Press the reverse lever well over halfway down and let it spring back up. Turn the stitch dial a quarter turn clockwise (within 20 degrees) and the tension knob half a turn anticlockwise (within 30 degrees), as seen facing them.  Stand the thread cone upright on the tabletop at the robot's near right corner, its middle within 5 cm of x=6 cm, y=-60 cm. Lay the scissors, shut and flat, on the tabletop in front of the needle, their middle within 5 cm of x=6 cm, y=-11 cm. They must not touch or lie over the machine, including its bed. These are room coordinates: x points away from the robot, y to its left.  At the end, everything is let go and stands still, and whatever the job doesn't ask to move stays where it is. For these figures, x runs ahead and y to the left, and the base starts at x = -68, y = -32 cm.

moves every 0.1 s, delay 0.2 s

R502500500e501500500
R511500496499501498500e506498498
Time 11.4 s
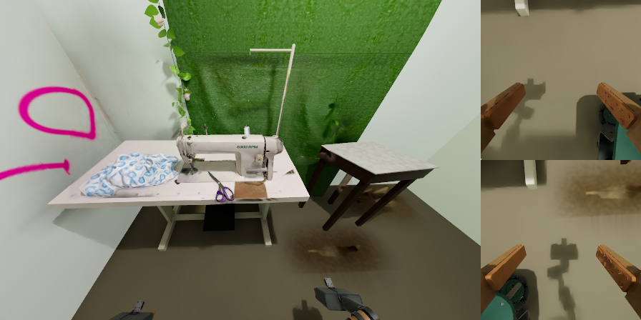C539 R602729281500594535600501498072e609635182 L392730261499595533600501499072e388630167 E500539

R520498496500502497500e512497497
R528496496501503496500e518495495
R536493495501503495500e524494495
R543490496501504495500e529492494
R549487496501504494500e534489494
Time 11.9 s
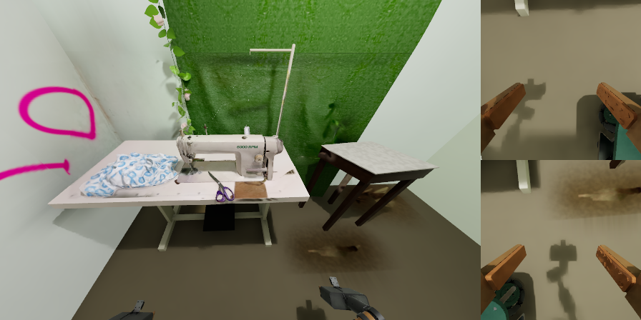C539 R612726281505593537600497494072e616633181 L392730261499595533600501499072e388630167 E500539

R553484495502504493500e539485493
R556480495503505492500e542481493
R558476495503505492500e545477494
R558472496503504492500e548473495
R558468497504503492500e550468496
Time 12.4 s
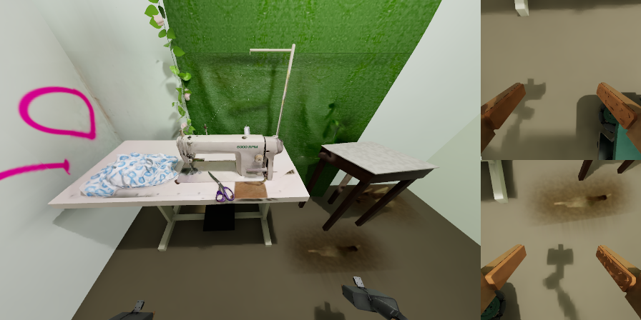C539 R638716281519589541598487484072e635625179 L392730261499595533600501499072e388630167 E500539

R556464497504503492500e550462498
R553461496504502492500e550457500
R549459497504501493500e549451503
R544458497503501493500e547447507
R540456497503501494500e545442511
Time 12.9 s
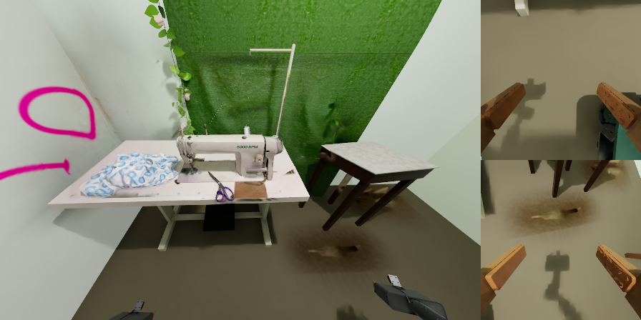C539 R665697281532582548595477477072e661604179 L392730261499595533600501499072e388630167 E500539

R535455497503500495500e541437514
R530456496502499495500e536433518
R525457495501499496500e531430523
R520458494500499497500e524428527
R517459493499499497500e517426532
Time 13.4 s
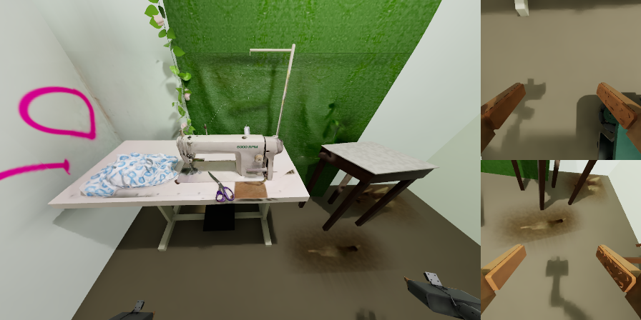C539 R680674279537577552593472474072e680572187 L392730261499595533600501499072e388630167 E500539

R513460492498499497500e510426536
R510462490497500497500e503427540
R508464488497500498500e495429543
R508463489497501498500e487429546
R505466486495502498500e480435549
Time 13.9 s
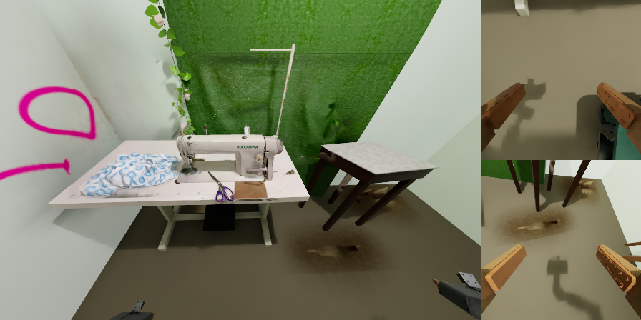C539 R685655274539578549592470474072e684535205 L392730261499595533600501499072e388630167 E500539

R504467485494502498500e473440549
R503467485494503497500e467445549
R503467486495504496500e461451550
R502468486495505496500e456458549
R501468486495505495500e452463547
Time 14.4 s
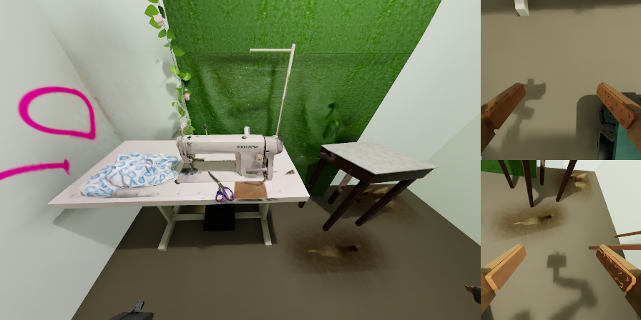C539 R686637266544581539589466470072e670505229 L392730261499595533600501499072e388630167 E500539

R500468487496505494500e449469545
R500468489497506494500e447475541
R500469491498506494500e445479538
R499470492498505494500e444485535
R498471493499505494500e445489531
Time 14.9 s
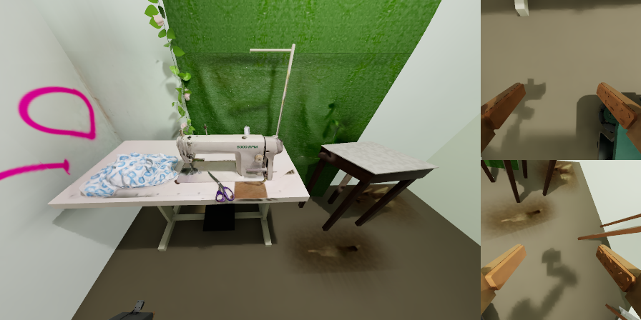C539 R686621258555578528581457460072e645489251 L392730261499595533600501499072e388630167 E500539

R497472494500505494500e447493527
R496474495500505494500e449497523
R496476497501504493500e451500520
R496478498501503494500e455502517
R495480499501503495500e458503513
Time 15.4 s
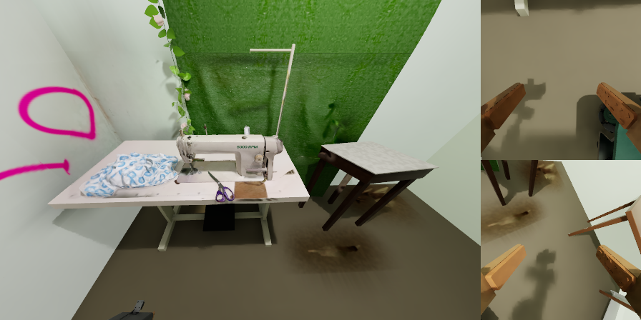C539 R685607254566572521571449452072e618484264 L392730261499595533600501499072e388630167 E500539

R495482500502503495500e463504510
R495486500502502496500e468505509
R496488501501501496500e474505507
R497491501501501497500e479504504
R497494501e485503503
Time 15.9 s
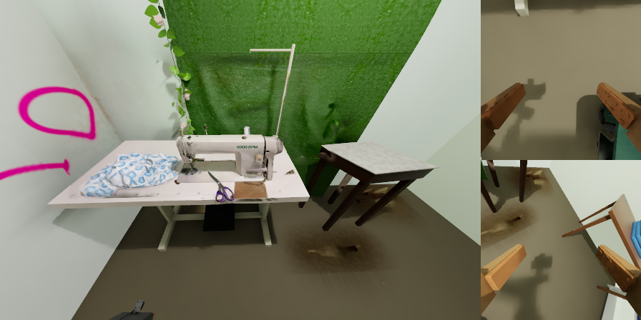C539 R682599253573566519564445446072e601486270 L392730261499595533600501499072e388630167 E500539

R498496502e490502502
R499499502e495502502
R500500502
hold
R499500502
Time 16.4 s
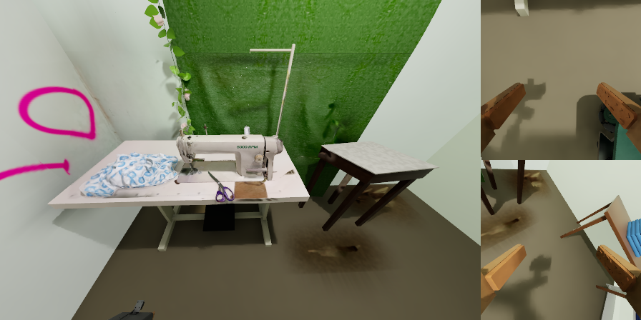C539 R682597253574565519563445445072e596487271 L392730261499595533600501499072e388630167 E500539

R499501502
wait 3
B504503506
B507506511
B511508516
B514510519
B515510520
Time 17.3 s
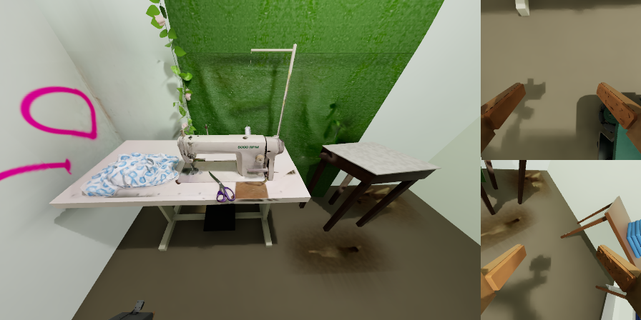C539 R681597255573565519563445445072e594487273 L391730261499595533600501500072e387630167 E500539

B515511521
B515511521
B514511521
B514511521
B514511521
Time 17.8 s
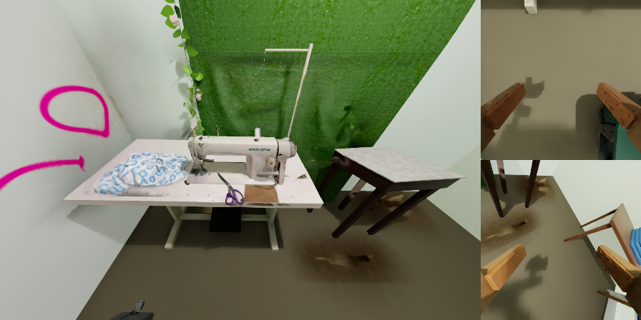C539 R683598256573565520564445446072e596488272 L393731259499595533600501501072e391631165 E500539

B514511521
B515510521
B515510521
B515510521
B515511521
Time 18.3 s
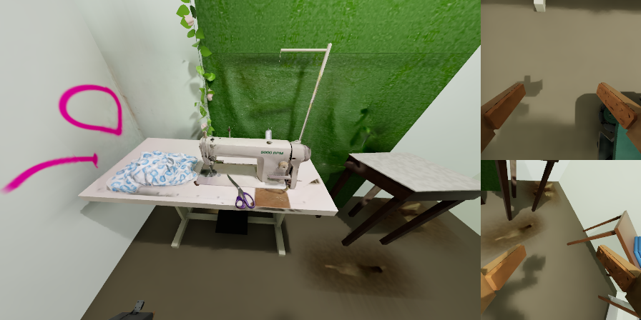C538 R681596253574565519563445445072e595486271 L391729260499595533600501500072e387629166 E500539

B515511521
B514511520
B514511520
B514510521
B515510521
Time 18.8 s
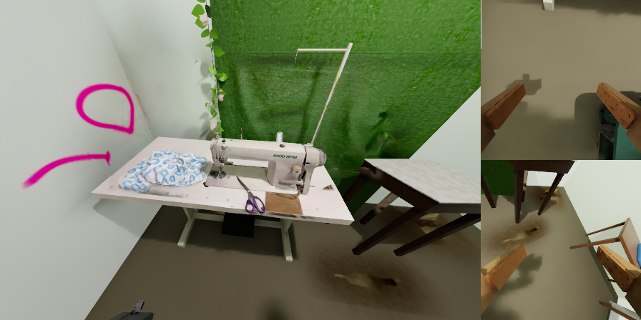C539 R685593256573565519563445445072e598483274 L395727264499595533600501500072e391626170 E500539

B515510521
B515511521
B515511521
B515511521
B515510521
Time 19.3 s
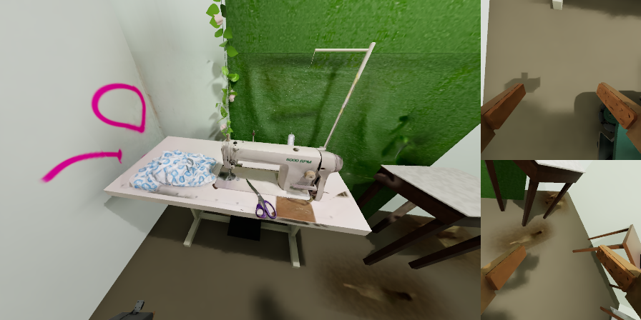C539 R682594254573565519563445445072e596484271 L392728260499595533600501500072e389627166 E500539

B514510521
B514510521
B514510521
B515511521
B515511521
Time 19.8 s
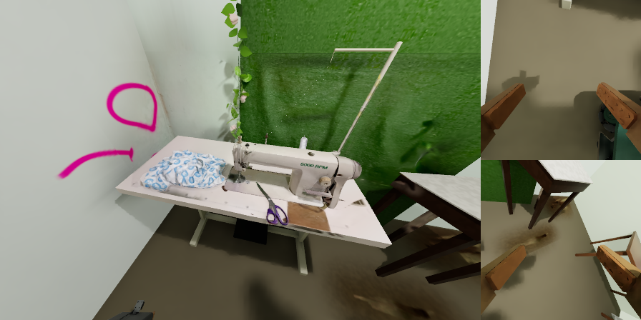C539 R683596254573565520563445446072e596486272 L393729259499595533600501501072e390629165 E500539

B515511520
B515510520
B515510521
B514510521
B511508515
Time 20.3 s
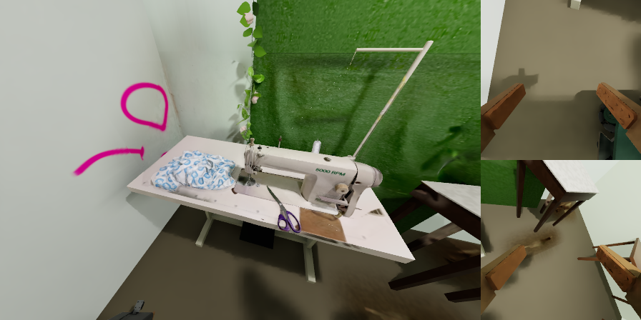C538 R682596255574565519563445445072e596486273 L392729264499595533600501500072e388629169 E500539

B507505509
hold
hold
hold
hold
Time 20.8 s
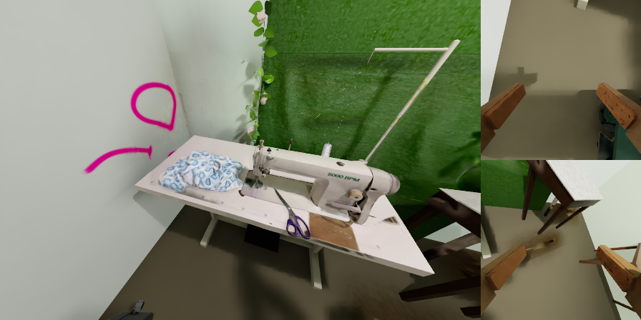C538 R683595254574565518563445445072e596486273 L393729263499595533600501499072e389628169 E500539

R498500508502499499500e496504504
R490503529506495499500e489509508
R477508555510488499500e482515512
R461512575514483500500e475520516
R443517584517481502500e469525517
R425520584519480505500e466529516
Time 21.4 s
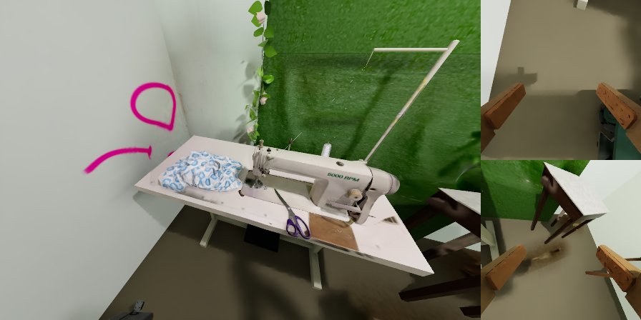C538 R674597276570559540570452447072e589492277 L393729263499595533600501499072e389628169 E500539

R410522574519480509500e464531514
R401522560519481511500e465532512
R401520542518484512500e468532510
R408517525515488513500e471528506
R423512512511491512500e476522503
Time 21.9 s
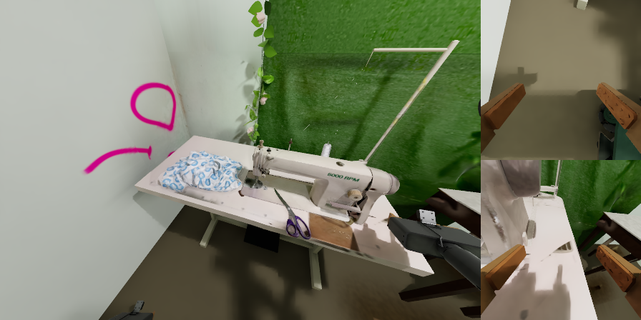C538 R628606313542544580591482462072e573506284 L393729263499595533600501499072e389628169 E500538

R442507504508494509500e482516501
R466504501505497505500e490510501
R487503499e496504500
hold
hold
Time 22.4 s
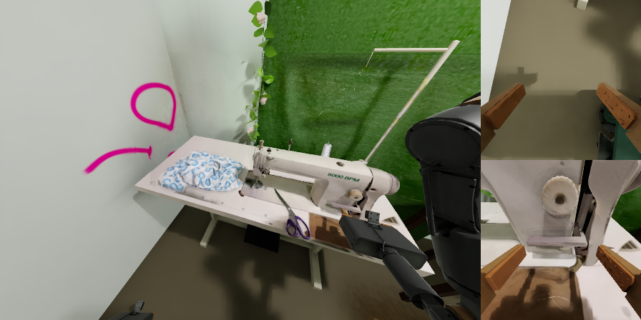C538 R602610317528537588595500470072e564515286 L393729263499595533600501499072e389628169 E500538

hold
hold
R502501506500500500486
R504503511500500500486
R505503513500500500493
R504502510
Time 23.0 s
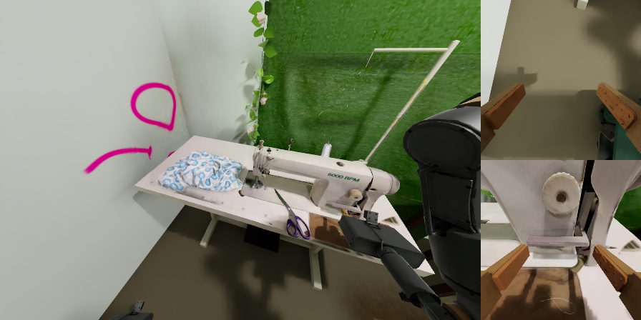C538 R603611319528537589595500470059e564515286 L393729263499595533600501499072e389628169 E500538

R504502510
R504503510
R505503510
R504503509
R503501507
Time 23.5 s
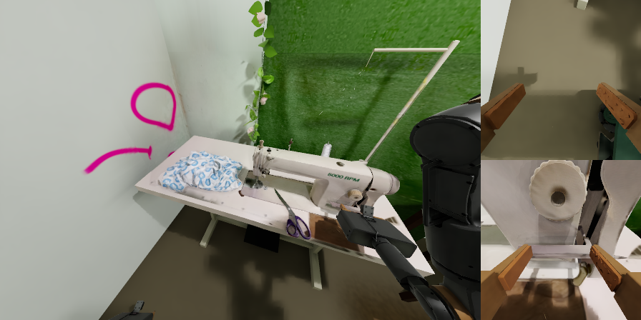C538 R605612324528537589595500470058e567515287 L393729263499595533600501499072e389628169 E500538

R502503505
R501506503
R501507502
R501506502
R501505502
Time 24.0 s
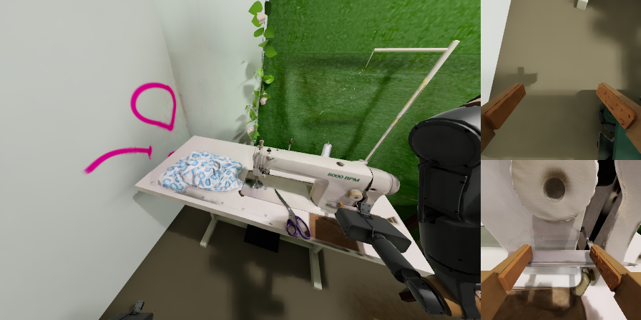C538 R606614327528537589595500470058e568516288 L393729263499595533600501499072e389628169 E500538

R501505502
R501504501
R500503501
R500504500
R500504500
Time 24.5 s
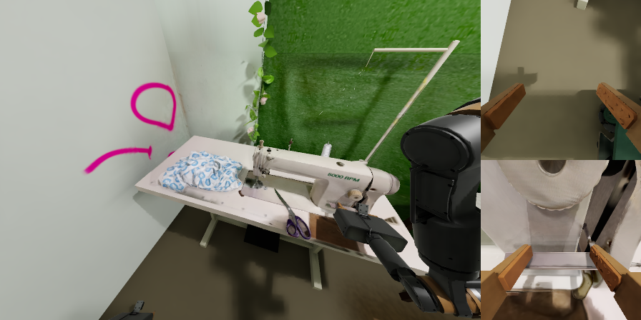C538 R606617328528537589595500470058e568519289 L393729263499595533600501499072e389628169 E500538

R500504500
R500503500
R500503500
R501503500
R500503500
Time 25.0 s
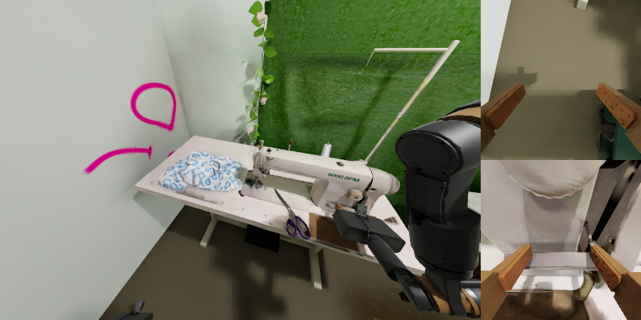C538 R606618328528537589595500470058e568520290 L393729263499595533600501499072e389628169 E500538

R500503499
R500503499
R500503500
R500502500
R500503500500501500500
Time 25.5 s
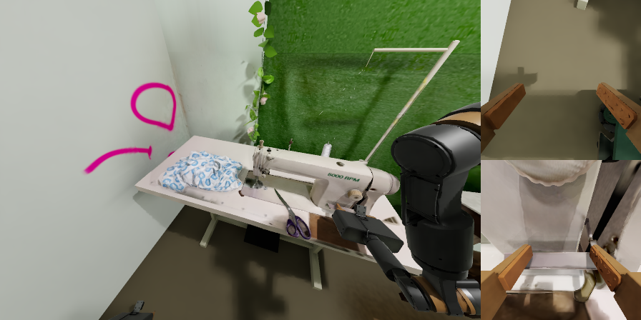C538 R606619328528536589595500470058e568522290 L393729263499595533600501499072e389628169 E500538

R500503500
R500503499
R500502499
hold
hold
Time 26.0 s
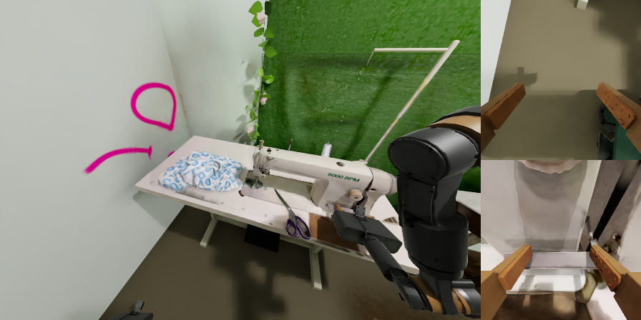C538 R607620328528536589595501469058e568523290 L393729263499595533600501499072e389628169 E500538

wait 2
R500495500502500496500
R500488501505499493500
R500486501505498492500
R500492500503499495500
R500491501504499495500
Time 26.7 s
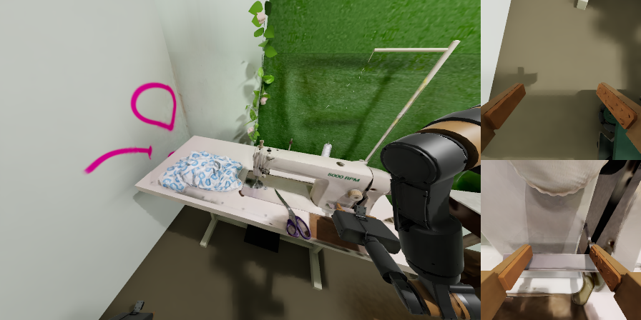C538 R607616328530529591595495470058e565525290 L393729263499595533600501499072e389628169 E500538

R500487501505499493500
R500487501505499492500
R499492500504499495500
R499491500504499495500
R500487501505499493500
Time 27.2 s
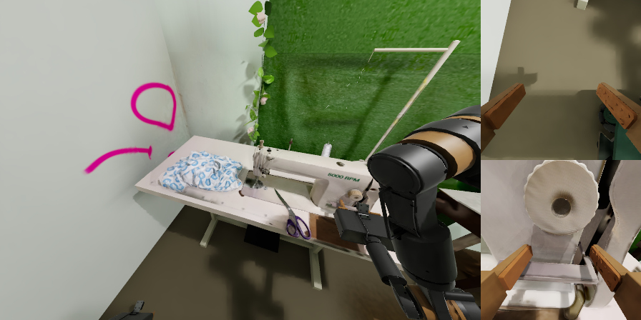C538 R607611329532519593595487471058e561528289 L393729263499595533600501499072e389628169 E500538

R499486501505499493500
R499492501503499495500
R499491501504499495500
R500487501506499493500
R500487501506499492500
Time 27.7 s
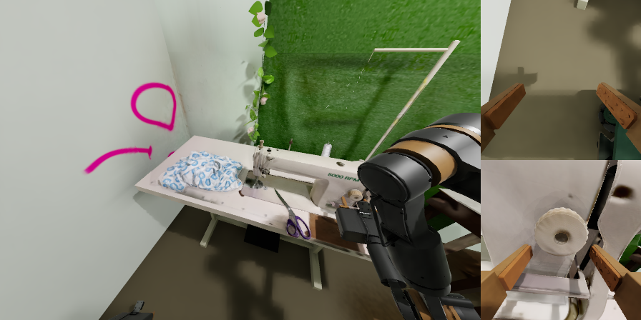C538 R607605329532507595593479470058e559532288 L393729263499595533600501499072e389628169 E500538

R500492500503499495500
R499497500
hold
hold
hold
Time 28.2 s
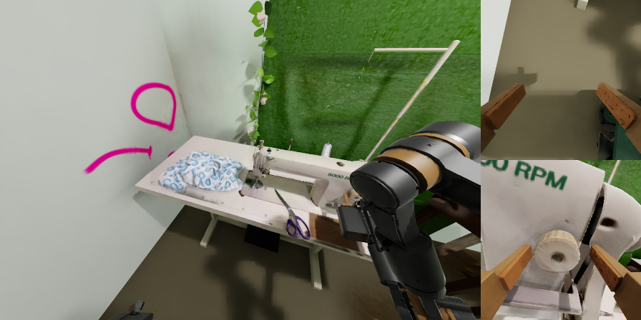C538 R607601329531500595592474470058e557534288 L393729263499595533600501499072e389628169 E500538

hold
R500500500500500500474
R500500500500500500474
R500500500500500500483
R500500500500500500492
R500500500500500500492
R500500500500500500492
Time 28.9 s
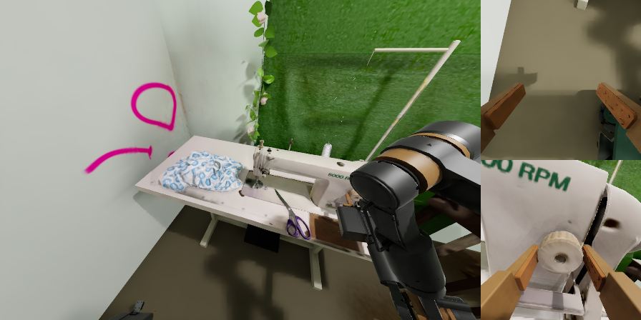C538 R606601330530500595592474471041e560534289 L393729263499595533600501499072e389628169 E500538

R500500500507500522490
R500500500514500543490
R502500500515501548490
R502500500515501548490
R502500499515500549490
R503501499515500549490
R502501500515501548490
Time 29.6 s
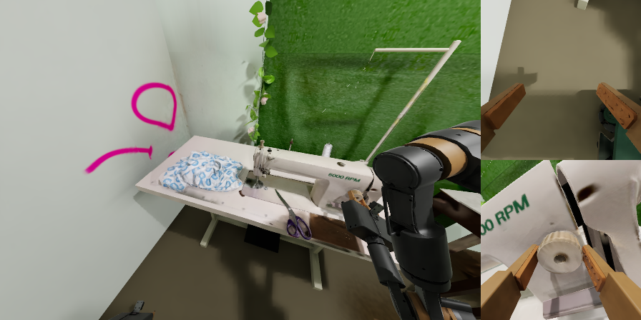C538 R607601329530499595575562477041e574533295 L393729263499595533600501499072e389628169 E500538

R502501500514501548490
R502501500508500527514
R502501500502500506513
R500501500500500500508
R500500500
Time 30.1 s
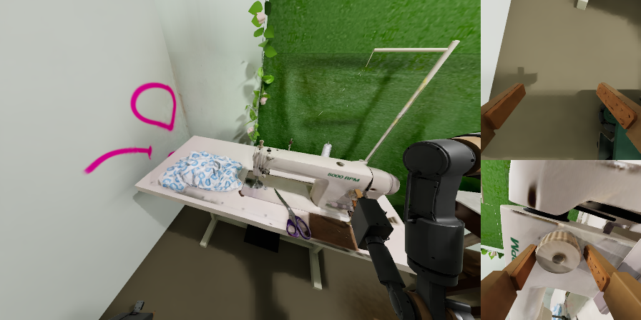C538 R607601329531500595525597492053e590534298 L393729263499595533600501499072e389628169 E500538

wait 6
R495499491501500505500e502504501
R486495475504500515500e505513503
R485495473504501516500e506516503
R493499486501501507500e503509501
R499500497
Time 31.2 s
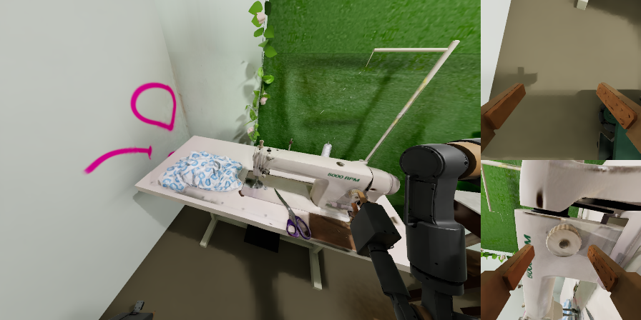C538 R603599322531500595510599497053e591537299 L393729263499595533600501499072e389628169 E500538

hold
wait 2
R495502502500499501500e498502500
R483506508501498502500e494504500
R467510515503497502500e488508500
R451513520503495504500e482512499
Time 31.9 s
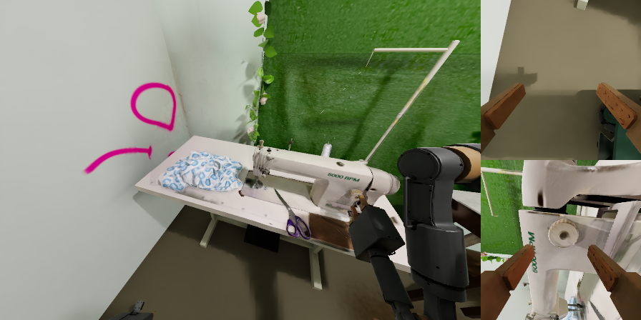C538 R600600323530500595508600498053e589539299 L393729263499595533600501499072e389628169 E500538

R438514524503495506500e478513498
R428512525504496506500e475515497
R422509524504497507500e473518496
R421504523503498508500e472517495
R424499521503500508500e473516494
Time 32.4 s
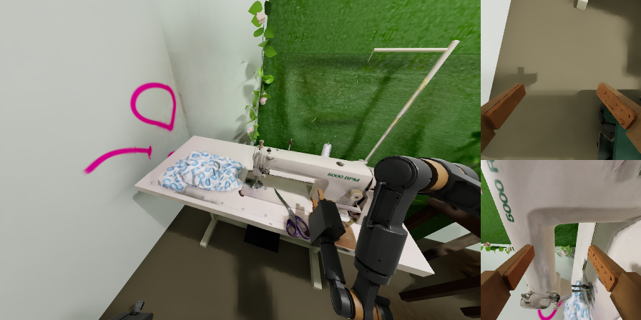C538 R566607336523496597499600504053e579546298 L393729263499595533600501499072e389628169 E500538

R430494519502502508500e474516493
R440492516500504507500e477514493
R451491514499504506500e480512493
R462492511498504505500e484510494
R475494508498504503500e488507495
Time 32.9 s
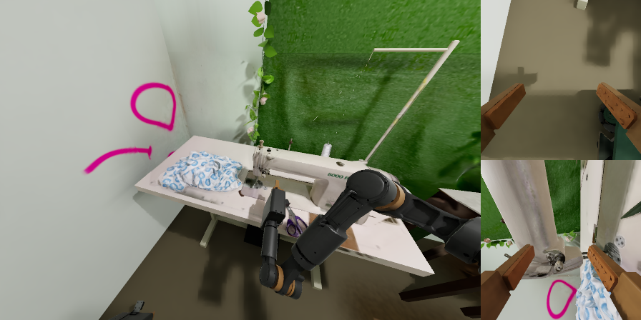C538 R532604346527497596487599506053e567553295 L393729263499595533600501499072e389628169 E500538

R486497505499502502500e493504497
R495498502e497501499
hold
hold
hold
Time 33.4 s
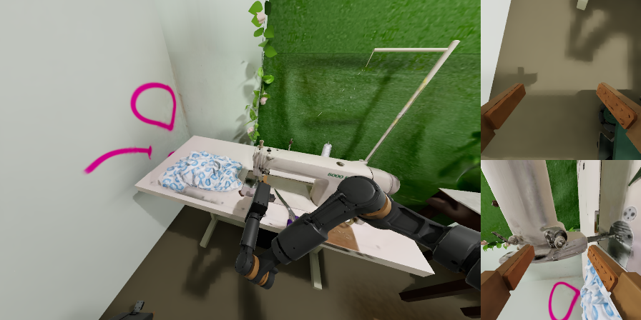C538 R525603348530500595484599505053e563556294 L393729263499595533600501499072e389628169 E500538

hold
R501499508e502498501
R505498523e508495504
R507497526501499500500e509494504
R505497513e505496502
R502499503
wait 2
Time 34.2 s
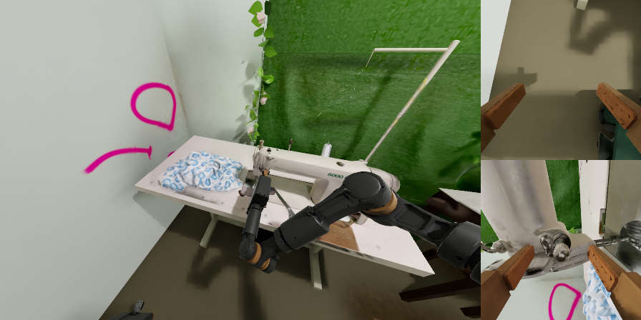C538 R526602356529500596483598505053e565554295 L393729263499595533600501499072e389628169 E500538

hold
R500499500500500500460
R500499500500500500460
R500499500500500500463
R500500500500500500474
R500500500500500500486
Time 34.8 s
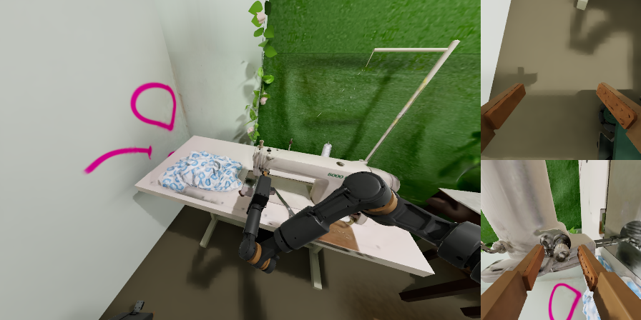C538 R526602356529500596483598505021e565554295 L393729263499595533600501499072e389628169 E500538

R499499500500500500492
R499499500500500500492
R500500500500500500492
R500500500493500479490
R500499500487500457490
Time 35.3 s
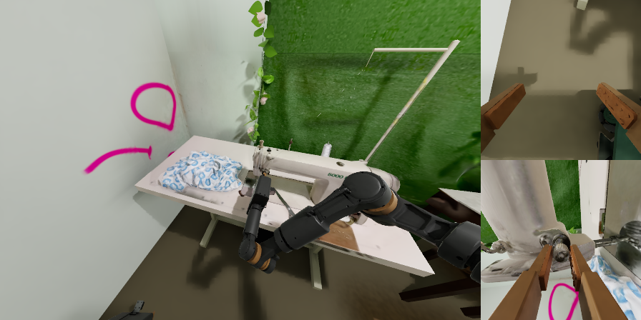C538 R526602356529500596483598505016e564553294 L393729263499595533600501499072e389628169 E500538

R499498500486500452490
R499498500486500453490
R499498500486500453490
R498498500486499453490
R499498500486499453490
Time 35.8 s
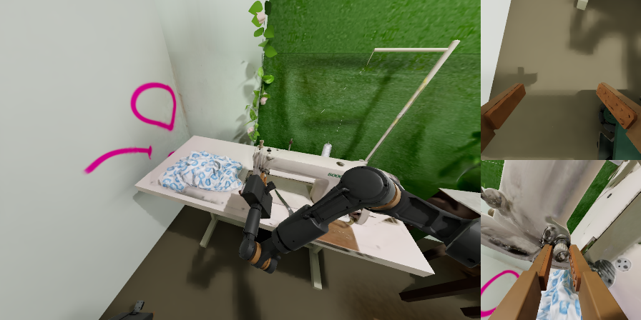C538 R526602356530500595565574480016e558546291 L393729263499595533600501499072e389628169 E500538

R499499500486500452490
R498499500486500453490
R498498500486499453490
R499498500486499453490
R499499500486500453490
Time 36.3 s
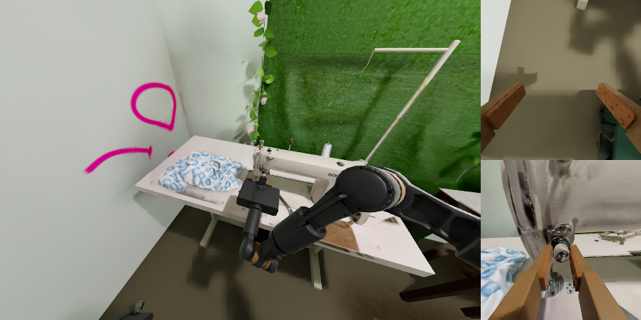C538 R526602356529500596595486471016e550539286 L393729263499595533600501499072e389628169 E500538

R499499500486500452490
R499499500486500453490
R499499500486500453490
R499498500486500453490
R499498500492500474528
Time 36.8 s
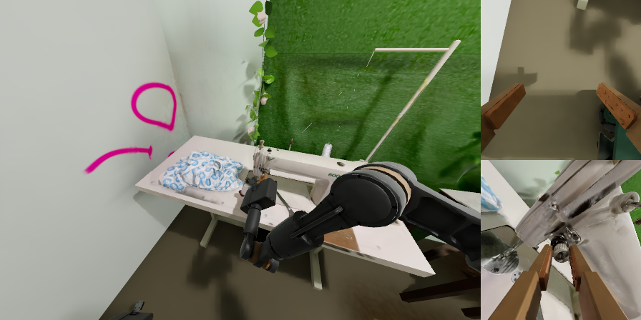C538 R526602356529500596543411486016e544535281 L393729263499595533600501499072e389628169 E500538

R499499500499499495528
R499500500500499500521
R499500500500500500510
hold
hold
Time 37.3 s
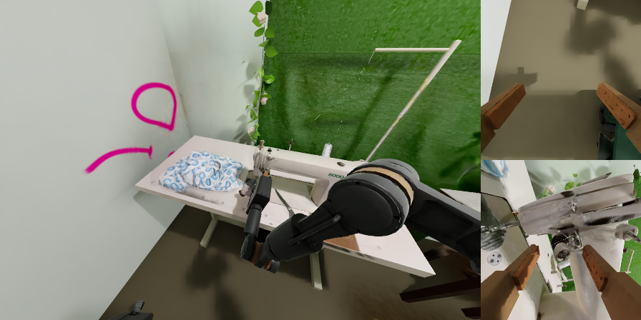C538 R526602356529500596521403493043e542532279 L393729263499595533600501499072e389628169 E500538

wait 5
R501495495498501502500e501489499
R500486481493501507500e504467496
R497477470491500511500e507451492
R496479473493500509500e506460491
R498489488497500504500e503482495
R499497498
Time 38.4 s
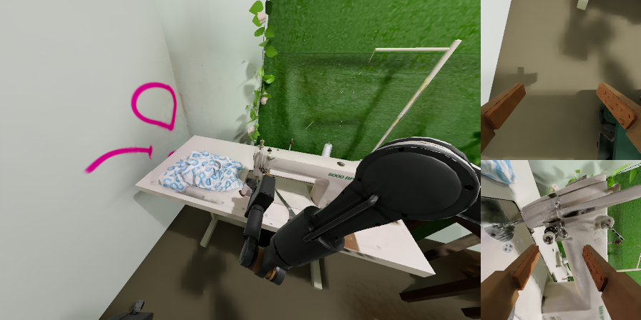C538 R525595346529514595533406503043e544522277 L393729263499595533600501499072e389628169 E500539

hold
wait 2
R505503502498501501500e503499502
R520513505493504505500e514494509
R538525508487507510500e530489517
R550533506482510516500e545483522
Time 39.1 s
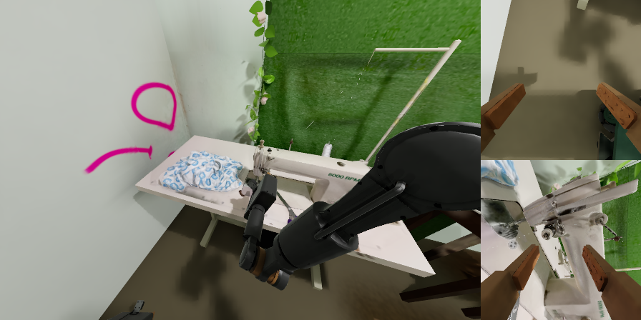C538 R529598346531520593537407508043e550516279 L393729263499595533600501499072e389628169 E500539

R555536499478514521500e557479523
R552534489477516526500e567476520
R541528479478516531500e574474514
R527518472479516533500e577474506
R512506470481515533500e576476499
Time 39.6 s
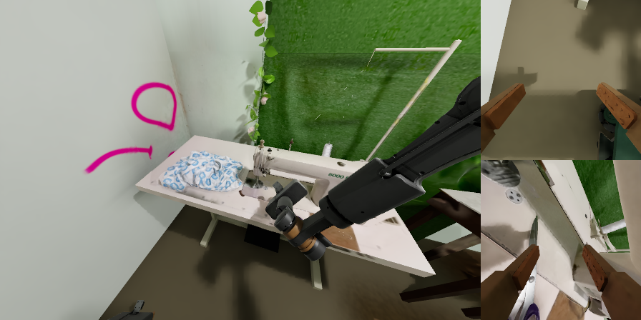C538 R553617342530568567576440526043e577507287 L393729263499595533600501499072e389628169 E500539

R500494471484513532500e570480492
R494487475488511528500e560484489
R492485482492508522500e545489489
R494489489495504513500e527494492
R499495496498502505500e511498496
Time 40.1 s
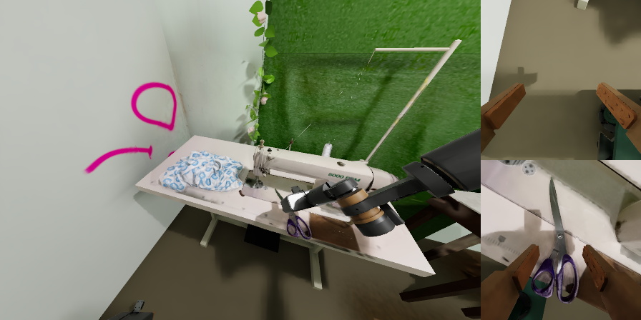C538 R553615327497591541599496517043e608497286 L393729263499595533600501499072e389628169 E500539

hold
hold
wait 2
R502509503e500507504
R506529508e500523514
R511546509500500499500e501535520
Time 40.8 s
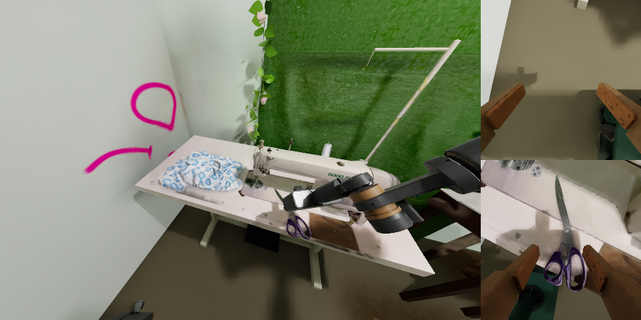C538 R552615327492591540599501516043e613499285 L393729263499595533600501499072e389628169 E500539

R510540505e501530516
R504519500e500514507
R501504500
hold
hold
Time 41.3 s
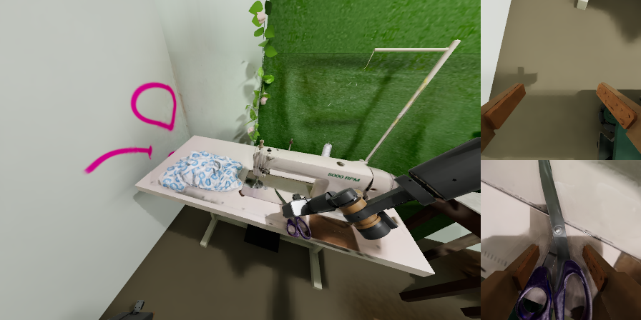C538 R556629329494591540599500515043e614508291 L393729263499595533600501499072e389628169 E500539

hold
R499504500
R499508500
R499507499
R499505500
R500504500
R500503500
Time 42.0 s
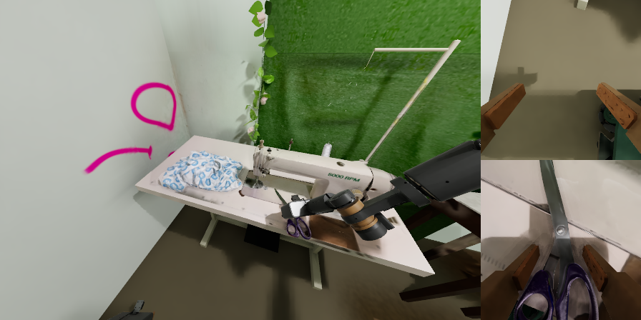C538 R555632329493591540599500515043e613510292 L393729263499595533600501499072e389628169 E500539

R500503500
R500503500
R500501500500500500460
R500500500500500500460
R500500500500500500465
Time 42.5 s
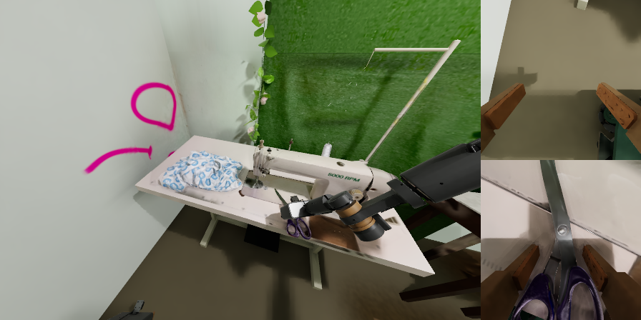C538 R555633330494591540599500515034e613511292 L393729263499595533600501499072e389628169 E500539

R500500500500500500475
R500500500500500500476
R500500500500500500476
R500494499
R500488500
R500485501
R500485501
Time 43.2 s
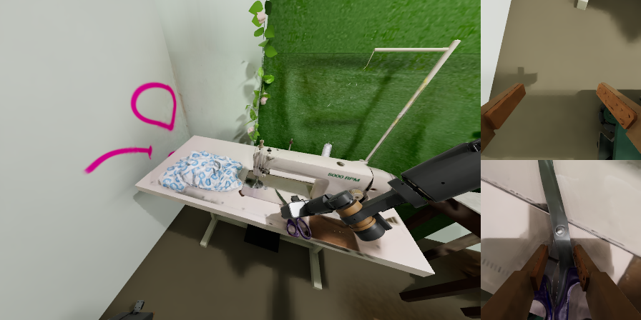C538 R555631329494591540599500515024e613510292 L393729263499595533600501499072e389628169 E500539

R500485500
R500491500
R500497500
hold
hold
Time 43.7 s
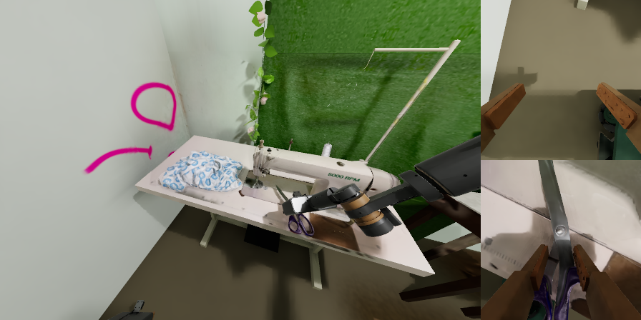C538 R555626330494591540599500515024e613505289 L393729263499595533600501499072e389628169 E500539

hold
R498501501500498500490e498500500
R492502504500495500490e494499500
R485503508501490501490e490498500
R479504509502485502490e486497500
R476504510502481502490e483496499
R474504509501477501490e480495499
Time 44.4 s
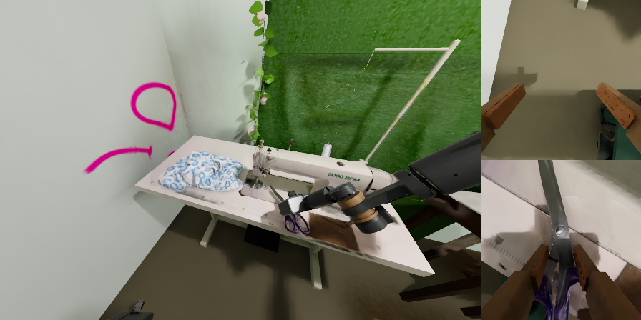C538 R548627332486591540596502530024e609504289 L393729263499595533600501499072e389628169 E500539

R473503508502475500490e478495498
R474502506502474500490e477496498
R478502502501473499490e477496497
R482501499501473498490e478496496
R486500496501475497490e480496496
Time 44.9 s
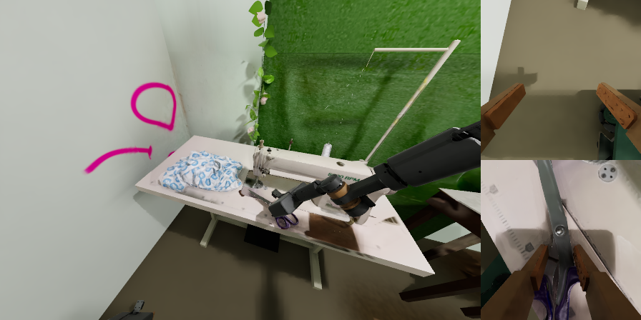C538 R534629334467590530571503571024e599502289 L393729263499595533600501499072e389628169 E500539

R491500495501478497490e481497496
R494499495500481498490e484497497
R497499496499486498490e489499497
R499500499500492498490e493499499
R499500500e497500499
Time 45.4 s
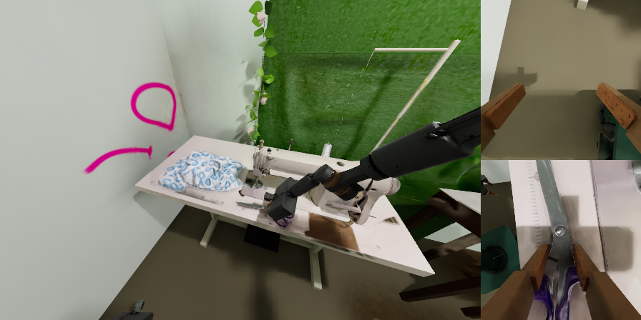C538 R529629331462591515538500592024e590501287 L393729263499595533600501499072e389628169 E500539

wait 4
R500501500
R500502500
R500503500
R500503500
R500502500
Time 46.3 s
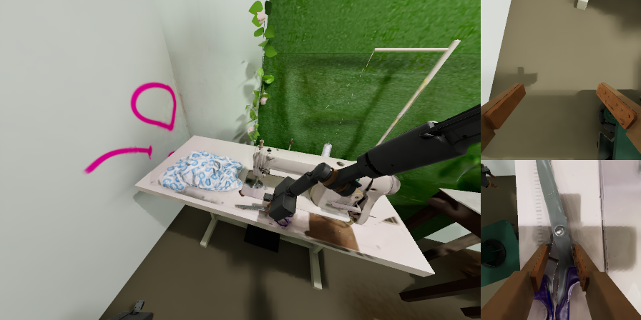C538 R529630331462591515536500593024e589501287 L393729263499595533600501499072e389628169 E500539

R500502500
R500503500
R500503500
R500502500
hold
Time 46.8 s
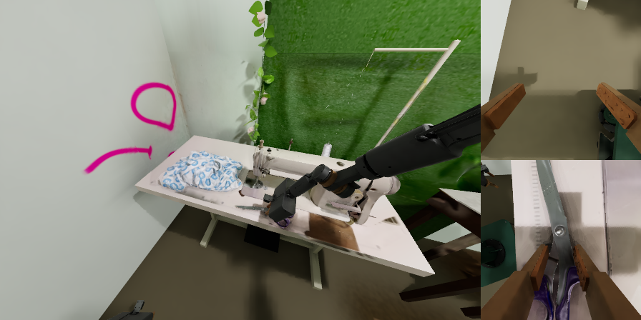C538 R529631331463592515536500593024e589502288 L393729263499595533600501499072e389628169 E500539

R500501500
R500502500
R500503500500500501490
R500503500
R500503500
R499502500500500500540
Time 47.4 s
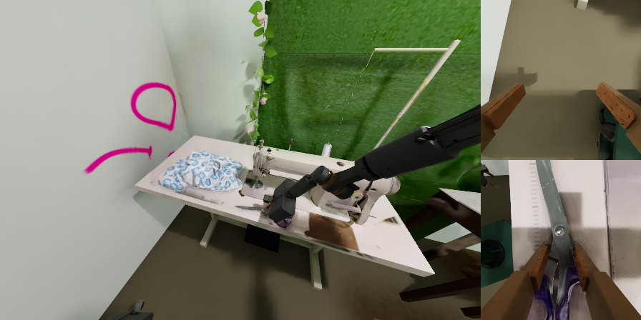C538 R529632331462591515536500593024e590503289 L393729263499595533600501499072e389628169 E500539

R500500500500500500540
R500500500500500500538
R500500500500501500526
R500500500500501500515
hold
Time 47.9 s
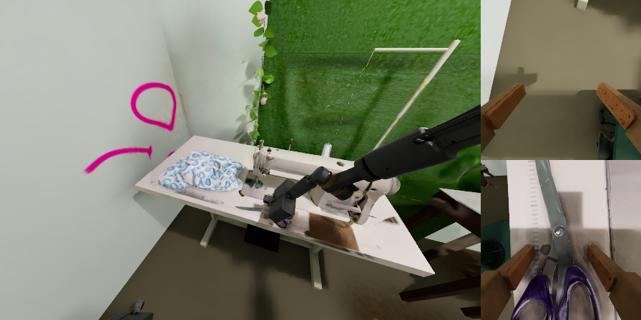C538 R529633332462591515537500593064e590504289 L393729263499595533600501499072e389628169 E500539

hold
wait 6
R500494501e500496497
R499477506501503501500e499483490
R498454513502506502500e498468479
R498434515503508503500e498456468
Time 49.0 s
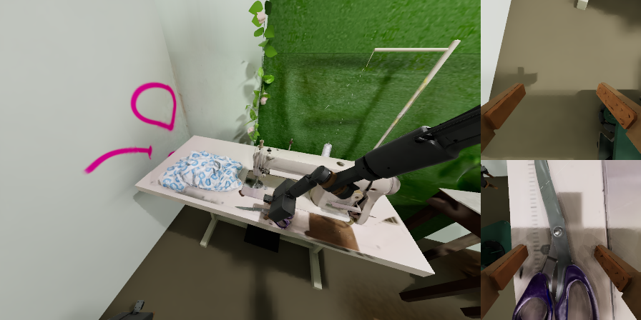C538 R529629332462591516539500592067e590499285 L393729263499595533600501499072e389628169 E500539

R499420514504509504500e497449458
R499411509505511505500e497447449
R500408503505512505500e497449442
R500412496504511505500e497456439
R501421491504510505500e496464441
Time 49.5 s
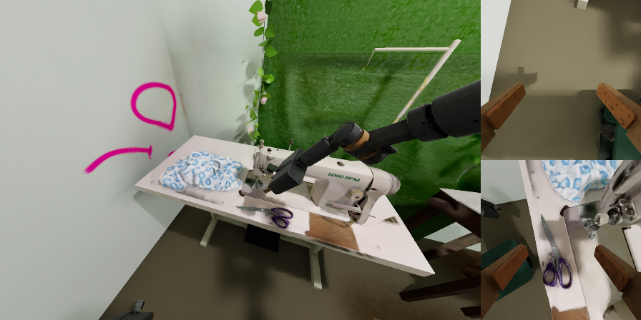C538 R527587337458586529556500583067e589477265 L393729263499595533600501499072e389628169 E500539

R502433488503508504500e497473446
R502450488503506503500e498482458
R501470493502504502500e499490474
R500489497e499496490
R500498500
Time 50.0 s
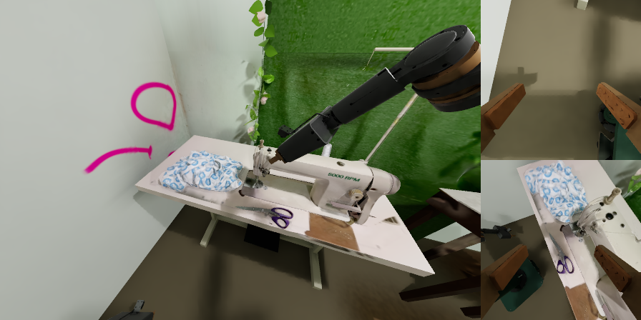C538 R528556331457582538567501575067e588464242 L393729263499595533600501499072e389628169 E500539

hold
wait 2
R508497511501502500500e506501504
R531493539503509502500e522505518
R564493572505519505500e544512534
R600500594506527507500e561522545
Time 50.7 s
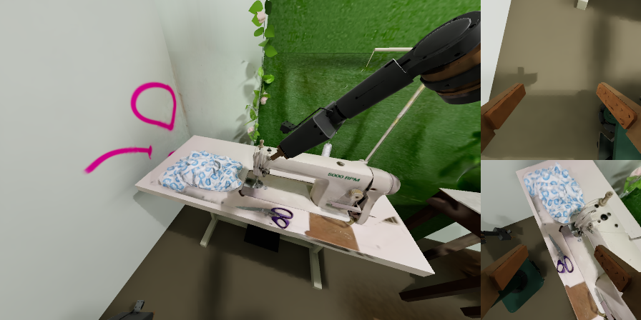C538 R533555338458580542571500571067e593465244 L393729263499595533600501499072e389628169 E500539

R631512599507532506500e569532547
R584512556503520503500e541521526
R591519545503519502500e539524522
R630527554505527501500e552534524
R635537541503526500500e551537521
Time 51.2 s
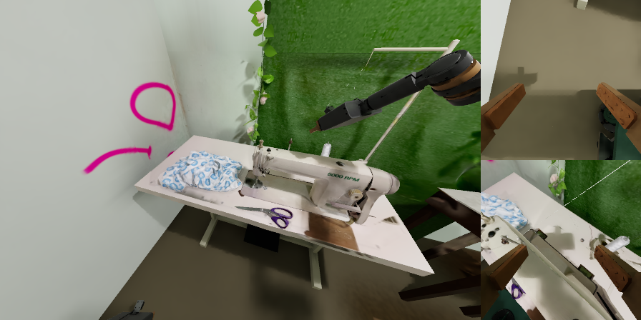C539 R584557378476572566594501533067e619476260 L394728261499594533600501500072e390628167 E500539

R585526519502516500500e531524511
R533511505501506500500e512509503
R505503501
R500500500
hold
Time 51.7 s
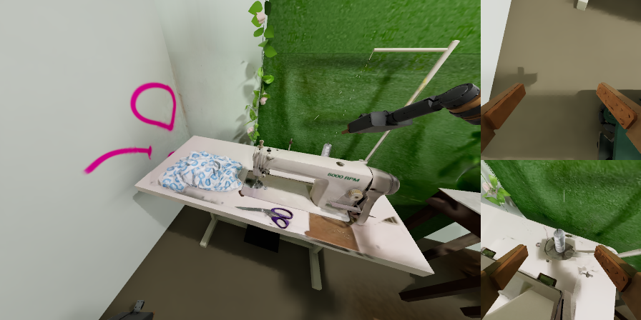C538 R624569390495570572600500507067e632487268 L393729263499594533600501499072e389628169 E500539

hold
R498507507e499506507
R495524522e497522523
R493547537500499500500e496542539
R493566543e496558547
R496574538e496565543
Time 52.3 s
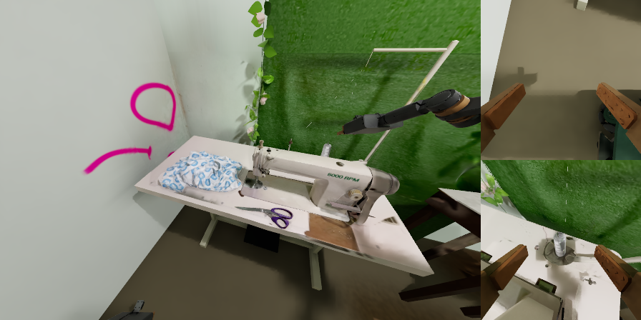C538 R622577399495569572600500508067e632496275 L393729263499594533600501499072e389628169 E500539

R500568527499501501500e496559532
R502547515e498540519
R501520505e499517507
R500504501
hold
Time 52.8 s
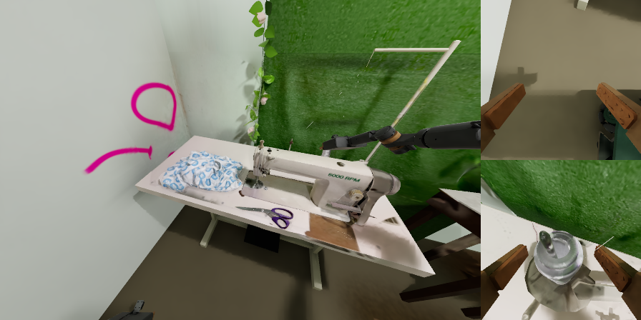C538 R622604411495570572600501507067e630518290 L393729263499594533600501499072e389628169 E500539

hold
hold
R500500500500501500462
R500500500500501500462
R500500500500500500471
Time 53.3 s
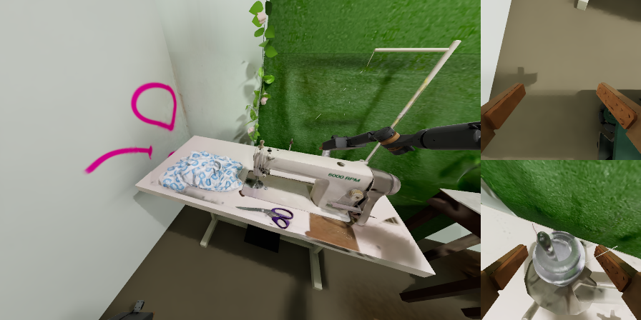C538 R622604412495569572600501506058e630518290 L393729263499594533600501499072e389628169 E500539

R500501500500500500482
R500500500500500500493
R500500500500500500493
R500501500500500500493
R500495501
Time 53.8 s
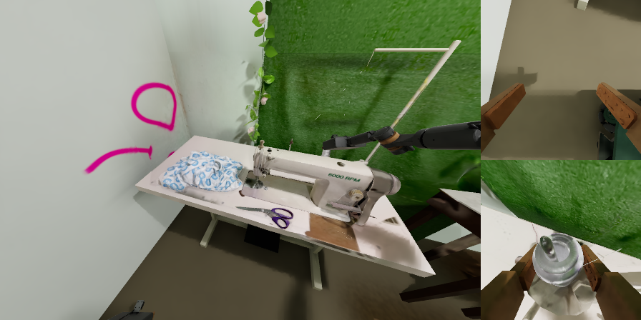C538 R622604412495569572600500506036e629518290 L393729263499594533600501499072e389628169 E500539

R499488502
R499485503
R499486503
R499486503
R500486503
R500491502
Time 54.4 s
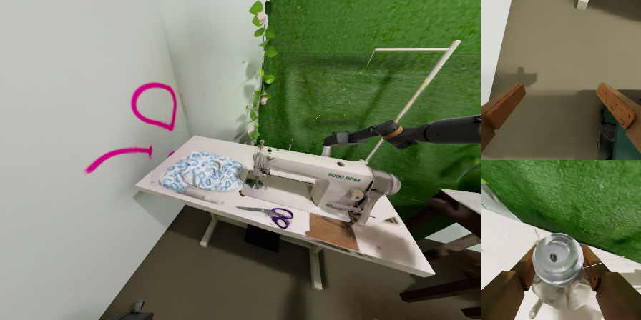C538 R621597412495569572600501507036e628515290 L393729263499594533600501499072e389628169 E500539

R500491502
R499489502
R499486503
R499486502
R500485502
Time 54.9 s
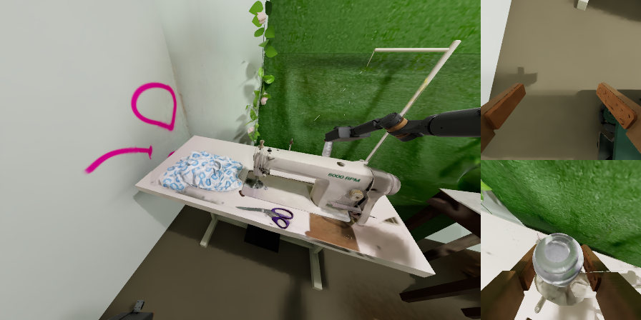C538 R621591414495569572600501506036e626513289 L393729263499594533600501499072e389628169 E500539

R500485503
R500491502
R500492501502500500490
R500489501
R500486501502500501504
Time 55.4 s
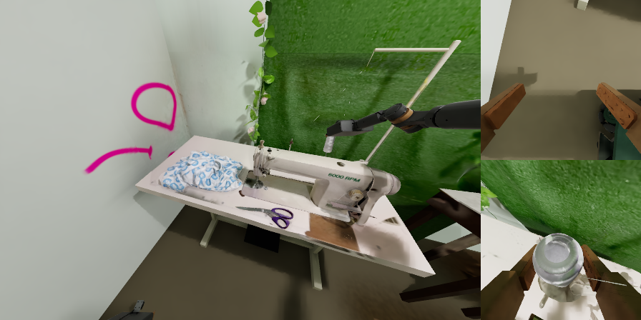C538 R621585414495569573600500506036e625510288 L393729263499594533600501499072e389628169 E500539

R500485501503500501500
R499486501503500500490
R499486501
R500491500501500500504
R500491501502500501500
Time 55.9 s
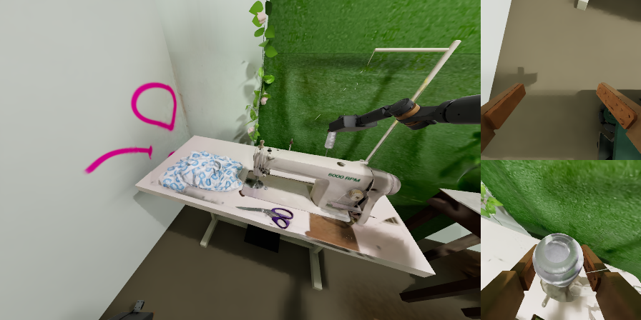C538 R621578415495565575600501506036e626507286 L393729263499594533600501499072e389628169 E500539

R499489501502500501490
R500486501
R500485501502500500504
R500485501
R499486501502500501490
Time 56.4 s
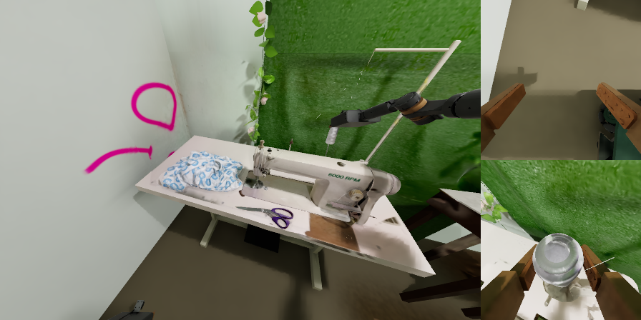C538 R621571415494563578600501506036e626504285 L393729263499594533600501499072e389628169 E500539

R500491501
R500498500501500500504
hold
R500500500500500500490
hold
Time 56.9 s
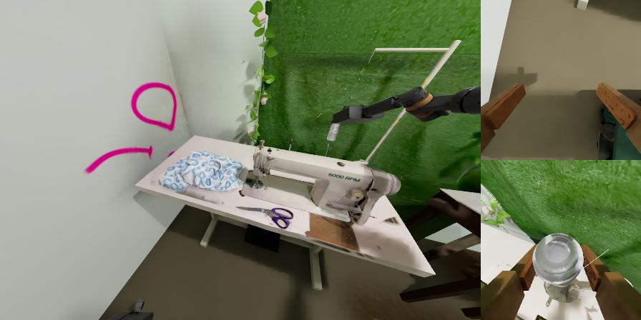C538 R621568415494561579600501506036e627502283 L393729263499594533600501499072e389628169 E500539

R500500500500500500504
R502499498e501498499
R509495491499498497490e504492493
R518489481498496493490e507483485
R529484470497495491504e511475477
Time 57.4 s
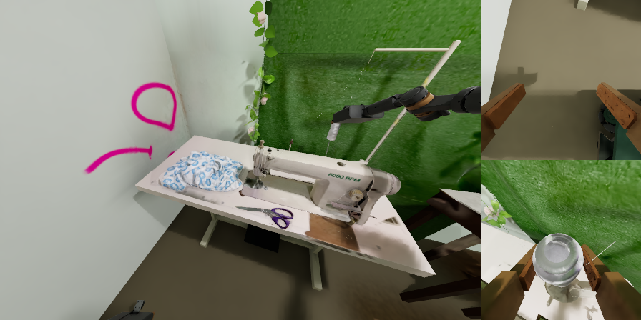C538 R622567414494562578600500508036e628499280 L393729263499594533600501499072e389628169 E500539

R538481459496495490500e515470468
R545481448495495490490e518467460
R549483438494494491490e520467452
R551487427493493493504e522469444
R548492418494493495500e524472438
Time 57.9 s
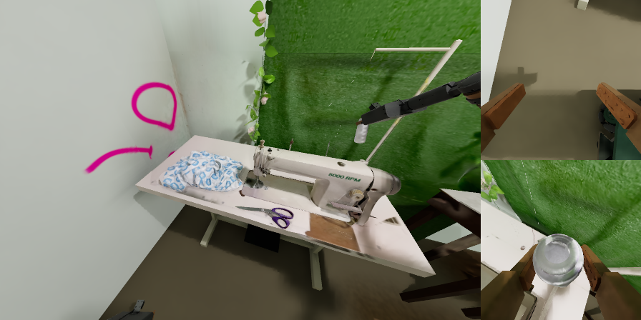C539 R640559387498569572597483519036e633487260 L391729263500594533600501499072e385629169 E500539

R542498413495493498490e525478433
R530505411496492502490e526486431
R517512412497491506504e526494431
R502516416499489509500e525502432
R488516425502489511490e524509436
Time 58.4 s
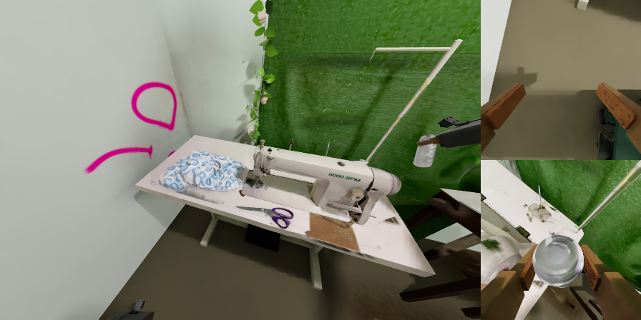C539 R657561341487576564591484537036e645477227 L391729263500594533600501499072e385629169 E500539

R477515434504489513490e522514441
R468513444506488513504e520518448
R464509455507489513500e518521456
R464505465507490512490e515521464
R468502474507492510490e512518473
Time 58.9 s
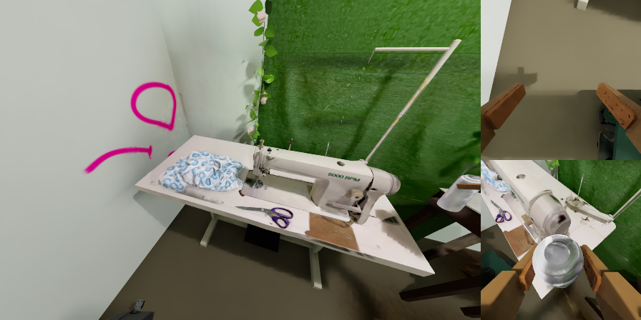C538 R646569310457565563582499557036e659482202 L393729263499594533600501499072e389628169 E500539

R475500482506494508504e508514481
R485499490504497504500e505509489
R495499496501499501490e502503495
hold
R500500500500500500504
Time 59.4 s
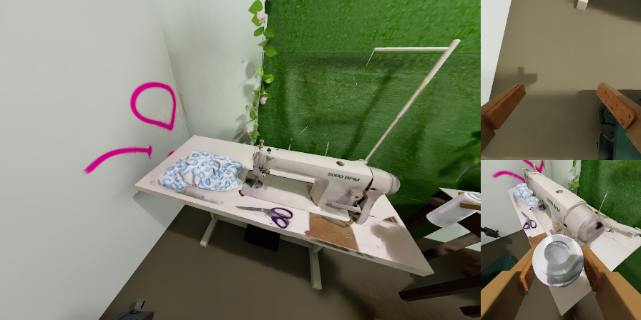C538 R635569302444554563576503565036e663489191 L393729263499594533600501499072e389628169 E500539

hold
R500500500500500501490
R504511500e508509500
R510538500501502500504e524530500
R511568500e539555501
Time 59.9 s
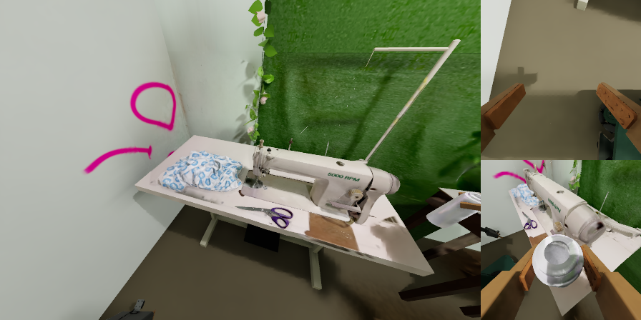C538 R635570302444554563576503565036e667495191 L393729263499594533600501499072e389628169 E500539

R499584498500500501490e543570505
R487579497499498501490e534568508
R483552498499498501504e520548507
R491520500e508520503
R497503500500499501490
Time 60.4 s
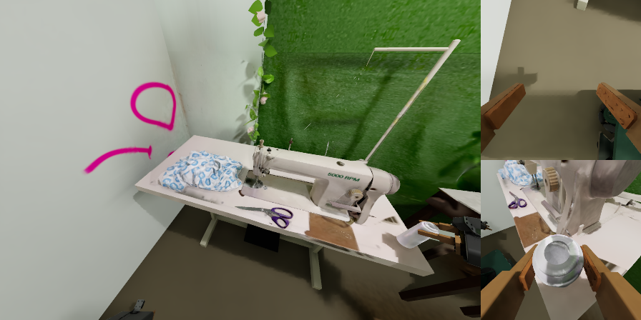C538 R636607301445555563576503564036e680517193 L393729263499594533600501499072e389628169 E500539

hold
R500500500500500500504
hold
R500500500500500500490
R500502500
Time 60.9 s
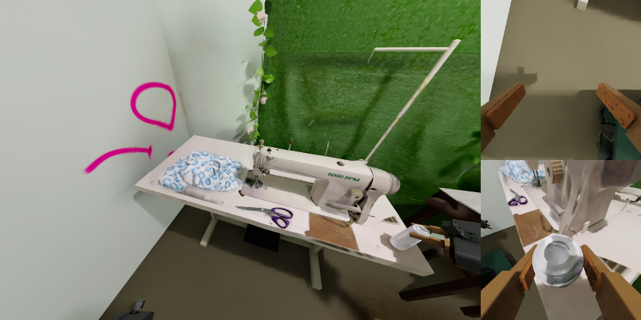C538 R635607301444554563576503565036e682521194 L393729263499594533600501499072e389628169 E500539

R500504500500500500504
R500504500
R501504500500500500490
R501503500
R500503500500501500504
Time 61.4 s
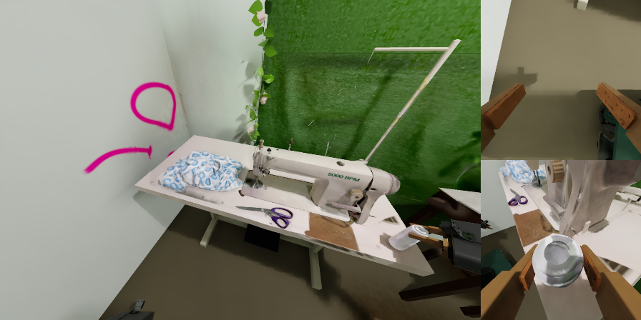C538 R635609301444554563576503565036e682522194 L393729263499594533600501499072e389628169 E500539

R500503500
R500502500500500500490
R501503500
R500503500500500500504
hold
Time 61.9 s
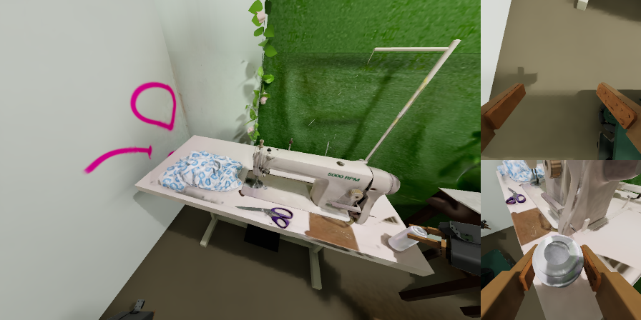C538 R635610301445554563576503564036e683523194 L393729263499594533600501499072e389628169 E500539

R500501500500500500490
R500502500
R501502501500500500504
R501502501
R500503500500500500490
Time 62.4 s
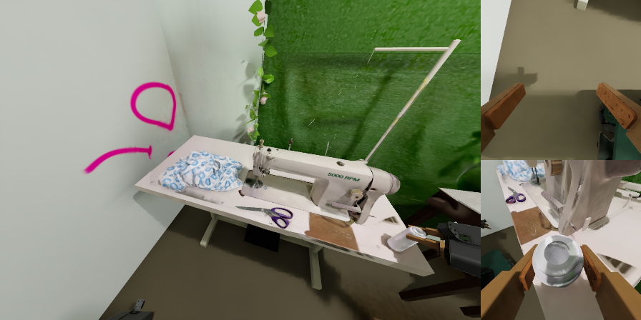C538 R635611301445554563576503564036e683524194 L393729263499594533600501499072e389628169 E500539

R500503500
R500502500500500500504
hold
R500501500500500500490
hold
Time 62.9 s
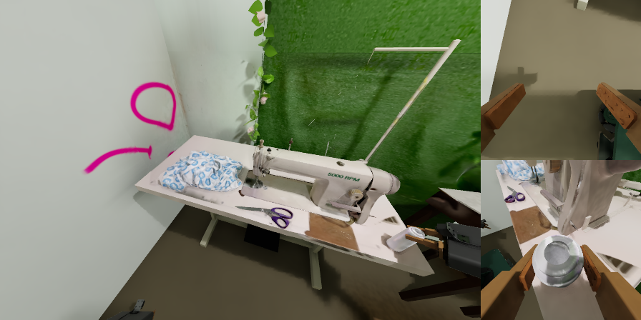C538 R635612301444554563576503565036e683525195 L393729263499594533600501499072e389628169 E500539

R500500500500500500504
R500500500500500500536
R500500500500500500535
R500500500500500500527
R500500500500500500515
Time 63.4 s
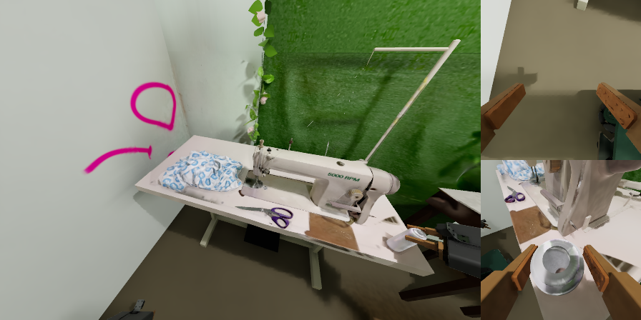C538 R635612301444554563576503565056e683525195 L393729263499594533600501499072e389628169 E500539

hold
hold
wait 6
R504498496e498494498
R514490485500499500500e492479493
R525480473e484463487
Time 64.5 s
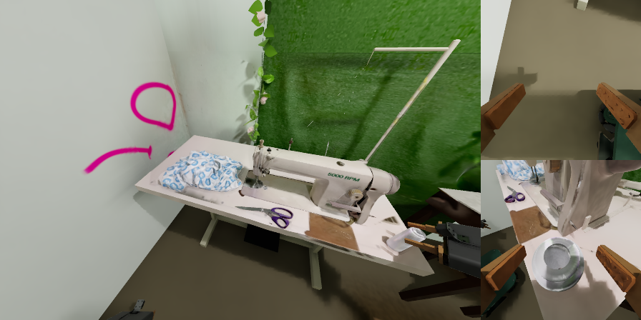C538 R636612301444554563576503565071e682522193 L393729263499594533600501499072e389628169 E500539

R532473467e478456483
R530471470e477461483
R521479480500502499500e483474488
R509492492e492489495
R502499498
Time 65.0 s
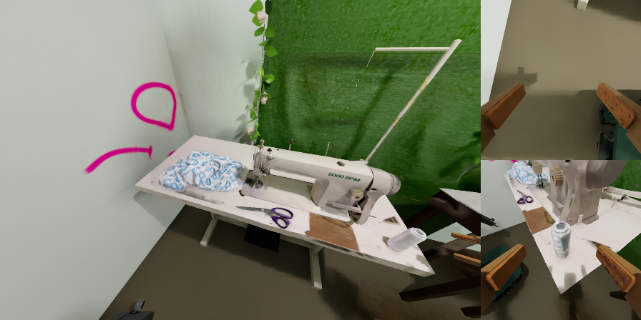C538 R649600287445554564576503564071e675508188 L393729263499594533600501499072e389628169 E500539

hold
hold
hold
hold
hold
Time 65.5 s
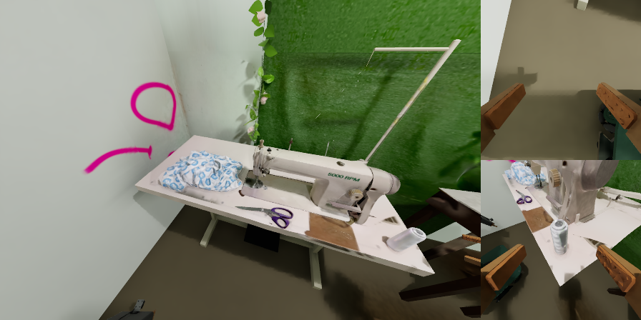C538 R649599286445554564577502564071e673506187 L393729263499594533600501499072e389628169 E500539

hold
hold
hold
hold
hold
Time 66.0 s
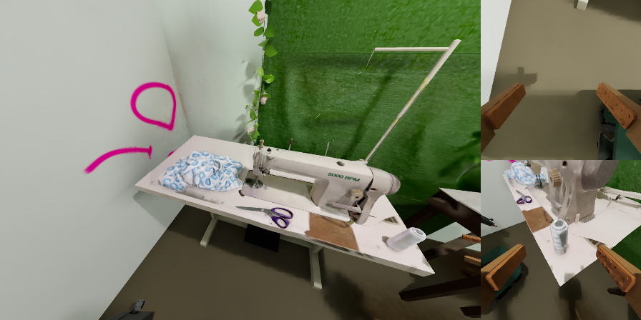C538 R649599286445554564577503564071e673506187 L393729263499594533600501499072e389628169 E500539

hold
hold
hold
hold
hold
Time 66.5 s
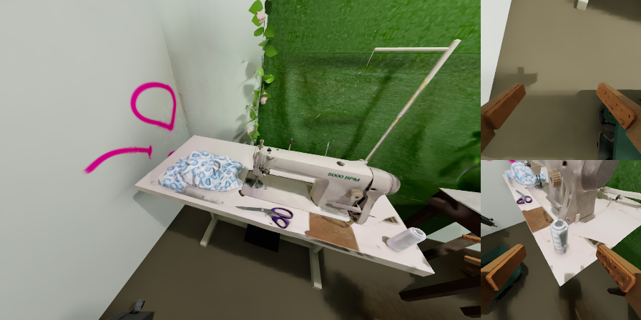C538 R649599286445554564577503564071e673506187 L393729263499594533600501499072e389628169 E500539

done
